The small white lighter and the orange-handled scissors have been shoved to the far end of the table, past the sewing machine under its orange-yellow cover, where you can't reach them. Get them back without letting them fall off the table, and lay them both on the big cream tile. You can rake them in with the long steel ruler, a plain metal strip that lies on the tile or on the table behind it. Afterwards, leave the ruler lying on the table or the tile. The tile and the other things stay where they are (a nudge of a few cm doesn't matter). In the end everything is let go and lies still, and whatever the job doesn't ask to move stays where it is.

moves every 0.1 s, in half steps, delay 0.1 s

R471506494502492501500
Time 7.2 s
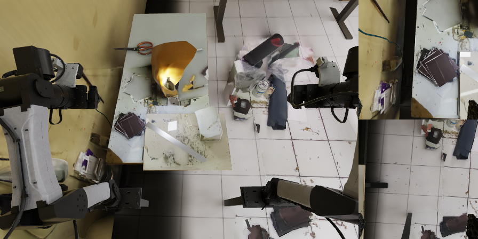C565 R598632332497588547600502503094 L421631331498588548600502501094

R441514490501484502500
R441512488504486501500
R437502487510486503493
R433498486514486502493
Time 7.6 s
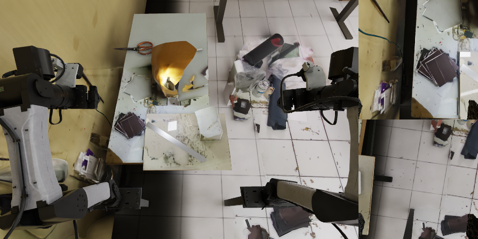C565 R590636330492590543599504512093 L421631331498588548600502501094

R419502484514482504500
R442498491512488503500
R446498494512492503495
R439502494512490503495
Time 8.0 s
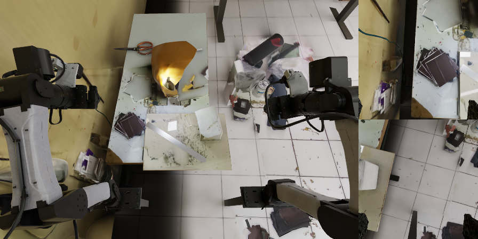C565 R578638328486589544597504523087 L421631331498588548600502501094

R420506489512484503500
R442498493511490505500
R445496496513492506495
R439500494513490506495
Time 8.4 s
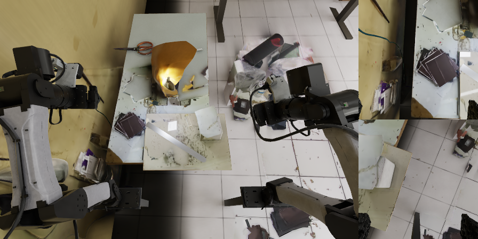C565 R566641326480588543594505533081 L421631331498588548600502501094

R420504489513484506500
R443498495513490506500
R445496498513492506495
R438498498514490508495
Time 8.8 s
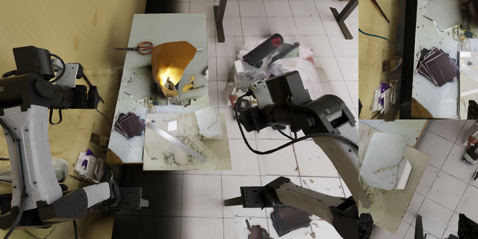C565 R555644323475587542590505543077 L421631331498588548600502501094

R420502491514484508500
R441500496512490508500
R440498500512492508495
R433500503511490507495
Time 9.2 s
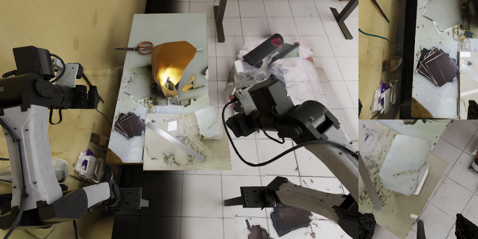C565 R544646320469585542585505552072 L421631331498588548600502501094

R416508496511484507500
R435508501507490506500
R435510503507490506495
R427508501509488506495
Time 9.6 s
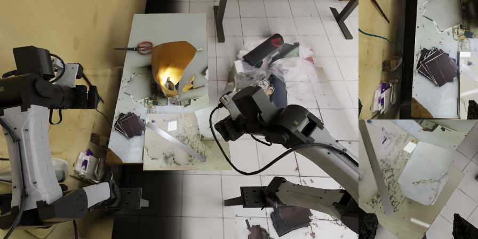C565 R534648318464584540580505560069 L421631331498588548600502501094

R412512497509482506500
R432510500509488506500
R431508502509488506495
R426508499510486509495
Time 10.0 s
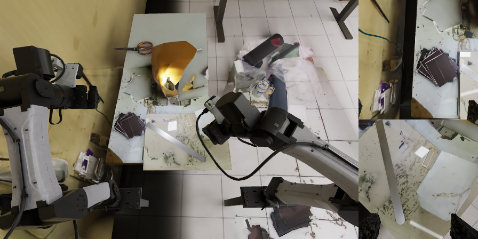C565 R522651316459583538573505568063 L421631331498588548600502501094

R408512494508482508500
R428508499508486508500
R427508501508486508500
R421508500508484508500
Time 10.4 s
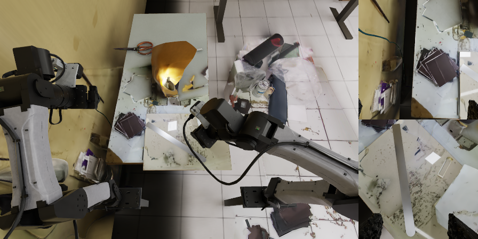C565 R511654315455582535567505574061 L421631331498588548600502501094

R406516493508478508500
R426508497509482506500
R431512504510482509493
R431522510510482511493
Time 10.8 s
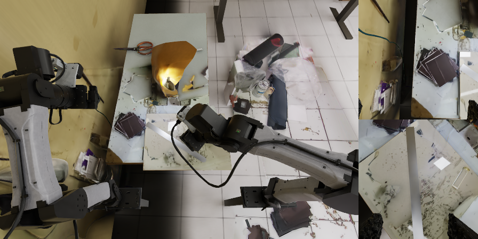C565 R501659313453582532561504579058 L421631331498588548600502501094

R425536511508482510500
R438560516506484508500
R450568518504486507500
R459560520506488510500
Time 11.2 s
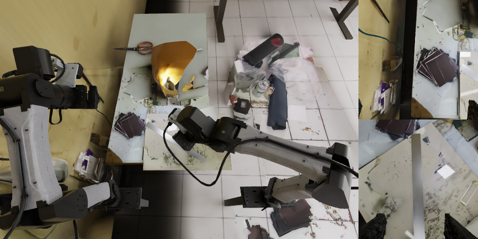C565 R494669316451581532557503582055 L421631331498588548600502501094

R462556525506490510500
R466552528505492512500
R471548531506494510500
R475536524504494509500
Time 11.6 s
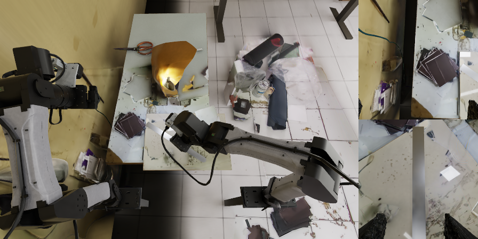C565 R492679318450581531556503583055 L421631331498588548600502501094

R476526520504492509500
R477520517504492509500
R482522514502494507500
R484524512503494505500
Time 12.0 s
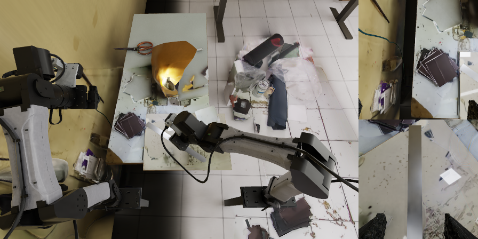C565 R490685321449580532555503583055 L421631331498588548600502501094

R485520510503494505500
R487518509501494504500
R487518509501494504500
R487520509501494504500
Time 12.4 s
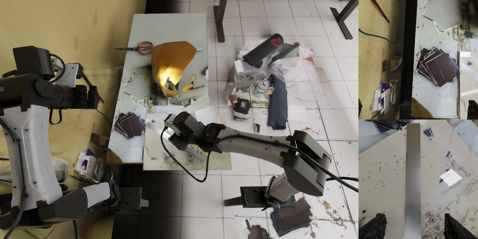C565 R489687323448579532555503583055 L421631331498588548600502501094

R490518508501494504500
R491512504501494504500
R489506501501494504500
R489504501501494504500
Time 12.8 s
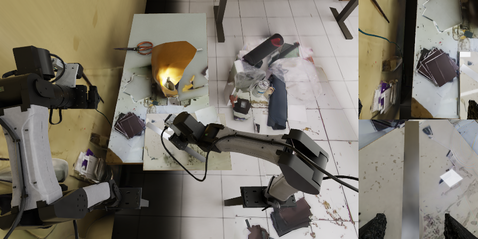C565 R489689323448579532555503583055 L421631331498588548600502501094

R489504501501494502500
R492504500
R494504500
R496502501
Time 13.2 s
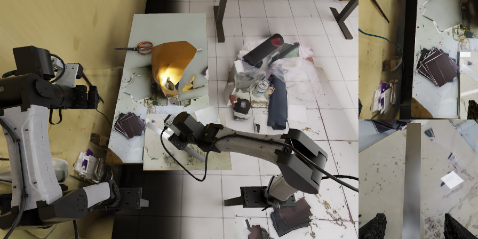C565 R488690323447579531553503584055 L421631331498588548600502501094

hold
hold
hold
hold
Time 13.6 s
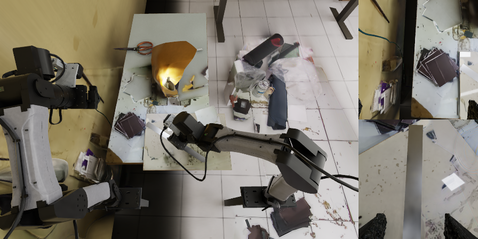C565 R488689323446578531553503585055 L421631331498588548600502501094

R501520498495502495500
R499538498492502490500
R497548497490502485500
R493540496489502487500
R488520499492504490500
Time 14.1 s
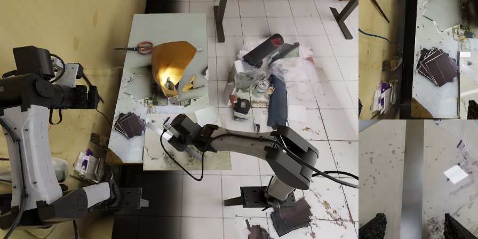C565 R489698323451583528553503585055 L421631331498588548600502501094

R488508499495504495500
R492506500495504495500
R494508498495504495500
R494508498495504495500
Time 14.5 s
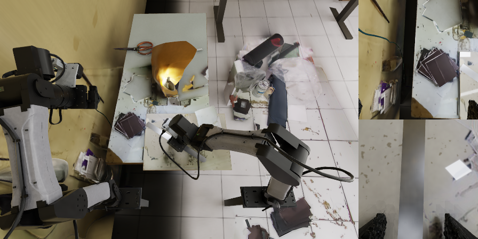C565 R488702323454585526553503585055 L421631331498588548600502501094

R494506498497504497500
R494506498
R494508498
R495508497
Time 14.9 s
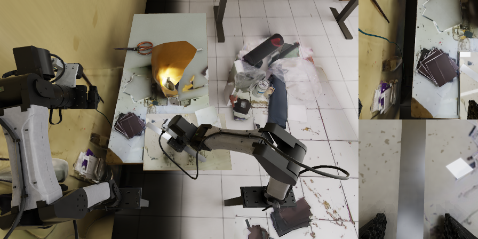C565 R488703323454585526553503585055 L421631331498588548600502501094

R497508497497504497500
R499508496497504497500
R499508496495504497500
R500508494495504497500
R500508494495504497500
R502508494495504495500
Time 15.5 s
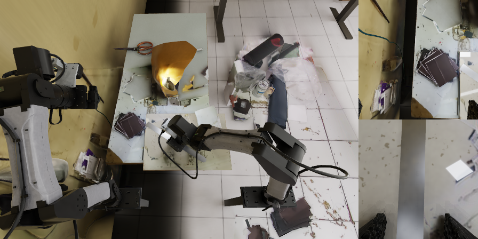C565 R487703324454585526553503585055 L421631331498588548600502501094

R504508493497504495500
R506508491497502495500
R508508492497502495500
R508508492497500495500
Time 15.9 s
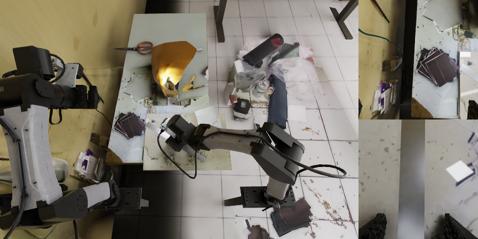C565 R486703324454585526554504584055 L421631331498588548600502501094

R508508492497500495500
R508508492497500495500
R506506493
R506506493
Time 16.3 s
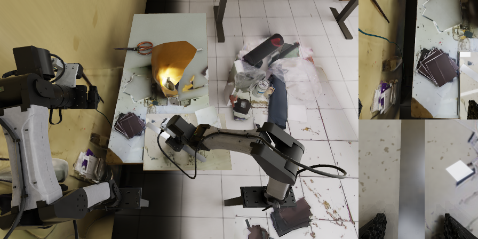C565 R486703324454585527555503584055 L421631331498588548600502501094

R506506493
R505506495
R505506495
R505506495
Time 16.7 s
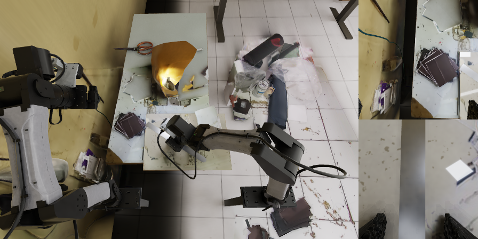C565 R487703324454585527555503584055 L421631331498588548600502501094

R505506495
R505506497
R505506497499500498460
R505506495497500497460
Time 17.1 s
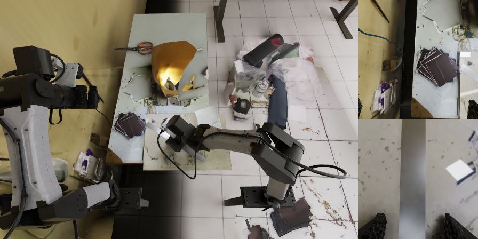C565 R487703324455585527555503583035 L421631331498588548600502501094

R502504494496498499466
R502504494496498499477
R502504494498498499478
R500504494498498499478
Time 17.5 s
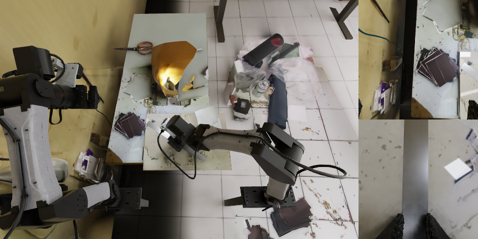C565 R487703324456585527555503583023 L421631331498588548600502501094

R502504494
R502504494
R502504494
R502504494
R502504494
R502504494
R502504494
R502504494
R489476501500498506490 L520508495497504489500
R479448509505498512490 L538516490493506479500
R477448508505498512490 L538518490493506479500
R475420508508498515490 L550524484489508472493
R471392507512500518490 L563528480487510465493
R469374506513500520490 L570528478485512463495
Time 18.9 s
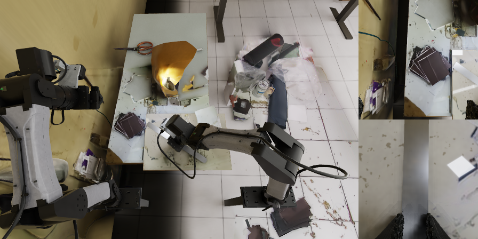C565 R487702322457587523555504584023 L425634331507589546600493499088

R470350502515500521490 L573530474484512460495
R467360516518502524490 L556518478489510470495
R464342517522502527490 L558518476488510468500
R465364524521504529490 L547510480492508475500
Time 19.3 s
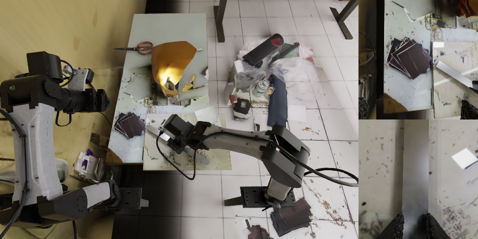C565 R488695318460590519553506584023 L432638329520589541598480496083

R469354516522504527490 L556514478489510472500
R474340512522504527490 L563516474488510468495
R473350517524504527490 L554512477491508473495
R477338517523502529490 L557512474490510468500
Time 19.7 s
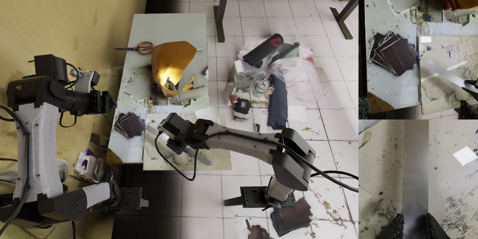C565 R488687314461590517553506585023 L438641328531588535595469494079

R486340515522502527490 L561508475492510467500
R485358519522504525490 L553506479493508471500
R507366521524496527490 L557506480494510469500
R532376521524488527490 L563506482495510465500
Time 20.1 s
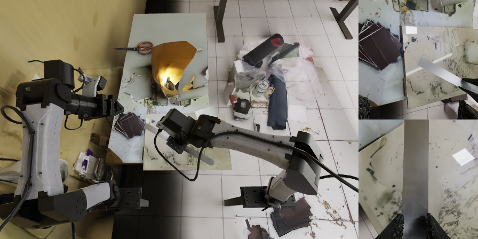C565 R490678312461591517552507585023 L443644325541586530591459493078

R550382524521482529490 L570510479493512463500
R563400527522476527490 L572508480492512461492
R568420531522472525490 L573506482493512459491
R569436527523468523490 L573504482493512457495
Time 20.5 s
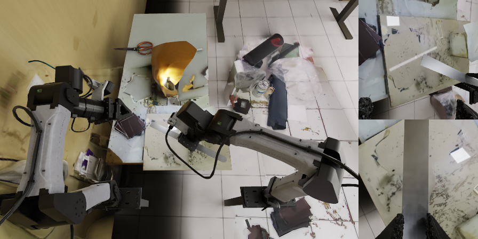C565 R502671312457589512545510589023 L452648323555581522584446492071

R567438526524464525490 L576504481493512457495
R565436526526462526490 L576500481493510457500
R564436525528460526490 L576500481493510457500
R564438524528458526490 L575498483494510455500
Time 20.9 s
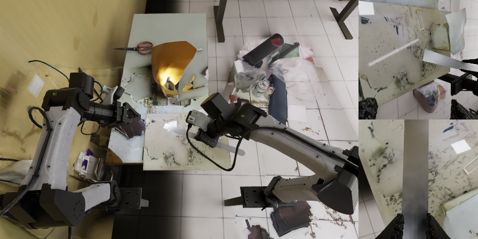C565 R517670313453588505534513593023 L461652320568572515573432492066

R567442522529458524490 L575496483494510455500
R568446518529456522490 L575494485494510455500
R570450517530456520490 L576490485494512455493
R573454513530454520490 L576490485494512455493
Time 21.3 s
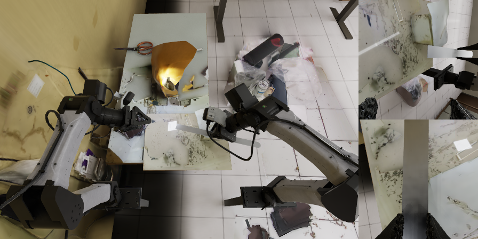C565 R528669315449586498522516596023 L470655319578562509562422494064

R573456513530456519490 L576488487494510455500
R571456513531456517490 L584490487490510452500
R567458514531456517490 L592486488491512448500
R547458517531462515490 L577478492494512455500
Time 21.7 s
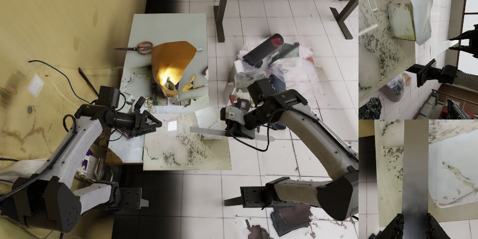C565 R542668315446584490508517598023 L481659316588548502548412497060

R522464516530470512490 L571472496495510455495
R502466515528478510490 L568468502497510458495
R495466519528484510490 L566476495496512460500
R495468526527490509490 L557472497497512464500
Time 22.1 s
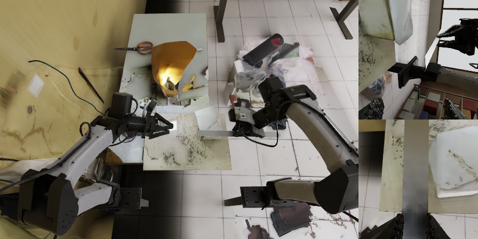C565 R547667314445582485496515599023 L493660315595530496530405501055

R497470528527492507490 L546474500498510468500
R497470528527494507490 L538476498499510473500
R495474526523496506490 L533478494500510477500
R497480520519498505490 L527480491501510482500
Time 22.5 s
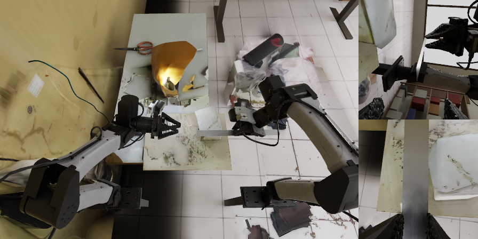C565 R547665314444582486493512599023 L499659316598520495521402503055

R500484516515500504490 L523484490502510484500
R501486513512502503490 L522488487502510486500
R500490508508502502490 L522494487500510485500
R498496506 L518496486499508487500
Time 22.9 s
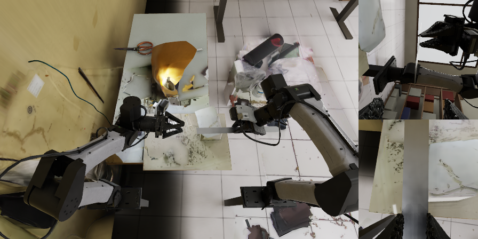C565 R546663317442581492492504600023 L503658316599513493514401503055

L512494487501508490500
L505490489504506493500
L503492488503506495500
L503498488503506497500
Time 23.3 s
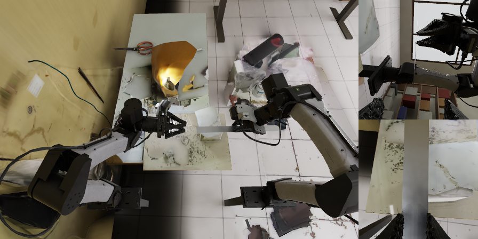C565 R546663317442581493492503600023 L504658316599510492511401504055

L501500488501506498500
L501502488500506500500
L500504492
L502504494
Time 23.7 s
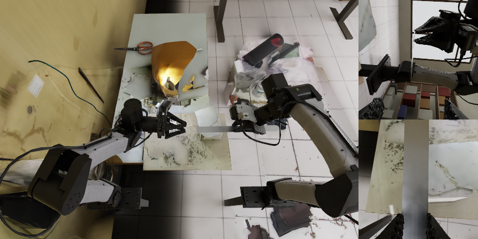C565 R546663317442581493492503600023 L504657315599509491510401503055

L501504496
L501504498
L500504500
L500504500
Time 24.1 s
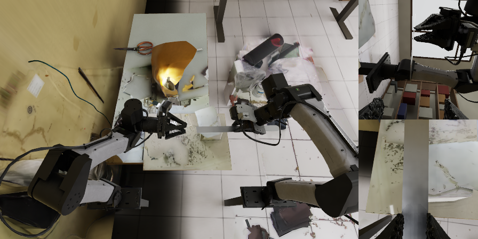C565 R546663317442581493492503600023 L504657315599509490510400502055

L500504500
hold
hold
hold
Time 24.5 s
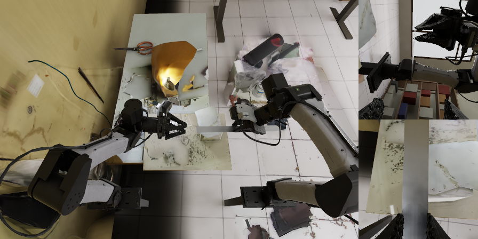C565 R546663317442581493492503600023 L504657315599510490510401503055

hold
hold
hold
L526502503
L551504503
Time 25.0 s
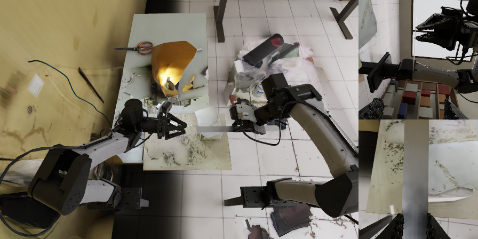C565 R546663317442581493492503600023 L505658314599510489511401503055

L568502508501496502500
L564488524506490500500
L557474534511486497500
L540474538509486496500
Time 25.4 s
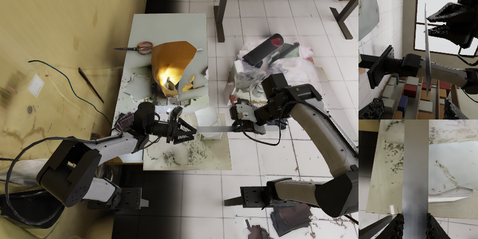C565 R546663317442581493492503600023 L515662311598513484514401505055

L532478534507486496500
L530476533507488496500
L531476529507490496500
L530474529508490494500
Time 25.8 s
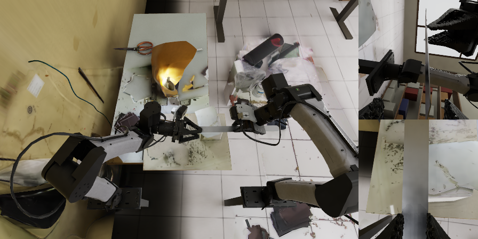C565 R546663317442581493492503600023 L518662312598514485515401505055

L526476526507490496500
L526478526507490496500
L526476526507490496500
L524476527505490495500
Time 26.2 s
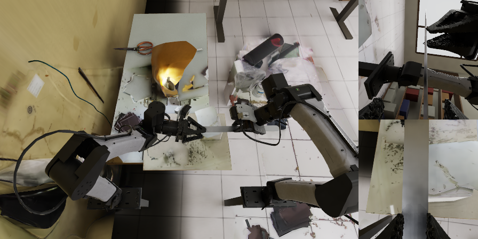C565 R546663317442581493492503600023 L522662312598515485516401504055

L516478525505490495500
L512478526505490495500
L510476525506490493500
L508476523506492493500
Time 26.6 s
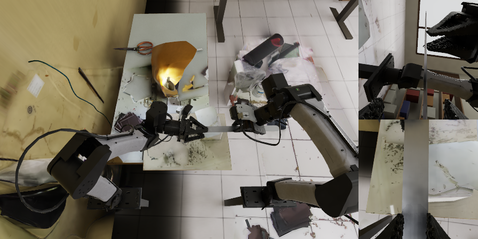C565 R546663317442581493492503600023 L523662312598515486516401505055

L508476523506492493500
L508474523506492493500
L507476521506494493500
L505482514505494495500
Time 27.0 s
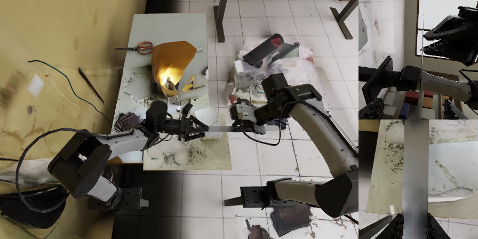C565 R546663317442581493492503600023 L524661314598514488515401504055

L502492509
L501498504
hold
hold
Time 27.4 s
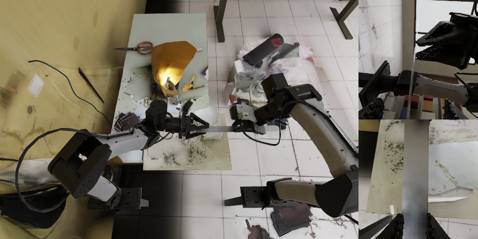C565 R546663317442581493492503600023 L524659315599513491513401502055

hold
hold
L501500498500502500460
L501500498500502500460
L501500498500502500464
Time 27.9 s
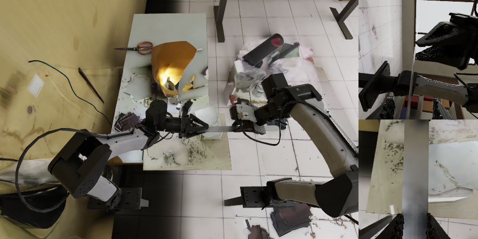C565 R546663317442581493492503600023 L524659315599513491513401502016

L499502498500502500485
hold
hold
hold
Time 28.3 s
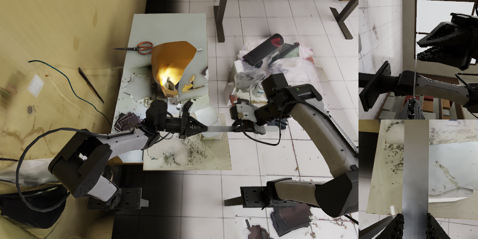C565 R546663317441581493493504600023 L524660315599513491513401502002

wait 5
R502502501501500498522
R502502501501500498522
R502502501501500498519
hold
hold
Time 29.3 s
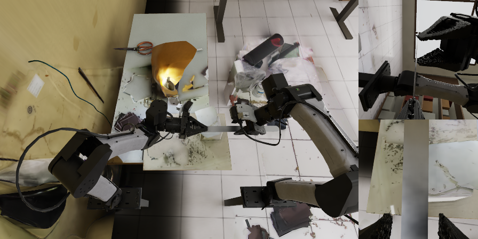C565 R546663317442581493493504600045 L524660315599513491513401503002

hold
R508474500499508504500
R515448500498516506500
R528430497500526508500
R536422489499536512500
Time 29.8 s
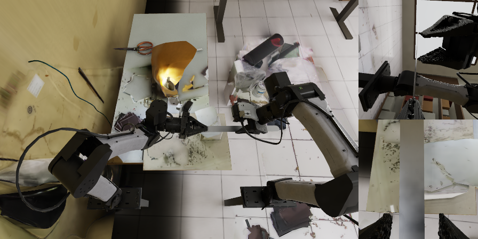C565 R549659319441581497498503600045 L524660315599513491513401503002

R544436477496540514500
R543448470496542515500
R541462472496540515500 L483474502501490498499
R539472471496538515500 L467450506501480496499
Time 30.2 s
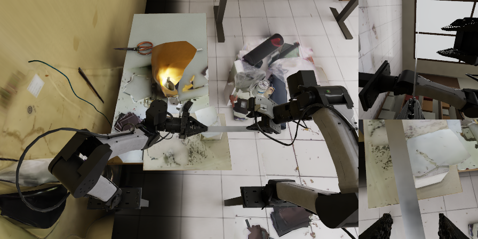C565 R558651319440579513521500598045 L524659315599513490513401503002

R524486473494528513500 L465446505501478496499
R515492475492522512500 L456438511499472496499
R510492478494518513500 L451446522494464498499
R514492479494520513500 L444450524489458501499
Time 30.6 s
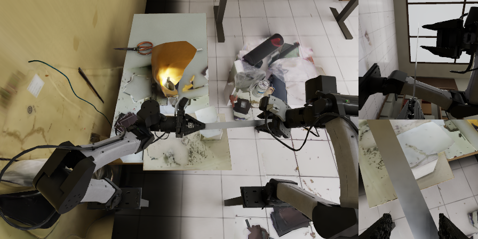C565 R564649317441578521533500594045 L520648314600507496507400498002

R508494479495516511500 L454462523489464501499
R497500481493510511500 L453452529494464498499
R493506481490504508500 L447440535499460496499
R494508484490504508500 L438424537502454494499
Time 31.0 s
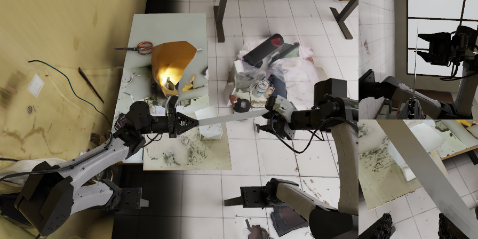C565 R566647317441576526540500592045 L514641314599507508507400502002

R493504486494502507500 L452446531497462497499
R495504488494502507500 L454456541492462500499
R494500490497502505500 L448458554489460501499
R493496494 L438444562492456500499
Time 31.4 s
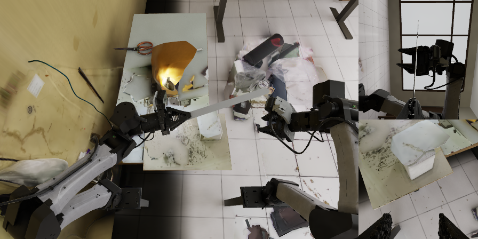C565 R566649315440576524541504591045 L506631318597504524504400501002

R495496497 L448448548494462498499
R495496497 L449450550494464498499
L446458560492464498499
L435454574494458498499
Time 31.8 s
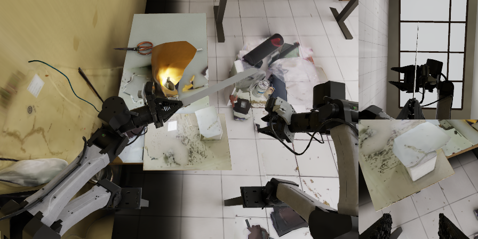C565 R565648315439576524541504591045 L500624324593502536502400501002

L447460558496464499499
L448464561496466501499
L448468569494466500499
L438466583494462500499
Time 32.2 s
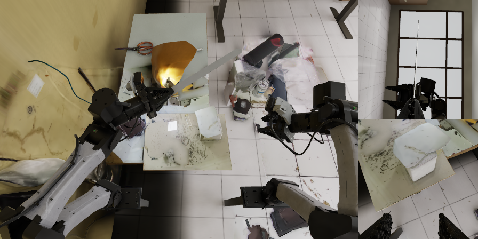C565 R565648315439575524541504591045 L492617333587502549501400501002

L450478569494468500499
L452482570491470502499
L449480573491468502499
L442474586494464500499
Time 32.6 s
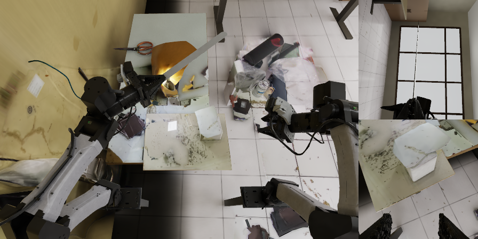C565 R565648315439575524541504591045 L487614342581503558502400502002

L450480569496470501499
L448486569493470502499
L445486574491468502499
L437482587491464502499
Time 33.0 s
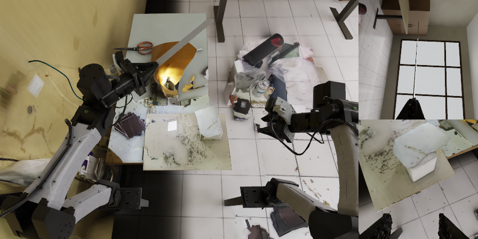C565 R565648315439575524541504591045 L480610353574504567502400505002

L446486568493468502499
L444496568491468504499
L439504573486466505499
L431506587486464507499
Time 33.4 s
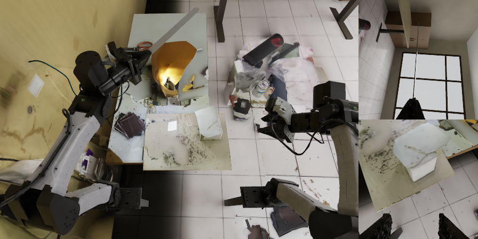C565 R565648315439575524541504591045 L475609362567507574502400507002

L440508569486468507499
L441520565483468508499
L439526564481468509499
L432532577478466511499
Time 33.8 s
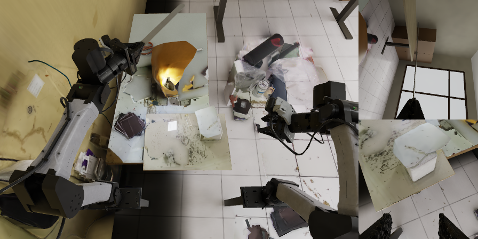C565 R565648315439575524541504591045 L468610374557514581503401515002

L440530561483470510499
L441542557478472511499
L440548554476472512499
L433550565474470514499
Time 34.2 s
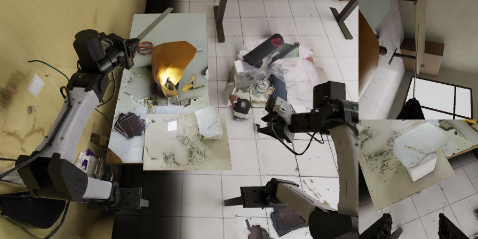C565 R565648315439575524541504591045 L462616383549524584503403525002

L444542547478474513499
L444550545476476512499
L442556545474476514499
L435560557471472515499
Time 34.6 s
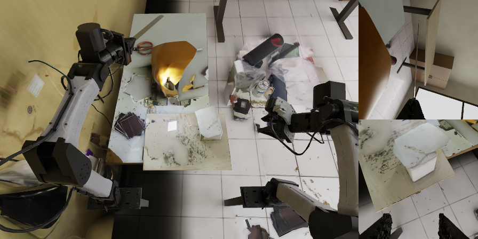C565 R565648315439575524541504591045 L456622391541534585504407536002

L433576556467472514499
L434582553465472515499
L438582545465474513499
L446580537467478514499
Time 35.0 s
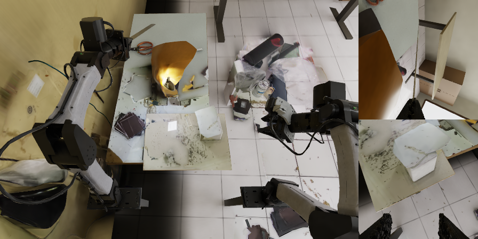C565 R565648315439575524541504591045 L450632401532547582504413549002

L453576527472482513499
L459570520474484512499
L463556513481486509499
L467546508485488510499
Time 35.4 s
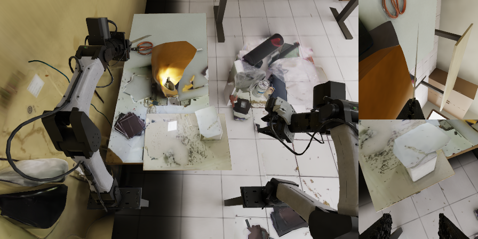C565 R565648315439575524541504591045 L448642405528557578504419558002

L470540504487490509499
L471536507490490508499
L473536507490490508499
L473534507490490508499
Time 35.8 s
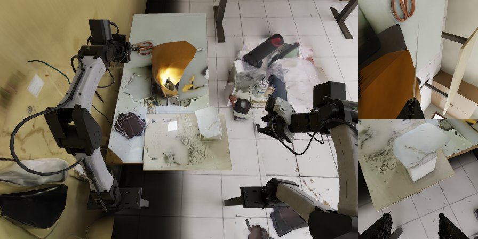C565 R565648315439575524541504591045 L447646406527560576504421561002

L474532505490490508499
L474532505490490508499
L474530505490490508499
L474524503492492508499
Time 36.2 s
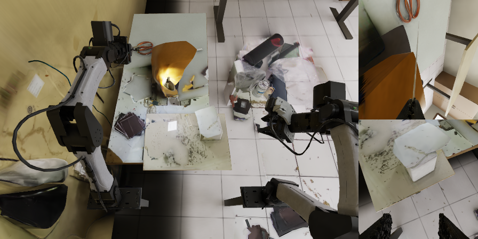C565 R565648315439575524541504591045 L447649407527561574504422563002

L472520503494492509499
L473514501494492509499
L475514501494492509499
L475514501494492507499
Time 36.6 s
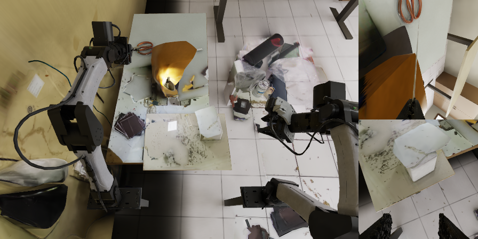C565 R565648315439575524541504591045 L447649407527562574504423563002

L475516501494492509499
L477516500494492507499
L484512498497494505499
L492504498
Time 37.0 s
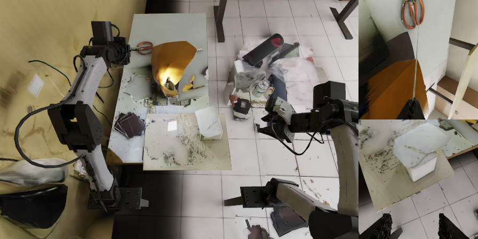C565 R565648315439575524541504591045 L444651407523564574504424565002

hold
hold
hold
hold
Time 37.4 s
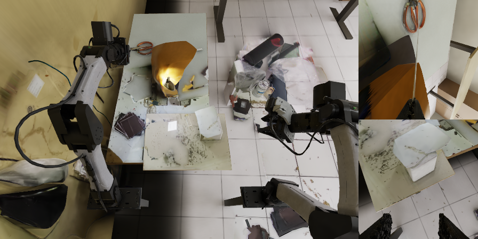C565 R565648315439575524541504591045 L443651407521564574504424565002

hold
L493516502496500499499
L484532506494500500499
L485548508492500500499
L492558508490502499499
L493554496486502498499
L490546483482504499499
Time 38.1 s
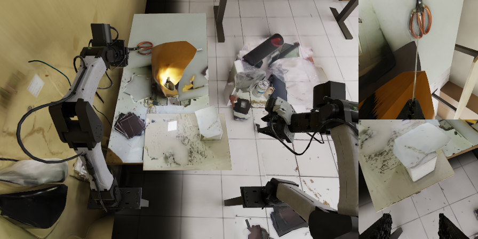C565 R565648315439575524541504591045 L441657408520567571504427568002

L480540468478504498499
L477538456474504497499
L476536444468502496499
L475536431464502494499
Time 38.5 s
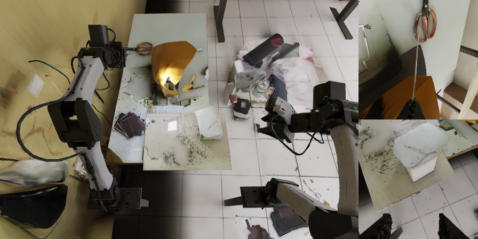C565 R565648315439575524541504591045 L437658407520569569505429570002

L482542412458502495499
L487548393452502495499
L495546374445500496499
L500548361441500495499
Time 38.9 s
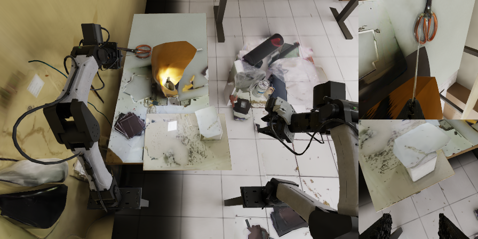C565 R565648315439575524541504591045 L433656402520573565506432573002

L504544356443500495499
L502542354443500495499
L503542352444500493499
L501540351446500494499
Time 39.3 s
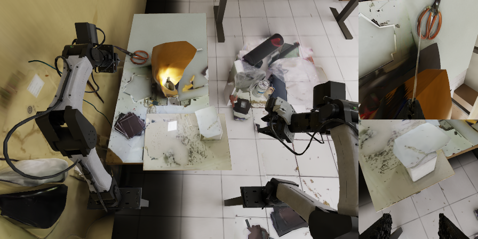C565 R565648315439575524541504591045 L433653392520577560506438578002

L501540351446500494499
L503538350446500494499
L505538352448500494499
L505538350448500492499
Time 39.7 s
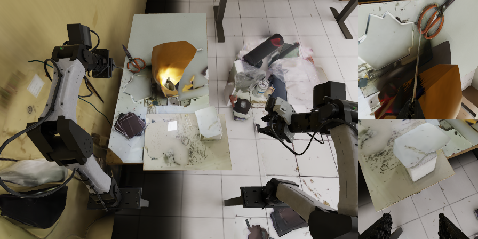C565 R565648315439575524541504591045 L431650379519582554506444583002

L505536350448500492499
L505534350450500493499
L509534351450500493498
L512532350450500493498
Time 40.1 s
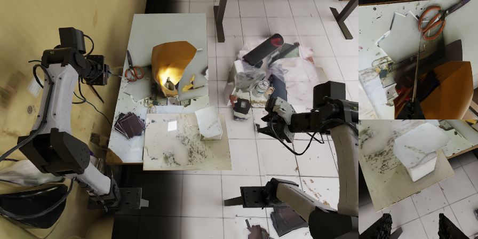C565 R565648315439575524541504591045 L430647367519585548506450586002

L515530351450500493498
L516530349452500493498
L520530350452500493498
L522528349452500493499
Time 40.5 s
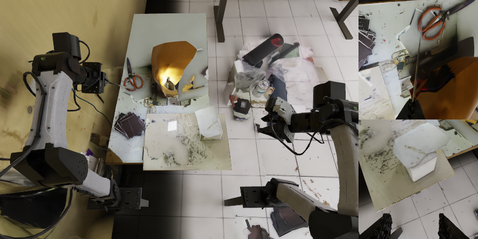C565 R565648315439575524541504591045 L430645355519588543506455589002

L524528351452500493499
L525528353454500494499
L524524366460500495499
L522520380466500497499
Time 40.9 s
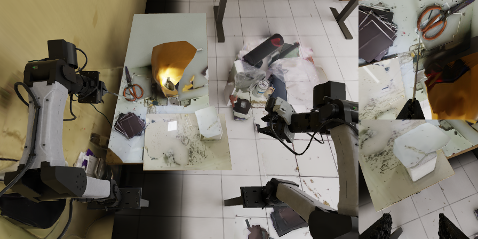C565 R565648315439575524541504591045 L432643345520590539506459591002

L516516417478498498499
L511512451488498499499
L509506482498498499499
L508500500506498500499
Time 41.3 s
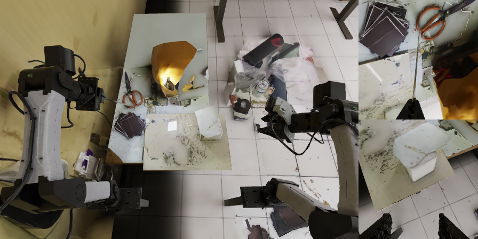C565 R565648315439575524541504591045 L432642338519591538506461592002

L509478488516498502499
L511452476526498503499
L513426460534500503499
L514412450539500502499
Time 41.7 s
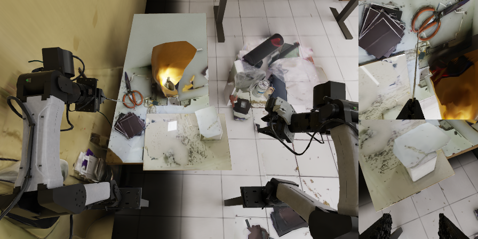C565 R565648315439575524541504591045 L432637336517587547507452587002

L512442462527500499499
L512472480513500497499
L509496496
L510504503
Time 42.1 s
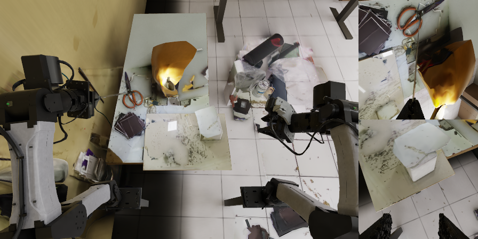C565 R565648315439575524541504591045 L433629331516581556508442581002

L510504503
L510504503
L508504502
L508504502
L506502502
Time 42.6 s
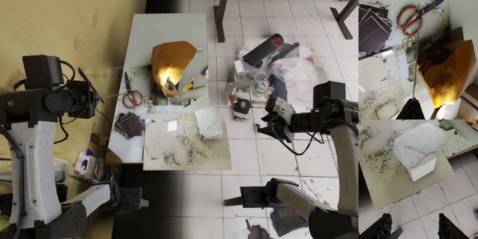C565 R565648315439575524541504591045 L433630331516581556507442581002

L506500502
hold
hold
hold
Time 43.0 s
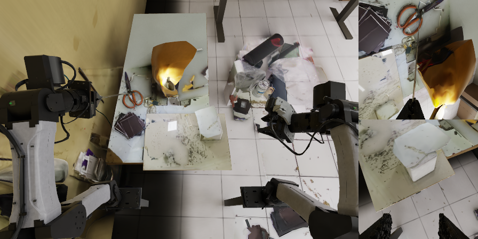C565 R565648315439575524541504591045 L434630332517581556507442581002

hold
R494496515512494503500 L501494502513502499499
R488492530524490504500 L502488507524504496499
R480488544535484507506 L506480510539506494499
R471480554545478510506 L508462515552508491499
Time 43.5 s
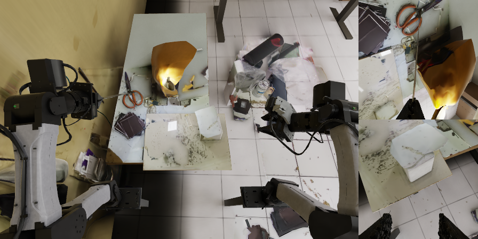C565 R565648317439575526541501591046 L434632332518579559507440579002

R463472559553474512506 L507454521558508491499
R462466558557472513500 L507448529562510492499
R458460555558470514500 L508444531562510492499
R459456551561470512500 L508442533564510492499
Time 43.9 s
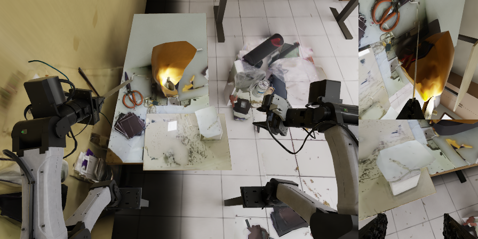C565 R561647325433565535531481593053 L436631333523561576505421562002

R456452546561468512500 L507436529567510491499
R458450540561468512500 L507432527567510491499
R455448536561468512500 L512428524567514491499
R457448530561468510500 L517424521569516492499
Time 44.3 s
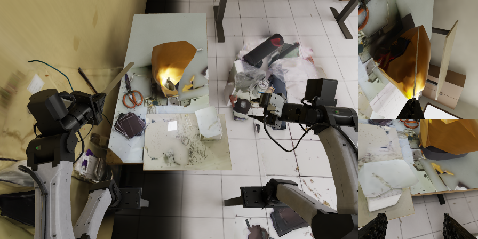C565 R556643330426553541521460589053 L437629337529539587502409540002

R457446522561466510500 L525426513567524491499
R458444518561466510500 L534424505564528492499
R458444511561466510500 L547422494558538493499
R455446505562466508500 L556426484551544495499
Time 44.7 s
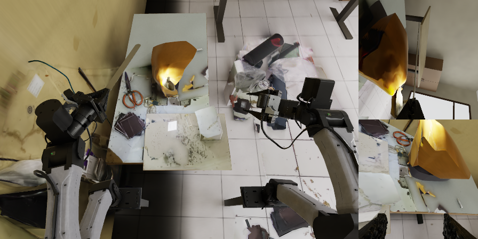C565 R551638333419540542512441580053 L441627339540517590498402519002

R457444497562466508500 L565434474540550496499
R458444493562466508500 L569448467529552500499
R462446488562466508500 L574462462518556501499
R461448483562466506500 L575476458512556501499
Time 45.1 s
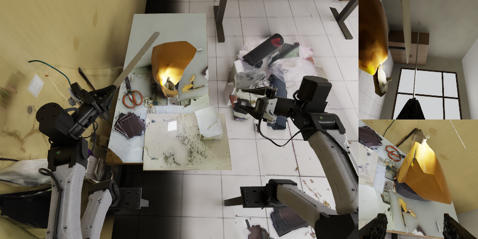C565 R546633333412528539505424564053 L450621336560504580498400506002

R463450477561466506500 L581484453510558501499
R464452472561466504500 L581486447508558502499
R468456466561466504500 L580492441508558502499
R469460463561466504500 L577498436506556502499
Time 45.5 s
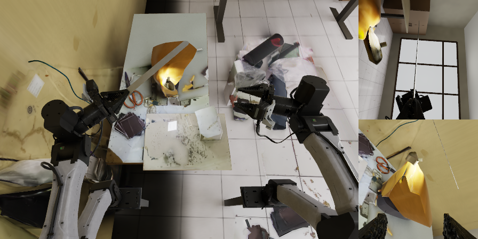C565 R542629331407518533500412547053 L461621331578503562499400506002

R477468471546474504500 L552494452508540502499
R479470470543476503500 L545500456506534502499
R481474470539478502500 L540504459504530501499
R481478470537478502500 L543508458504530501499
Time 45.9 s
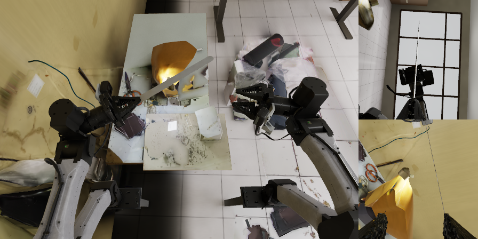C565 R538626327404510524497404527053 L471621322591502542500400504002

R484482473532482503500 L535506464501524502499
R488486476529484502500 L527502470504520501499
R489488478525486500500 L521502475504516501499
R489488480522488502500 L518502478504514501499
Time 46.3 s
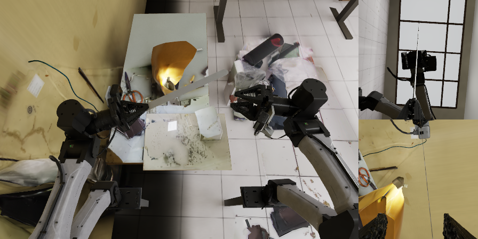C565 R537624324402507519496401515053 L477622318595502532501400505002

R490490483520490501500 L515502481504514501499
R490492483518490501500 L513500481504512501499
R492490485516490500500 L513502483504512501499
R490492485515490500500 L515502483504512501499
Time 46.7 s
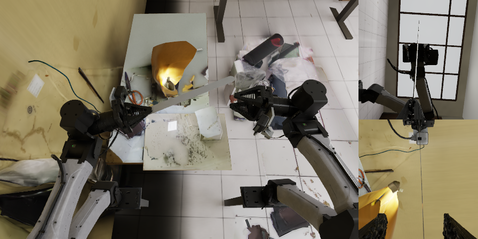C565 R536623322401506516496400509053 L479622315596502527501400505002

R491494487512492501500 L512502487504510501499
R494496490510494501500 L506500491504506501499
R496496493508496500500 L501500496
R495498495504496501500
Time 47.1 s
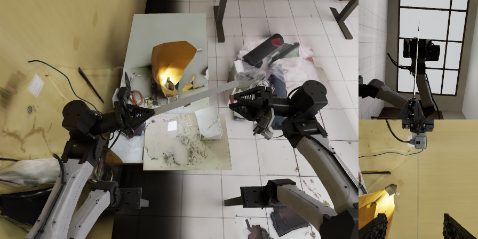C565 R536623321401505514496400505053 L480622314597502524501400505002

R495498495
R495498495
R497500495
hold
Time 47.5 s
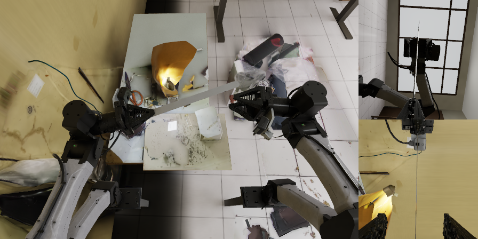C565 R535622321401504513496400502053 L480622313597502523501400504002

hold
hold
hold
hold
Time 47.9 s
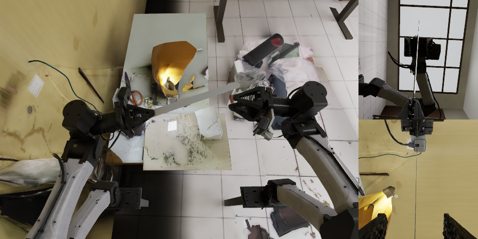C565 R535622321401504513496400502053 L480623313597502522502400503002

L503500490500506500499
L503500482500510500499
L504500478500512500499
L503500482500510500499
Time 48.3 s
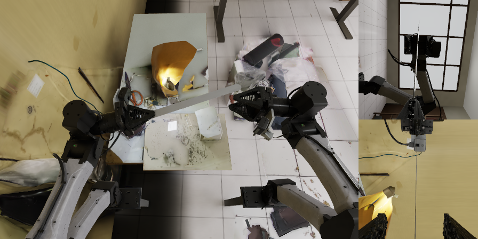C565 R535622321401504513496400503053 L481623312598502519502400503002

L503500482500510500499
L503500480500510500499
L502500478500512500499
L502500476500512500499
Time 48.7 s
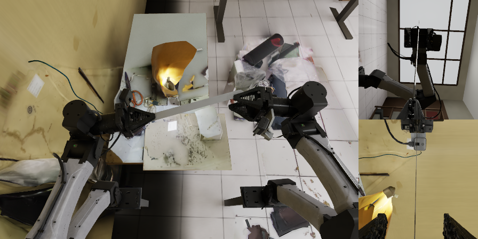C565 R535622321401504513496400503053 L481623310599502515502400503002

L501500480500508500499
L502500486
L501500490
L500500492
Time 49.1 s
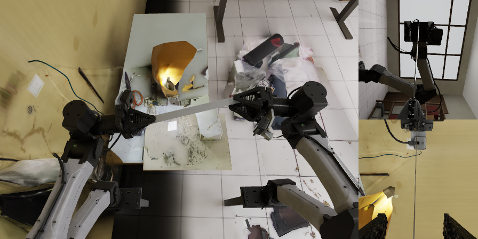C565 R535622321401504513496400503053 L481623308599502511502400503002

L500500492
L500500494
L502500494
L501500498
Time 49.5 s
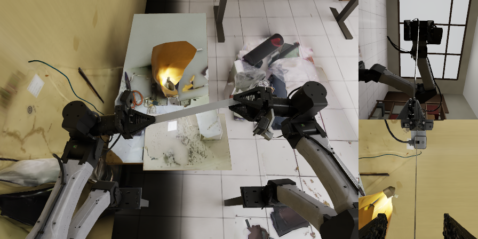C565 R535622321401504513496400503053 L481622307599502511502400502002

hold
hold
hold
R499500502500500500460
R499502502500500500460
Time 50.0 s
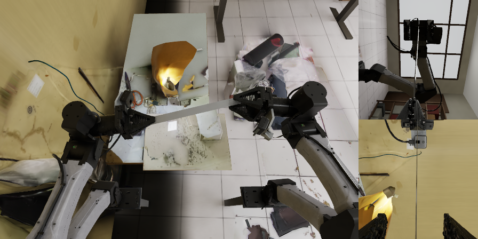C565 R535622321401504513496400503033 L481622307599502511502400502002

R499500502500500500467
R499502502500500500486
hold
hold
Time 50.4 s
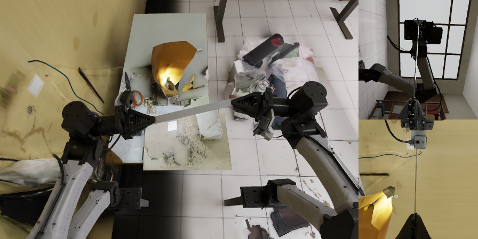C565 R535622321401504513496400503002 L481622307599502511502400503002

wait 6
L500500500500502500540
L500500500500502500540
L500500500500500500532
L500500500500500500508
hold
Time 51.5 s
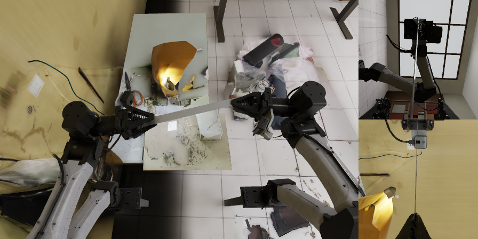C565 R535623321401504512496400503002 L481622307599502511502400503047

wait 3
R509494513502514501499
R517492527502526501499
R528490543502540501499
R533488553502552501499
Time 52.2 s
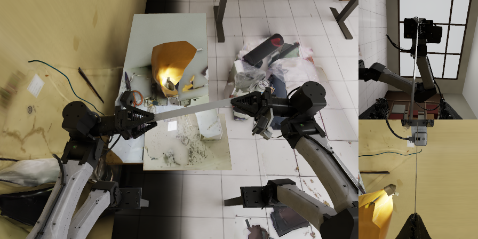C565 R536622323402504518496400503002 L481622307599502511502400503048

R540488560500558500499 L487498517501488502500
R542490565500562500499 L474498534501474502500
R545492572500564500499 L459496553503460503500
R546492575500564500499 L447490566505448503500
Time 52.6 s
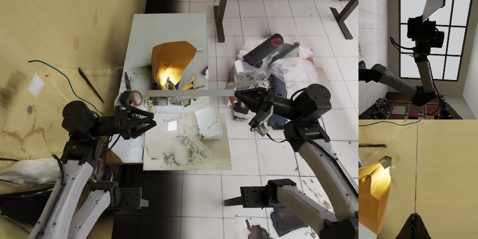C565 R540621332410504543498400505002 L479624309599503516502400504048

R547492579501564498499 L440486575507442506500
R548490581501564496499 L439484579508438508500
R546488583503560495499 L434488584507442514500
R544482589504558493499 L429496586505444518500
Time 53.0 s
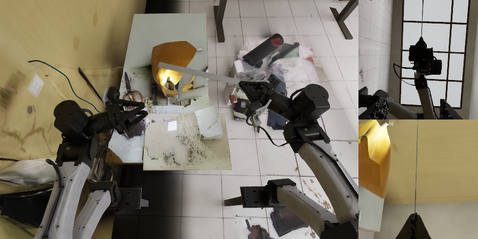C565 R545624343425507566499400510002 L472623320592506540505400503048

R539476577508548492499 L437500574504454518500
R538468581509546490499 L439512573500464525500
R540464583511544490499 L437522574496470532500
R536462582511542490499 L436520570497474534500
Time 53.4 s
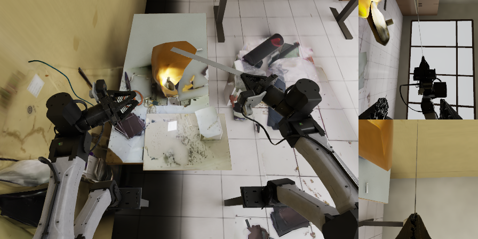C565 R549626354439512579498401514002 L465623329584512554512401503048

R535466586509540488499 L441528559496480536500
R532464587509538488499 L446534548494486538500
R532464596509538488499 L446532548493490540500
R527462569511528490499 L458526534496492530500
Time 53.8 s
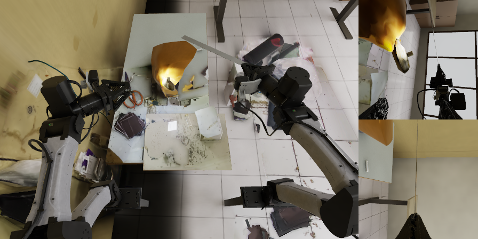C565 R553628367455518587496402518002 L457627339576527559527404508048

R523466568509528490499 L459530528494496529500
R519468574508528488499 L460530526491498533500
R517468592506530487499 L453528537490500537500
R516470571505524489499 L460526524492500529500
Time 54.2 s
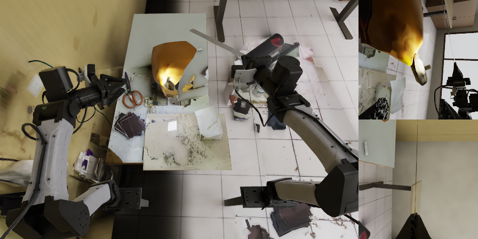C565 R555631381469523592494403523002 L451631346571541558542410511048

R513478568501522488499 L461532521492500531500
R506482570499522487499 L459534520489500532500
R499486587497524487499 L452530531489502534500
R503488567499520489499 L461526523490500528500
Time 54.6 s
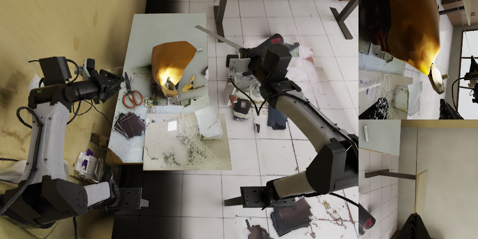C565 R555633392479530593492405529002 L447634351566552554555417513048

R500498562494518490499 L459532520490500530500
R494502562492516490499 L459534520487500532500
R484504576490516491499 L454536531488500536500
R487502557493514494499 L463532523488500528500
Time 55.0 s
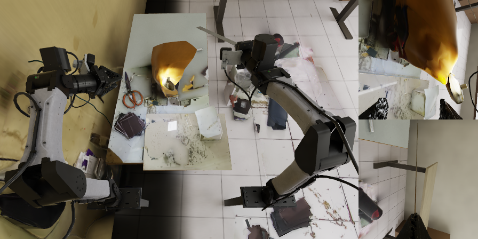C565 R553638402487538591489408537002 L442638356559562551566426515048

R488514553489514493499 L463540521488500530500
R488520553487514494499 L462542525487500534500
R483522564487514494499 L460544533488500538500
R485538554485512496499 L460558539487500542500
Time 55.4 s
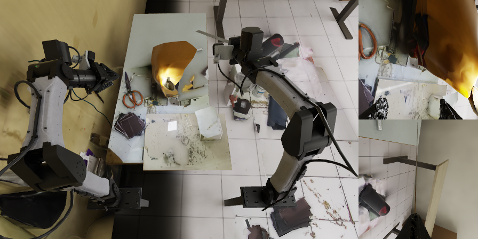C565 R550644409492546588488411545002 L438643360551571548574435517048

R490552545485510496499 L459568543486500546500
R496542532489510495499 L463558536487498540500
R498538524493508496499 L465564538487496542500
R497532520495506497499 L467566539489494542500
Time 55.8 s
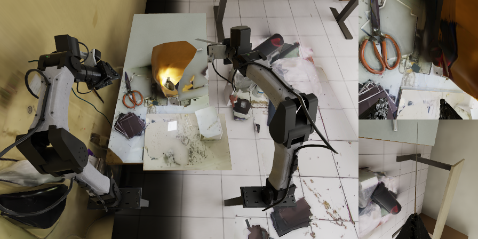C565 R548655415497556583487417555002 L434652367538582543585450519048

R497524520499504498499 L470566542491494541500
R499506520 L473572547495492540500
R499490518506502500499 L473574553501490542500
R500476516508502500499 L477580556503488542500
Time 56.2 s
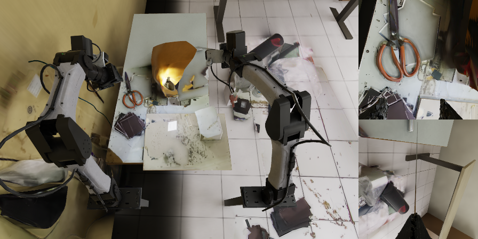C565 R548663416499561579486421560002 L433663373522589539592468521048

R499472518510502501499 L478570542501488534500
R499472518510502501499 L478576542500486531500
R499472518510502501499 L478574544502482530500
R500476515508502500499 L482576545502482530500
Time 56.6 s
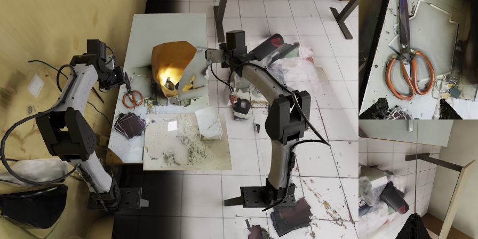C565 R548661417499559581487420559002 L433673378508591540596482523048

R499488510 L485576540503482528500
R500496506 L482550528503484521500
R499500504 L479540525503486519500
R499498504 L479534525504486518500
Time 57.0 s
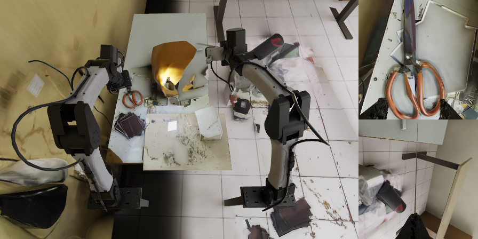C565 R548660417499558581487420558002 L433682382498592540596491525048

R499494504 L484540522502486517500
R497492503 L487540519500488515500
R499494502 L486536515500488515500
R499494502 L484532514501488513500
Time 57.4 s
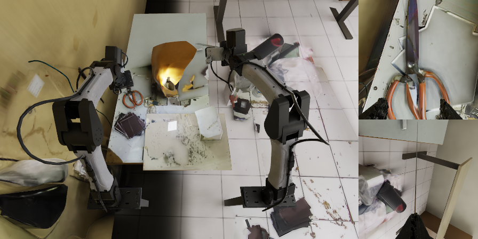C565 R548660418499558582487419557002 L433685384493591540596495527048

L484532512501488513500
L487534511501488513500
L487534511499488512500
L486528507499490510500
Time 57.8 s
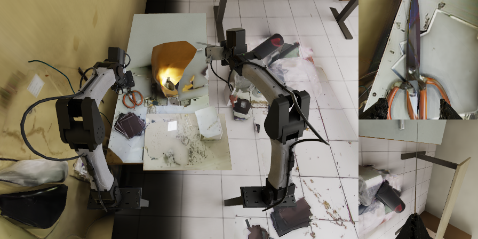C565 R548660418499557582487419557002 L433688386490591541596498528048

L484524504500490508500
L484516504500490506500
L485516502500490506500
L485516500498492506500
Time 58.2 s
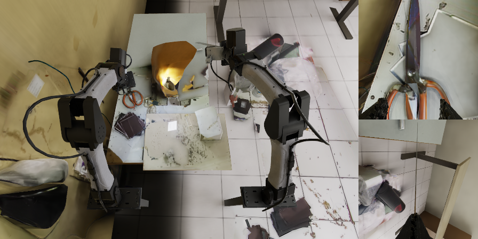C565 R548660418499557582487419557002 L433688387489590541596499529048

L485516500498492506500
L488516499498492506500
L490514499497494503500
L494508498
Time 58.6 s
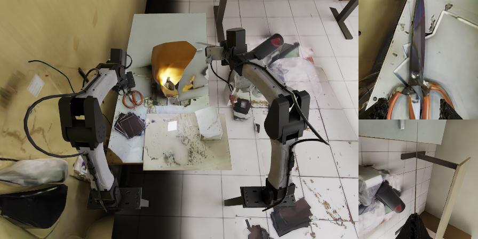C565 R548660418499557582487419557002 L432690387485590540595501532048

hold
hold
L500496500
L500496500
L500496500
L500496500
hold
L500496500
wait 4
L500496500
hold
hold
hold
R498518508
R498536516
R496550515496500499499
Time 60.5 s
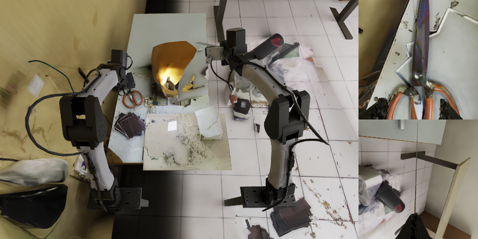C565 R548660418499557582487418556002 L431691387485590540595502532048

R496568515492500498499
R499574496483500493499
R501568480477500492499
R506562454470500490499 L501496502
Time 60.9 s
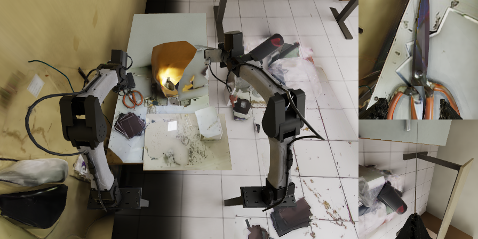C565 R547665419500559581486420558002 L431691386485591540595502532048

R508568432460500487499 L501496502
R505550414459500485499 L501496502
R504540393455500482499
R502534376453502481499
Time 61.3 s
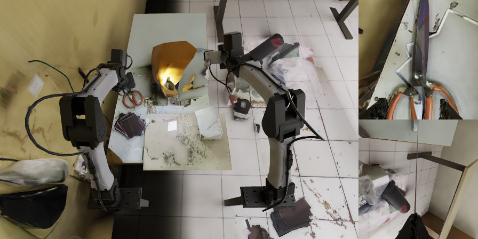C565 R547666415501563578484423562002 L431691387485590540595502532048

R504532371455502482499
R506532371457504482499
R510532372457506482499
R511532375459508483499
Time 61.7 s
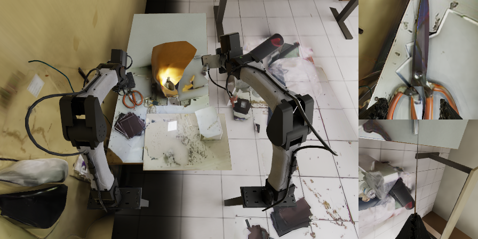C565 R544661403503568573481428567002 L431691387485590540595502532048

R514534373459508483499
R516534372462508481499
R518532370462508481499
R518532370463508482499
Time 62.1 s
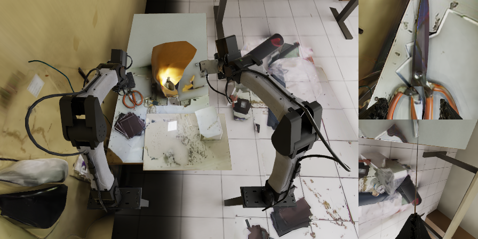C565 R541659391506572569480433571002 L431691387485590540595502532048

R520530371463508482499
R522530371466508480499
R524530372466510480499
R526530372468510481499
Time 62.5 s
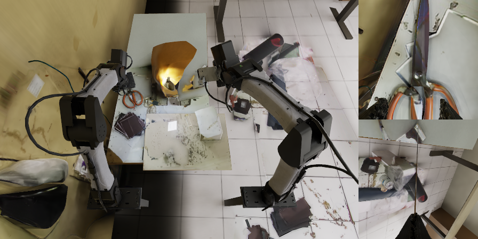C565 R539656379509575566480436575002 L431691387485590540595502532048

R528528373468510481499
R530528373470510480499
R530526373470510480499
R528522379474510483499
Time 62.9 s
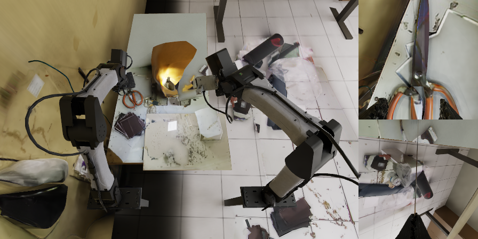C565 R538655368512576564480439577002 L431691387485590540595502532048

R528518387479510484499
R520510418488508491499
R512502447497508497499
R516482465505508505499
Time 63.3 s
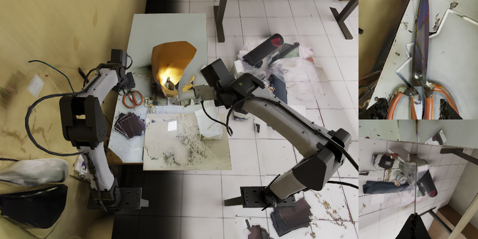C565 R535654356512578562480441578002 L431691387485590540595502532048

R520458470512508509499
R527428468519508515499
R529404469524508519499
R526428474519508515499
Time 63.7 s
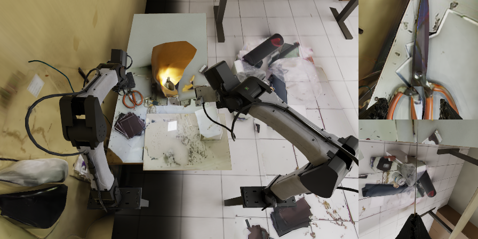C565 R537648353509575566484436575002 L431691387485590540595502532048

R521460483511508507499
R515490490502506501499
R512502493501506498499
R512502493501506498499
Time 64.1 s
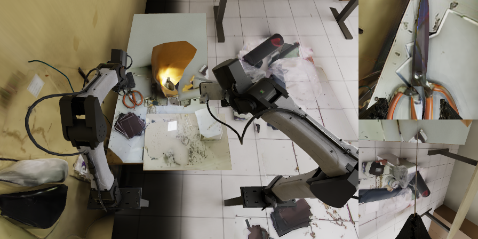C565 R538640352505571570488431571002 L431691387485590540595502532048

R512502493501506498499
R512502493
R510500492
R508498494
R506496493
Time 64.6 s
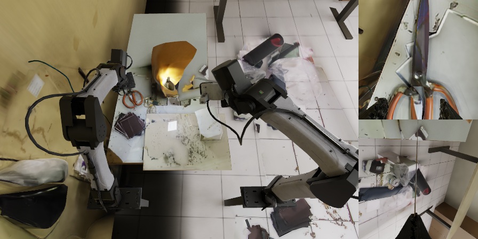C565 R539641352507571570489431571002 L431691387485590540595502532048

R505498495
R503500495
R503504497
R501504496
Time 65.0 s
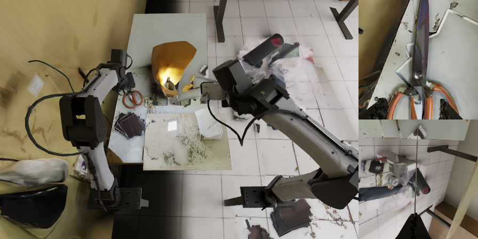C565 R539640351507570571490430571002 L431691387485590540595502532048

R501504498
hold
hold
hold
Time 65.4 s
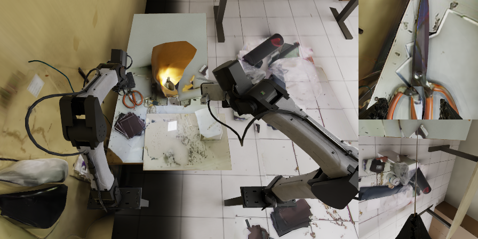C565 R539640351508571570490430571002 L431691387485590540595502532048

R507506527504506509499
R515512554507512519499
R516514579513518528499
R515512599519522538499
R500510593519516538499
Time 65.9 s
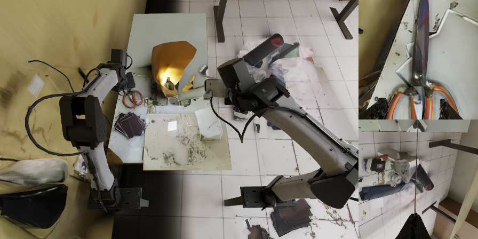C565 R545642357510569572501428569002 L431691387485590540595502532048

R490520599518516540499
R486526604518516542499
R485524593517512538499
R481530592516516542499
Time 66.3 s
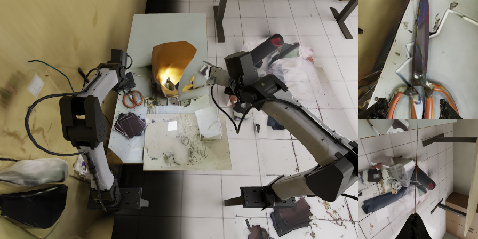C565 R547644368508565575517425564002 L431691387485590540595502532048

R476534591514518547499
R469542593513522553499
R465548590512524557499
R457546582511526561499
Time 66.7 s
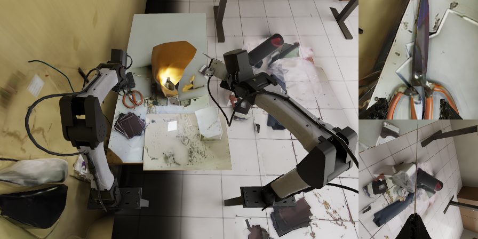C565 R547651378507564576537427558002 L431691387485590540595502532048

R450540578512526563499
R446540570510526563499
R440538569509526565499
R435536563509526565499
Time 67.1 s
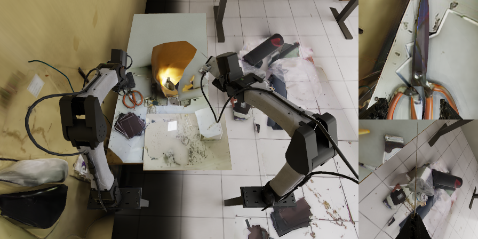C565 R543663385504566575564441549002 L431691387485590540595502532048

R433538563507526566499
R429540557507526566499
R423544556505524566499
R421550553506522564499
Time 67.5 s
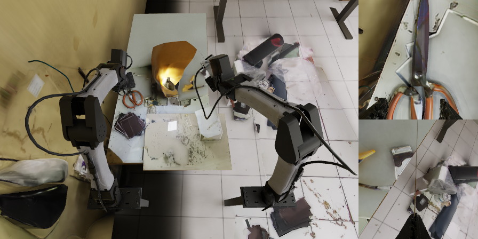C565 R537672390499567574584460537002 L431691387485590540595502532048

R423558554506522562499
R438538545506514547499
R445540543507510541499
R450550540505506535499
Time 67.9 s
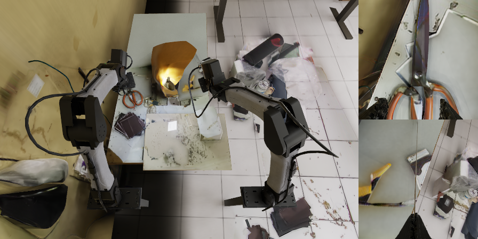C565 R531680393494567574593477528002 L431691387485590540595502532048

R452568539505502526499
R456580534503498519499
R465568524499494512499
R471574515496492507499
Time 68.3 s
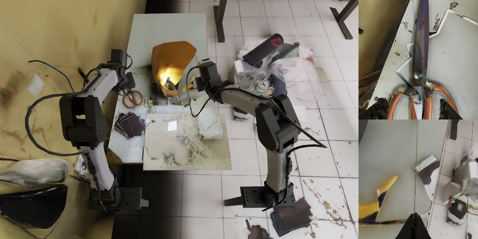C565 R527685398490561578597487522002 L431691387485590540595502532048

R475580510493490502499
R476588506491490502499
R479582501490490499499
R482584497488490499499
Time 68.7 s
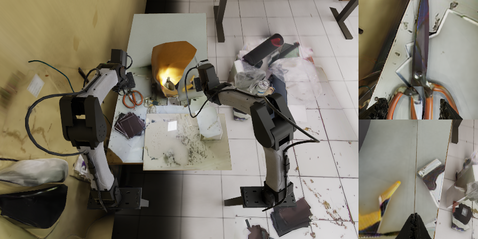C565 R526688400489559580597488522002 L431691387485590540595502532048

R483586493486490496499
R483590493485490496499
R484594491485490496499
R486596490483490495499
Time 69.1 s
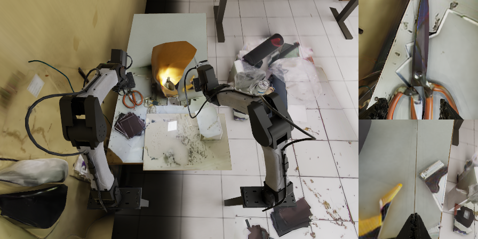C565 R525689401488557581597489522002 L431691387485590540595502532048

R487598488483490493499
R488598484481488493499
R490596483479488492499
R491592481479490492499
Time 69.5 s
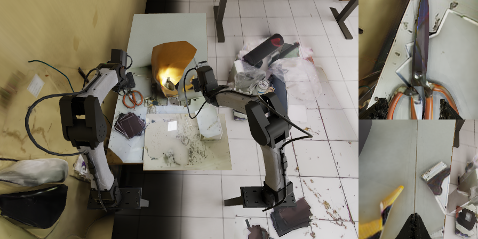C565 R524690402488556582597489522002 L431691387485590540595502532048

R491592481479490492499
R491592479479490492499
R491592479479490492499
R493590479477490492499
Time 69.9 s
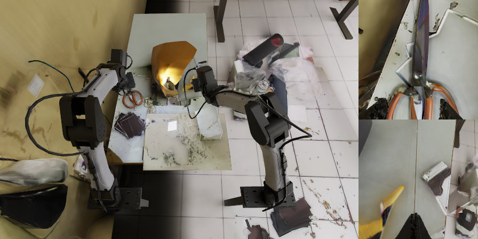C565 R524691403488556582597489522002 L431691387485590540595502532048

R493586479477490492499
R496572478479490492499
R495550482483490493499
R496528484488492497499
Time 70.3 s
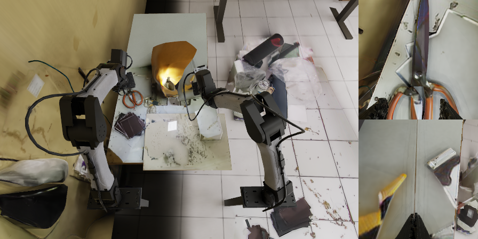C565 R524700402487560579596489524002 L431691387485590540595502532048

R497516489491494495499
R500508494495496497499
R503504497
hold
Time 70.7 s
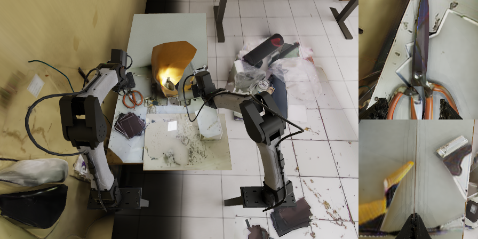C565 R523702400485564576596490527002 L431691387485590540595502532048

R503494505
R502492507
R502490507
R502490507
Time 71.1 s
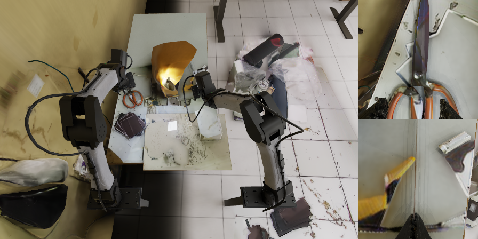C565 R523703399485565575595489528002 L431691387485590540595502532048

R502490507
R502490507
R502490507
R500490506
R500492506
R503492505
R503492505
R501492504504502501534
R503492505504502501534
R500488508506502502522
R498486508505502503500
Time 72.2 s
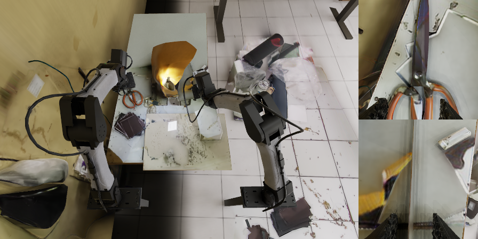C565 R524704399486566574595488528035 L431691387485590540595502532048

R498486508505502503500
R496486507505502503500
R498454506508500508514
R500422506511496513514
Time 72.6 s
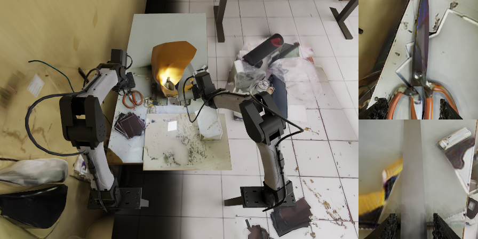C565 R524704399486566574595488528042 L431691387485590540595502532048

R511408520513484520518
R521394530516470525512
R530396551517460527512
R529406562521452529507
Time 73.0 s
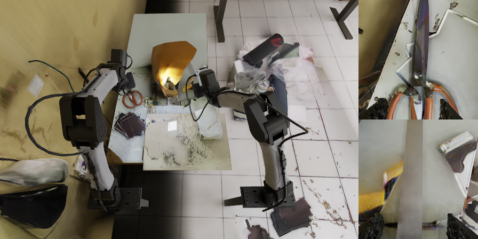C565 R527701401475565571593495537063 L431691387485590540595502532048

R513418566522446527509
R495422571524440525506
R482436576523440521507
R481466561517446515505
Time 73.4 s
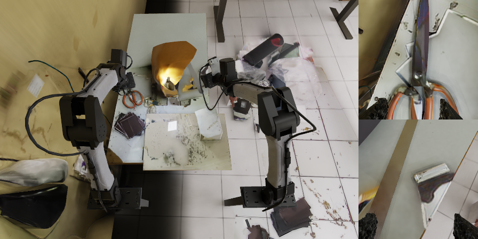C565 R533692413453556568583502556073 L431691387485590540595502532048

R485488541508452510500
R484494522504462507500
R485492517503468505500
R488488515503474505500
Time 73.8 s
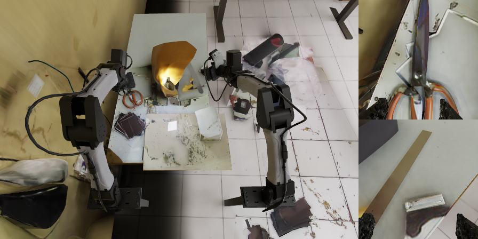C565 R532693420440552560572503569075 L431691387485590540595502532048

R493488517503478505500
R498490514503482505500
R503492513501484504500
R500492515501486504500
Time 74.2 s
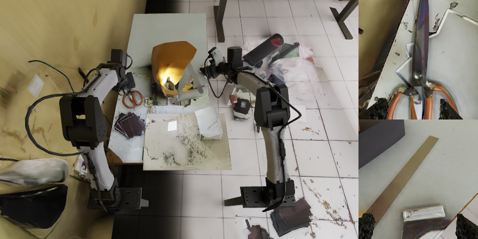C565 R531693423435551556567503574075 L431691387485590540595502532048

R500490515501486502500
R500490508501488502500
R501492502501490502500
R502492499499492504500
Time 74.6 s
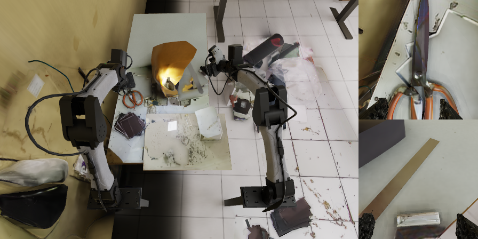C565 R531693425432550553563503577075 L431691387485590540595502532048

R502490501501494504500
R501488502501496502500
R501486502
R501488502
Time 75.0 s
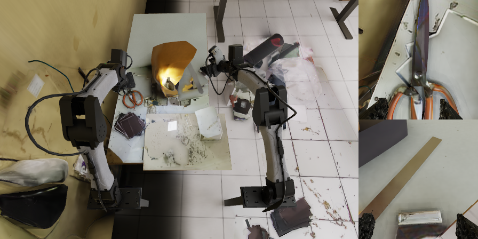C565 R531693425431551552562504578075 L431691387485590540595502532048

R501492502
hold
hold
hold
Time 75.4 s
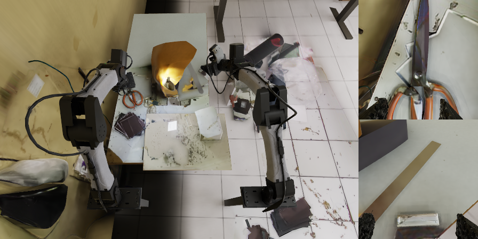C565 R531692425430550552561504579075 L431691387485590540595502532048

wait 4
R492518508502498501500
R486534513501496502500
R486542515
R487542511499496502500
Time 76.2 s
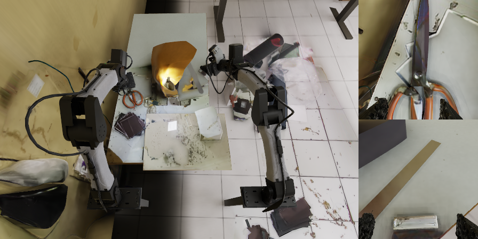C565 R530696427430549551561504579075 L431691387485590540595502532048

R487528509
R490514508504496501500
R490508506
R490508506
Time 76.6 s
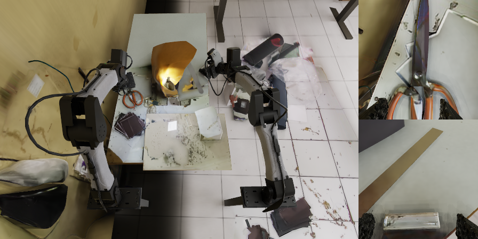C565 R530701429429549551560505580075 L431691387485590540595502532048

R491512504
R492516500
R492518498
R492510498
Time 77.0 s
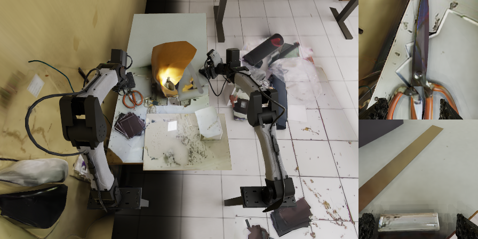C565 R529704429429549550560505580075 L431691387485590540595502532048

R492504500
R492502500
R492502500
R492502500
R492502500
R492502500
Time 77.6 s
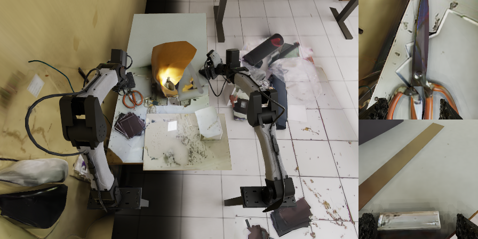C565 R529704429429549550560505580075 L431691387485590540595502532048

R494502500
R494502498
R494502498
R497502497
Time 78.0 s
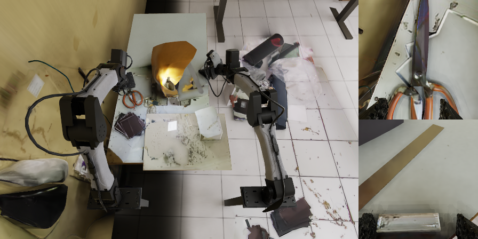C565 R529704429429548551559504580075 L431691387485590540595502532048

hold
hold
R502504499
R502504499
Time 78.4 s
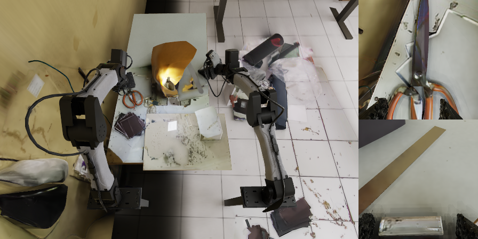C565 R528704429428548551559503581075 L431691387485590540595502532048

R502504499
R502504499
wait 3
R501502498
R497504497
R497504497498500499460
R497504497498500499460
R499504498496500499460
R499504498496500499460
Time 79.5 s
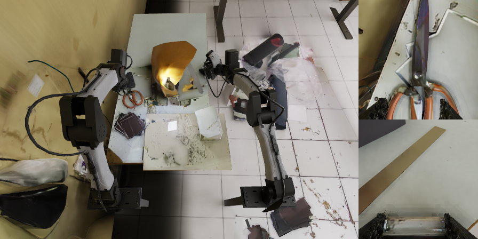C565 R528704429428548551559503581054 L431691387485590540595502532048

R499504498496500499460
R499504498496500499460
R497504497
R499504498
R499502498
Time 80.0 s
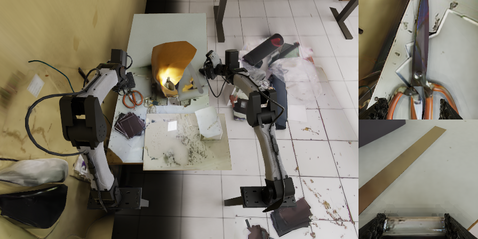C565 R528704429428548551559503581054 L431691387485590540595502532048

R499504498
R498504499
R498504499
hold
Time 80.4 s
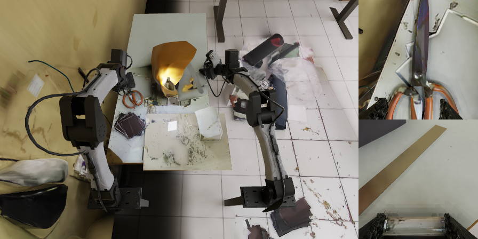C565 R528704429428549550559504581054 L431691387485590540595502532048

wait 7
R496468499506500502490
R495434497510500503490
R490412466510500501490
R488390437507502498490
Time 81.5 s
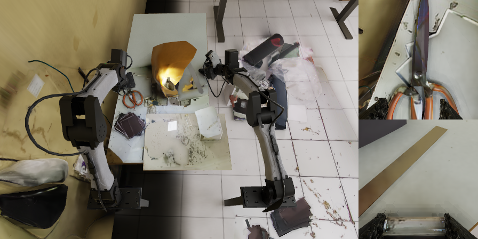C565 R528704427428548550559504581054 L431691387485590540595502532048

R486390420505504495490
R488390428511506497490
R496392439518508496490
R506392471523510500490
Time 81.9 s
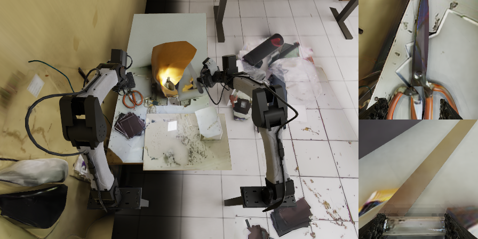C565 R524704408430558542557510582054 L431691387485590540595502532048

R507384473523510500490
R504382468523510500490
R501382449519510499490
R499382466522510502490
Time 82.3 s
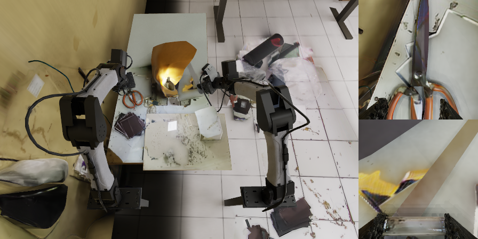C565 R524702399433561541558509581054 L431691387485590540595502532048

R500376469522510504490
R503378466520510503490
R505380450516510502490
R504386464517510505490
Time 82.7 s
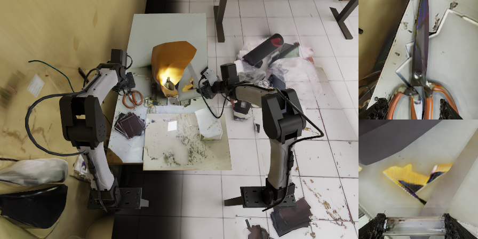C565 R522695388435564542559507581054 L431691387485590540595502532048

R503388459514510504490
R505396452512510503490
R505398437508510500490
R505404452508508502490
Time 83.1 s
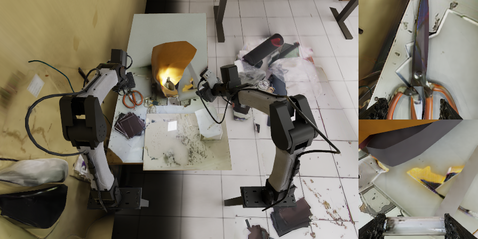C565 R520688378436565542559506581054 L431691387485590540595502532048

R498406452510508503490
R496416445508510502490
R491424427506510502490
R492424444508510502490
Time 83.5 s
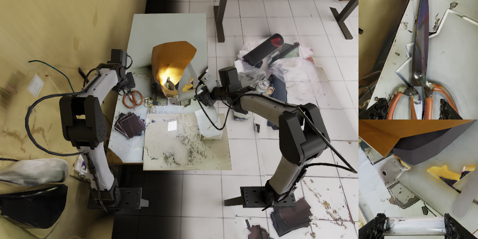C565 R517683370437566541558506581054 L431691387485590540595502532048

R489426449509510505490
R484434450509512505490
R477442438507510504490
R482440452509510506490
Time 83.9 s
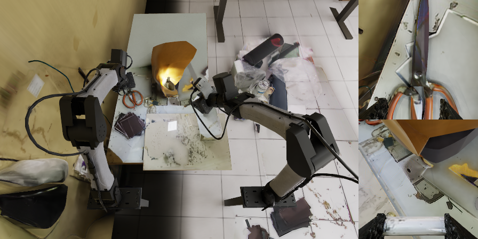C565 R511680357438568538556506582054 L431691387485590540595502532048

R480440457511512507490
R478444459512514508490
R467448447511512507490
R473446462512512509490
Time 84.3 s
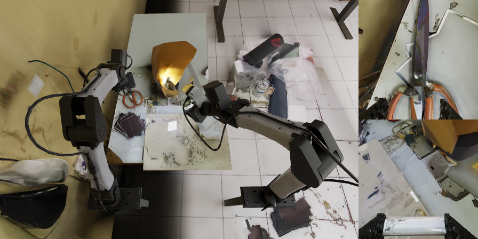C565 R503680346439570536555505583054 L431691387485590540595502532048

R470446473513512512490
R466452479513514512490
R452454472513512514490
R460454481515512514490
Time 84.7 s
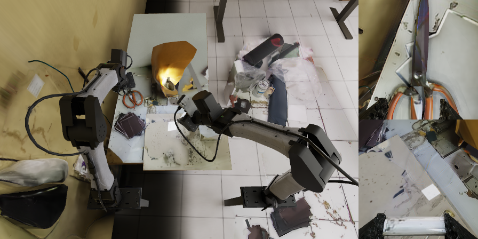C565 R497680339439571535554505584054 L431691387485590540595502532048

R455466498514512516490
R449480513514514516490
R432494513512512516490
R441482517512510516490
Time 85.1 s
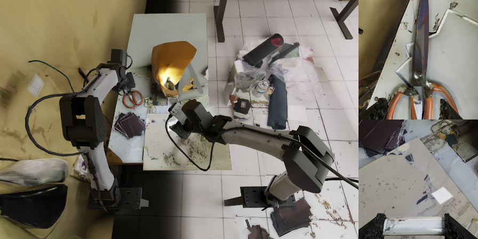C565 R489684332439572534553504585054 L431691387485590540595502532048

R434468530515510521490
R426460542518510526490
R414472543518510526490
R432470536517508523490
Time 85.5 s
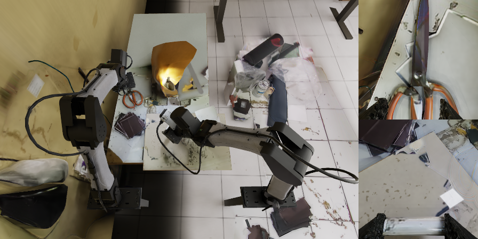C565 R479693331440573533552504586054 L431691387485590540595502532048

R447474535515510523490
R454470539517510523490
R456470542516510525490
R463472538515510523490
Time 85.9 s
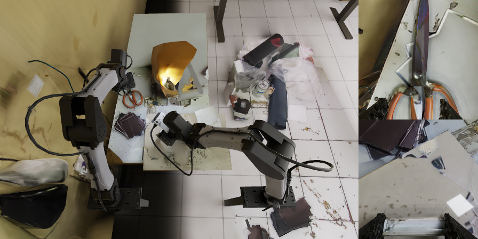C565 R474699331440573533551503586054 L431691387485590540595502532048

R472466536515510523490
R477466533513510522490
R483466531511510520490
R488472528510510515490
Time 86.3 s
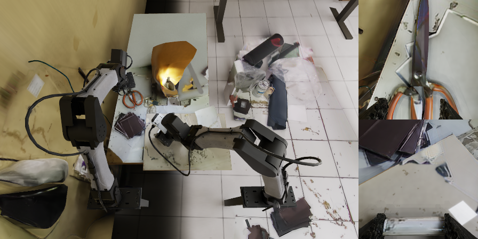C565 R471701333437569535551503586054 L431691387485590540595502532048

R493478525509510513490
R496484524507510512490
R499490520506510510490
R501496519506510510490
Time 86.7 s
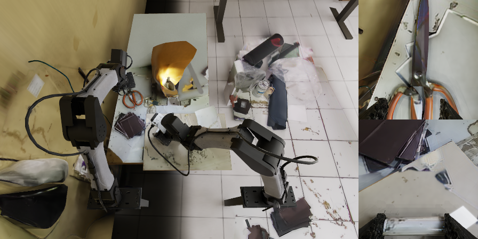C565 R470701334435567536551503586054 L431691387485590540595502532048

R504498518504510507490
R507498514502510507490
R509498513501508504490
R511498511501508502490
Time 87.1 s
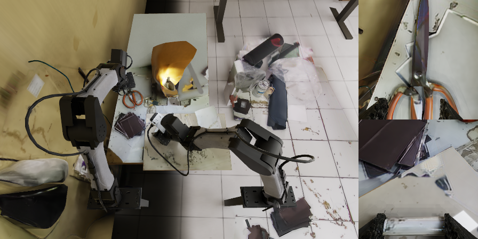C565 R468701334434565537551503586054 L431691387485590540595502532048

R511498511501508502490
R511498511501508502490
R511498511501508502490
R511498511501508502490
R510498509500508500490
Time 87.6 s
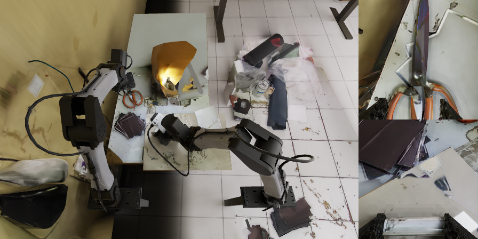C565 R469701335433564539552503585054 L431691387485590540595502532048

R509498506
R507500504
R506498502
hold
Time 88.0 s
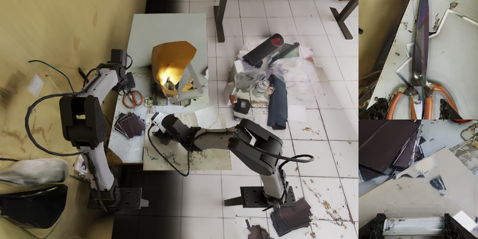C565 R469701335434563540554503584054 L431691387485590540595502532048

hold
hold
hold
hold
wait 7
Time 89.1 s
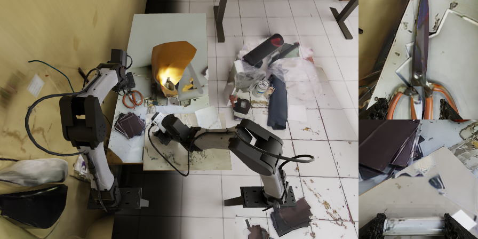C565 R470701335434564540554503584054 L431691387485590540595502532048

hold
hold
hold
R498500499499498502517
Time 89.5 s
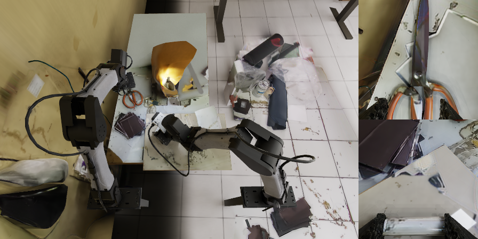C565 R470701335435564540554503584054 L431691387485590540595502532048

R498500499499498502517
R498500499499498502515
R496496501
R496496501
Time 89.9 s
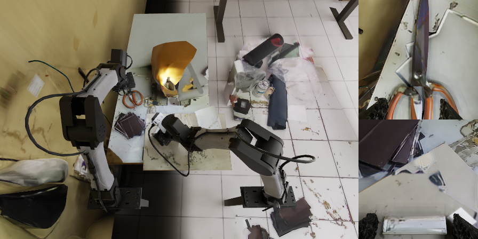C565 R470702335435565540554503584069 L431691387485590540595502532048

R497496503
R499466502
R502438499
R502434499
R507410498505500505500
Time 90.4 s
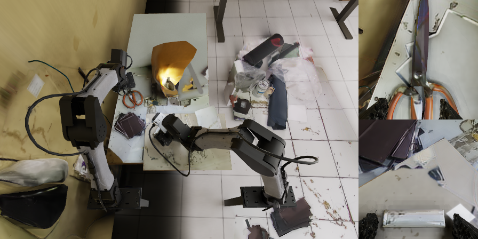C565 R472700334437568539555503584069 L431691387485590540595502532048

R512396495506500508500
R521386491506502508500
R535390487506502508500
R546404481505504505500
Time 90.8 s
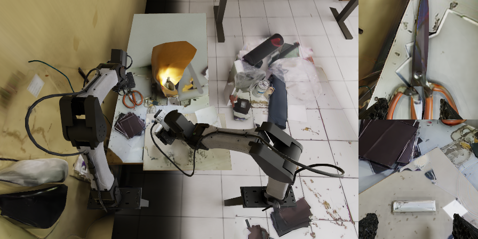C565 R476687331437567539555503584069 L431691387485590540595502532048

R555418480503504503500
R536440489
R538440490503504505500
R544438489503506505500
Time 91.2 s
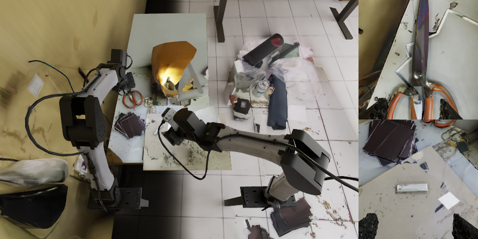C565 R485680327438569539556503583069 L431691387485590540595502532048

R560430483503508505500
R538432491504506507500
R543438495507508506500
R553448496503510503500
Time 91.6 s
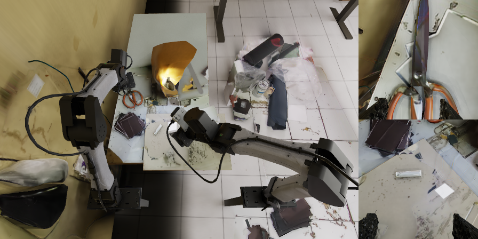C565 R494673324440569539558504582069 L431691387485590540595502532048

R570448492504512501500
R548448500505510505500
R549450501507510506500 L500516508
R560460502505510503500 L500530516
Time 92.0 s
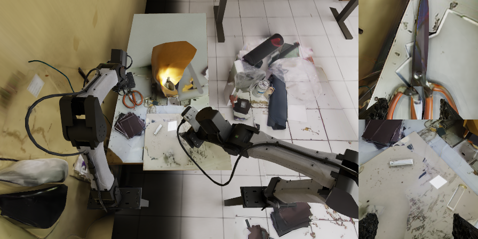C565 R504669322442571541561504579069 L431691387485590540595502532048

R577460498504514501500 L501542525
R551458501505510503500 L501542525
R550460499505508503500 L502544530502500501493
R560468500504510501500 L501538535504500501493
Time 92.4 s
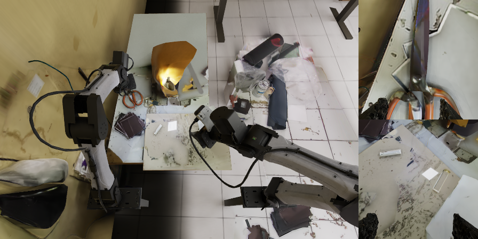C565 R514666321445572543565504576069 L431695388485591538595502532047

R579468500504512501500 L501542542
R552464500505508503500 L501534535
R550466499505506503500 L500530525
R551472497504504501500 L499524520
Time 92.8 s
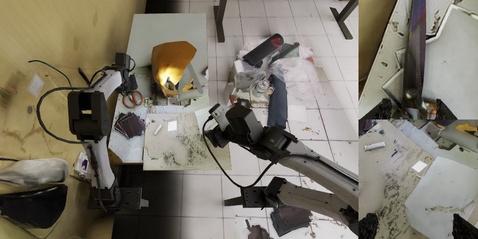C565 R527663320450573547572505569069 L432701391485591538595502532041

R559472497504506501500 L499522520
R549468495506502502500 L500526516
R535472493506498502500 L500530515
R526478495506496502500 L499528510
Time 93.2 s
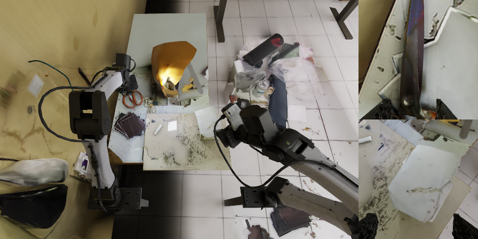C565 R537661320454573550577504564069 L432702392485591540595502532041

R519480497506496502500 L498528508
R513478499506494502500 L498528508
R506476500507494504500 L498530506
R504474501507494504500 L499532502
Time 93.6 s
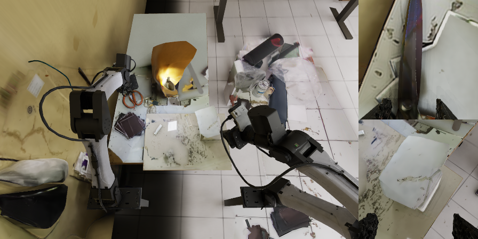C565 R542662319457575550578504562069 L432702393485590541595501532041

R504470501509494505500 L498532501
R505470503509494505500 L498532501
R501470504509494505500 L498532499
R495470505511492505500 L499532498
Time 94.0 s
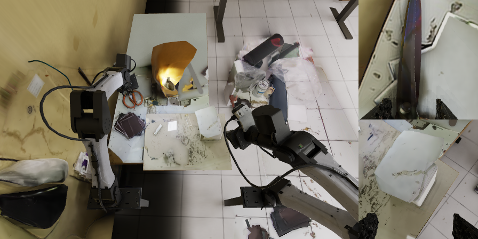C565 R545662319458576550579504561069 L432702394485590541595501532041

R488470505511492505500 L499532498
R488470507511492505500 L499532498
R487470509511492507500 L497532497
R485470508512492508500 L497528495
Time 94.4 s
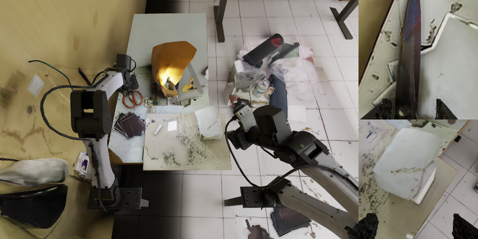C565 R546662318458576549579504562069 L432704394485590541595501532041

R487470509511494507500 L497518495
R487470509511496507500 L498506499
R489474511509496505500
R491476512509498505500
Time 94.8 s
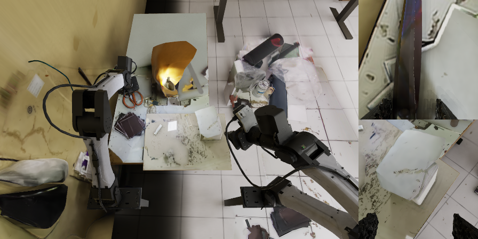C565 R545660318456575549577504564069 L432706394485590540595501532041

R491480510507500504500
R495490505
R499496502
hold
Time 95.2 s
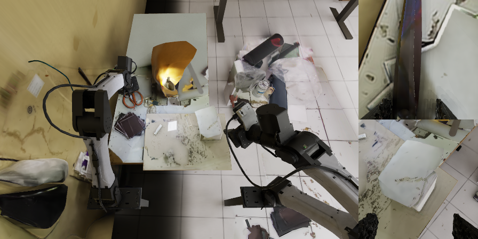C565 R544658319454573551577503564069 L432706394485590540595501532041

hold
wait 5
L499502498500500500460
L499502498500500500460
L503502497499502498479
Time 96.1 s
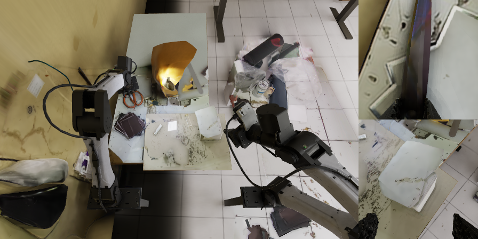C565 R544658319454572551577503564069 L431706394484590541595502532022

L503502497498502499479
L503502497498502499479
L504472507501502498490
L504442518
L503406528504502499490
L505370543509500498490
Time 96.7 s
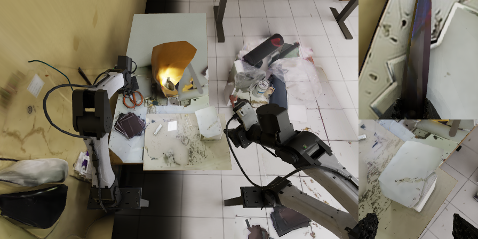C565 R544658319454572551577504564069 L431705394484591538595504532022

L512374509513504497490
L517396469511506497490
L519424430507508498490
L524416428511508497490
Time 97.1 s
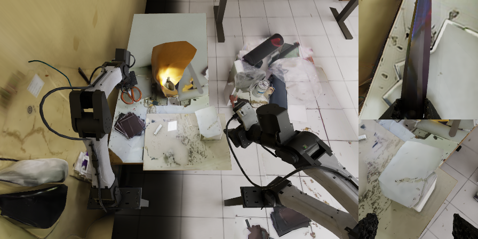C565 R544658319454572551577504564069 L431700389484592534595505531022

L531400440520510495490
L534398449526510495490
L529406479529508493490
L528414481529508493490
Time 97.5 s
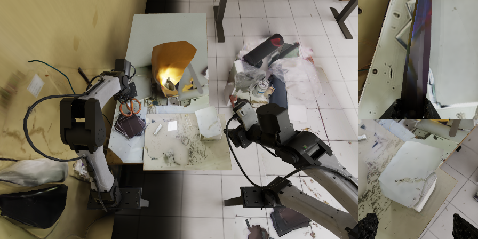C565 R544658319454572551577504564069 L433697375484593532596507528021

L528420474527510493490
L531422453524510494490
L530420475524510494490
L531420477527510493490
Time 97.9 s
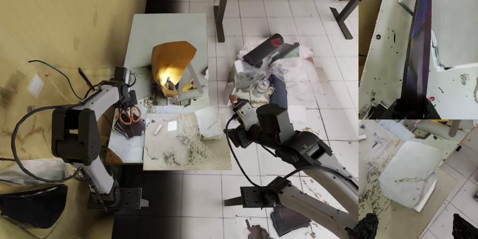C565 R544658319454572551577504564070 L435696364486593533597507524021

L529426470527508493490
L531432446522510494490
L529432470523508492490
L534432474523510492490
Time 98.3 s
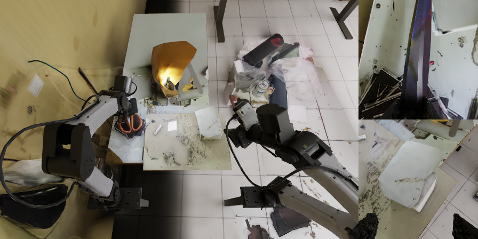C565 R544658319454572551577504564070 L438693352487593535598506520021

L540440467521512491490
L548446447519514493490
L540444467521512493490
L547446473519512493490
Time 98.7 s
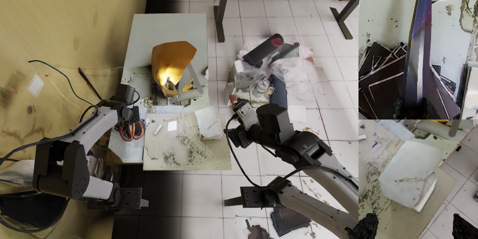C565 R544658319454572551577504564070 L442692344490592537599506514021

L554452469517514492490
L566458454515518492490
L548456467515512492490
L552458477515512492490
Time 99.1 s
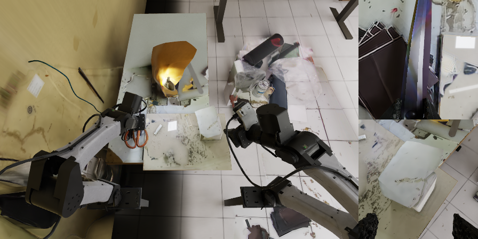C565 R544658319454572551577504564070 L452692335495592539600505501021

L562462479512516493490
L581466470512522493490
L559462483512514493490
L557462488515512492490
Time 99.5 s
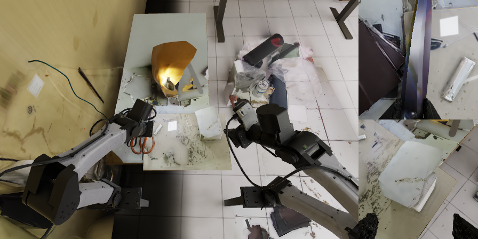C565 R544658319454572551577504564070 L461693330500592538599504489021

L564464492515514492490
L582466487513520491490
L567466497513514491490
L567468504513514491490
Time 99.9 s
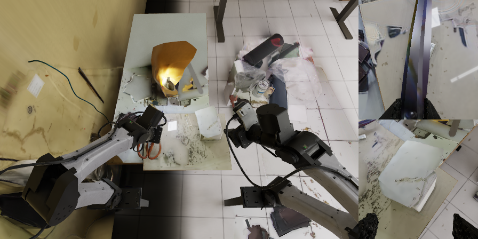C565 R544658319454573551577504564070 L471693324505593537597504475021

L577468506513516489490
L599466502514522487490
L583456514516516486490
L579462521517512484490
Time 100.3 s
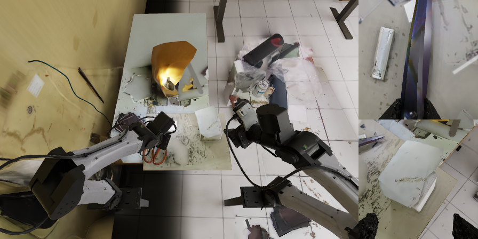C565 R544658319454573551577504564070 L478697319507594534593506464021

L574468524517510482490
L578476519517512484490
L564480524517508482490
L548480528517502482490
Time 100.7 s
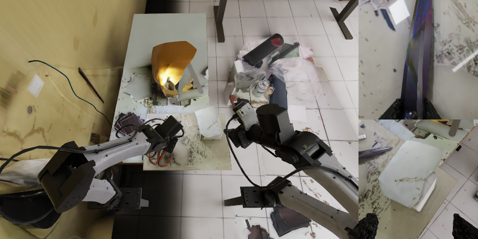C565 R544658319454573551577504564070 L485700318510594533590506458021

L538482529515500483490
L529482522512500487490
L526482519512500487490
L522484516511500489490
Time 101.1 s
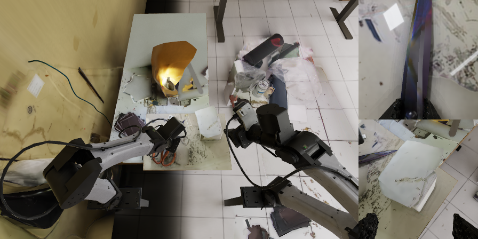C565 R544658319454573551577504564070 L488702320513593536590504457021

L521488516509500490490
L519492513508500492490
L517494513508500492490
L514492510508500494490
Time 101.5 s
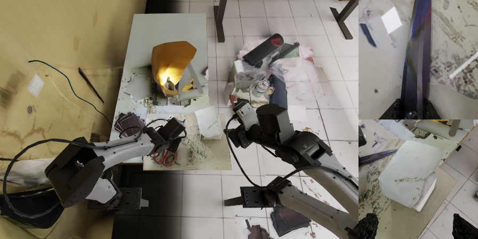C565 R544658319454573551577504564070 L489703320515592537590503457021

L512488508506500493490
L511488507505500495490
L511488507505500495490
L511488507505500495490
L511488507505500495490
L511488507505500495490
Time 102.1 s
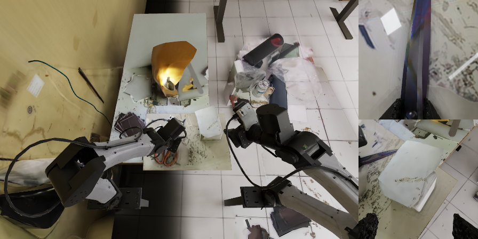C565 R544658319454573551577504564070 L490703321515591538590503457021

L509488506505500495490
L509488506
L507488506
L505490505
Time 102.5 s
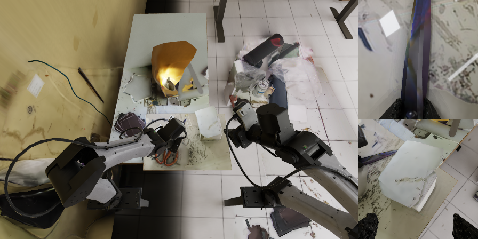C565 R544658319454573551577504564070 L490703321516591538590502457021

L502490507
L502490507
L503490505
L503490505
L503490505
L503490503
L503492503
L503492503
L503492503
L501496502
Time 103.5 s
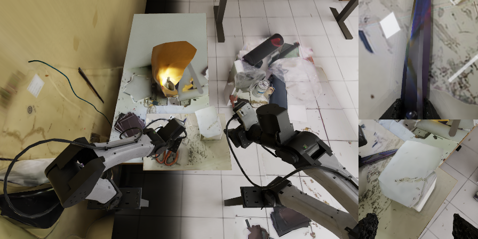C565 R544658319454573551577504564070 L491702321517590539590502457021

L501496502
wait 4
L501498502500498500522
L501498502500500500522
L501498502500500500519
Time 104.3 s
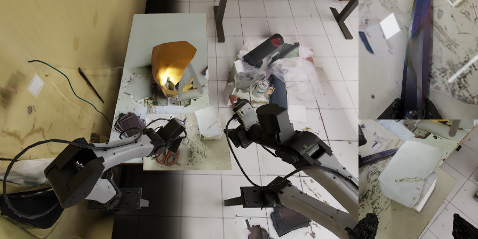C565 R544658319454573551577504564070 L491702322517590540590502457042

hold
L497506497
L497506497
L495476495
L495446495
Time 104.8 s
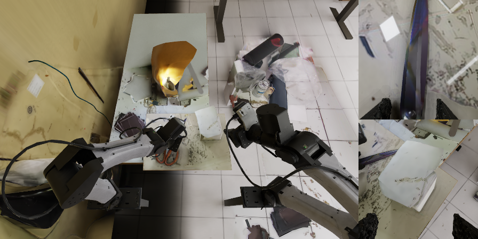C565 R544658319454573551577504564070 L491701322518590541590502457042

L470416490499496502500
L443404482499490502500
L412434472496486507509
L396464472493482511509
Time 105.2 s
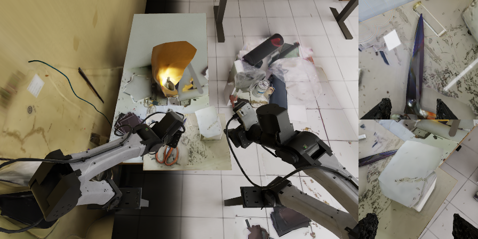C565 R544658319454573551577504564070 L489683322523586546591498459046

L393488473492482512505
L394498471491484512506
L399508469491486512506
L411512470491488512500
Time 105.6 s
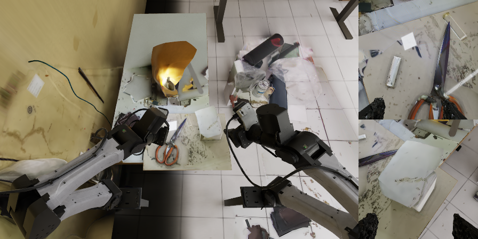C565 R544658319454573551577504564070 L477676322519584551595498468055

L425518470489494511500
L439520471489496511500
L450524472487498511500
L460526473487500509500
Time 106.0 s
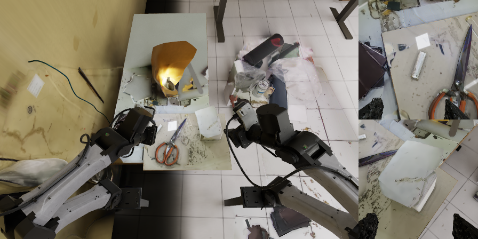C565 R544658319454573551577504564070 L466672321514583554597499475056

L464528474487502509500
L470528473488502507500
L474528474486502507500
L476528475486502507500
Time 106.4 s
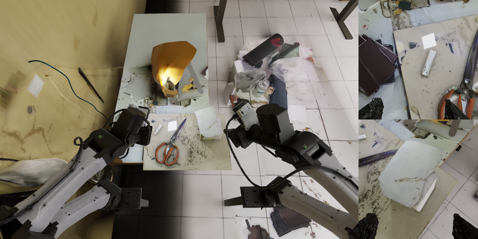C565 R544658319454573551577504564070 L462671321512583555597500478056

L476528475486502505500
L482526474486504505500
L488528476487506503500
L494532476486506505500
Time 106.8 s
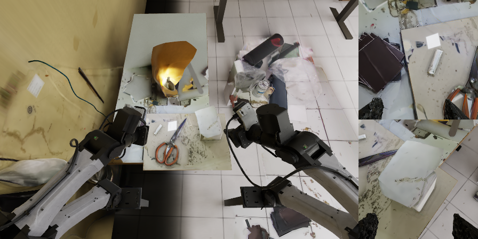C565 R544658319454573551577504564070 L459670321510583555598501479056

L496532478487506503500
L497532479487506503500
L498532477485506502500
L499528481487504503500
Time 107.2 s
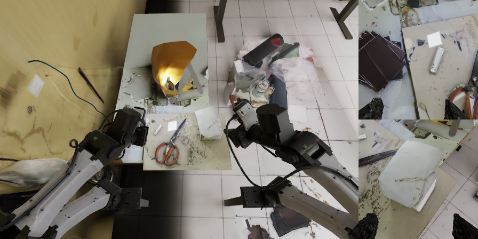C565 R544658319454573551577504564070 L459672319510584553598502478056

L499518487491504502500
L500512494
L499508498
hold
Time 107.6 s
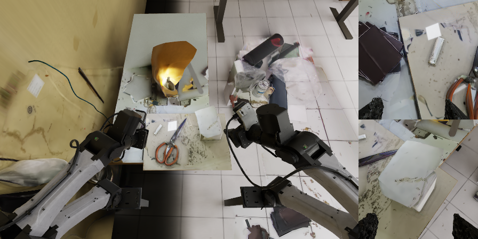C565 R544658319454573551577504564070 L459674318511586550597502477056

hold
hold
hold
hold
hold
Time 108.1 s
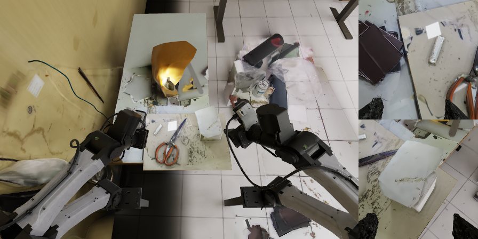C565 R544658319454573551577504564070 L459674318511586550597502476056

hold
hold
hold
hold
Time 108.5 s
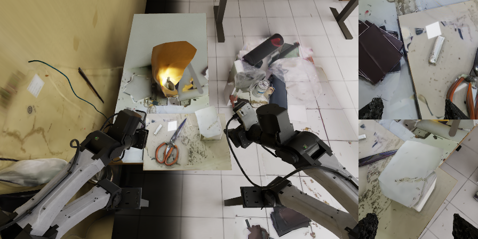C565 R544658319454573551577504564070 L459674318511586550597502476056

hold
hold
hold
hold
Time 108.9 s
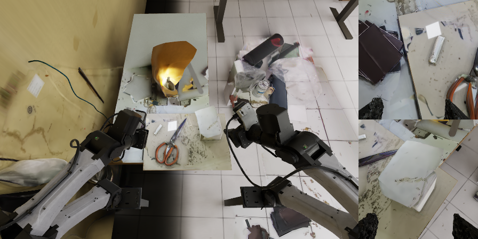C565 R544658319454573551577504564070 L459674318511586550597502476056

hold
hold
hold
hold
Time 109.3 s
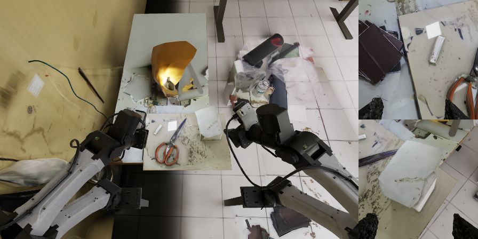C565 R544658319454573551577504564070 L459674318511586550597502476056

done
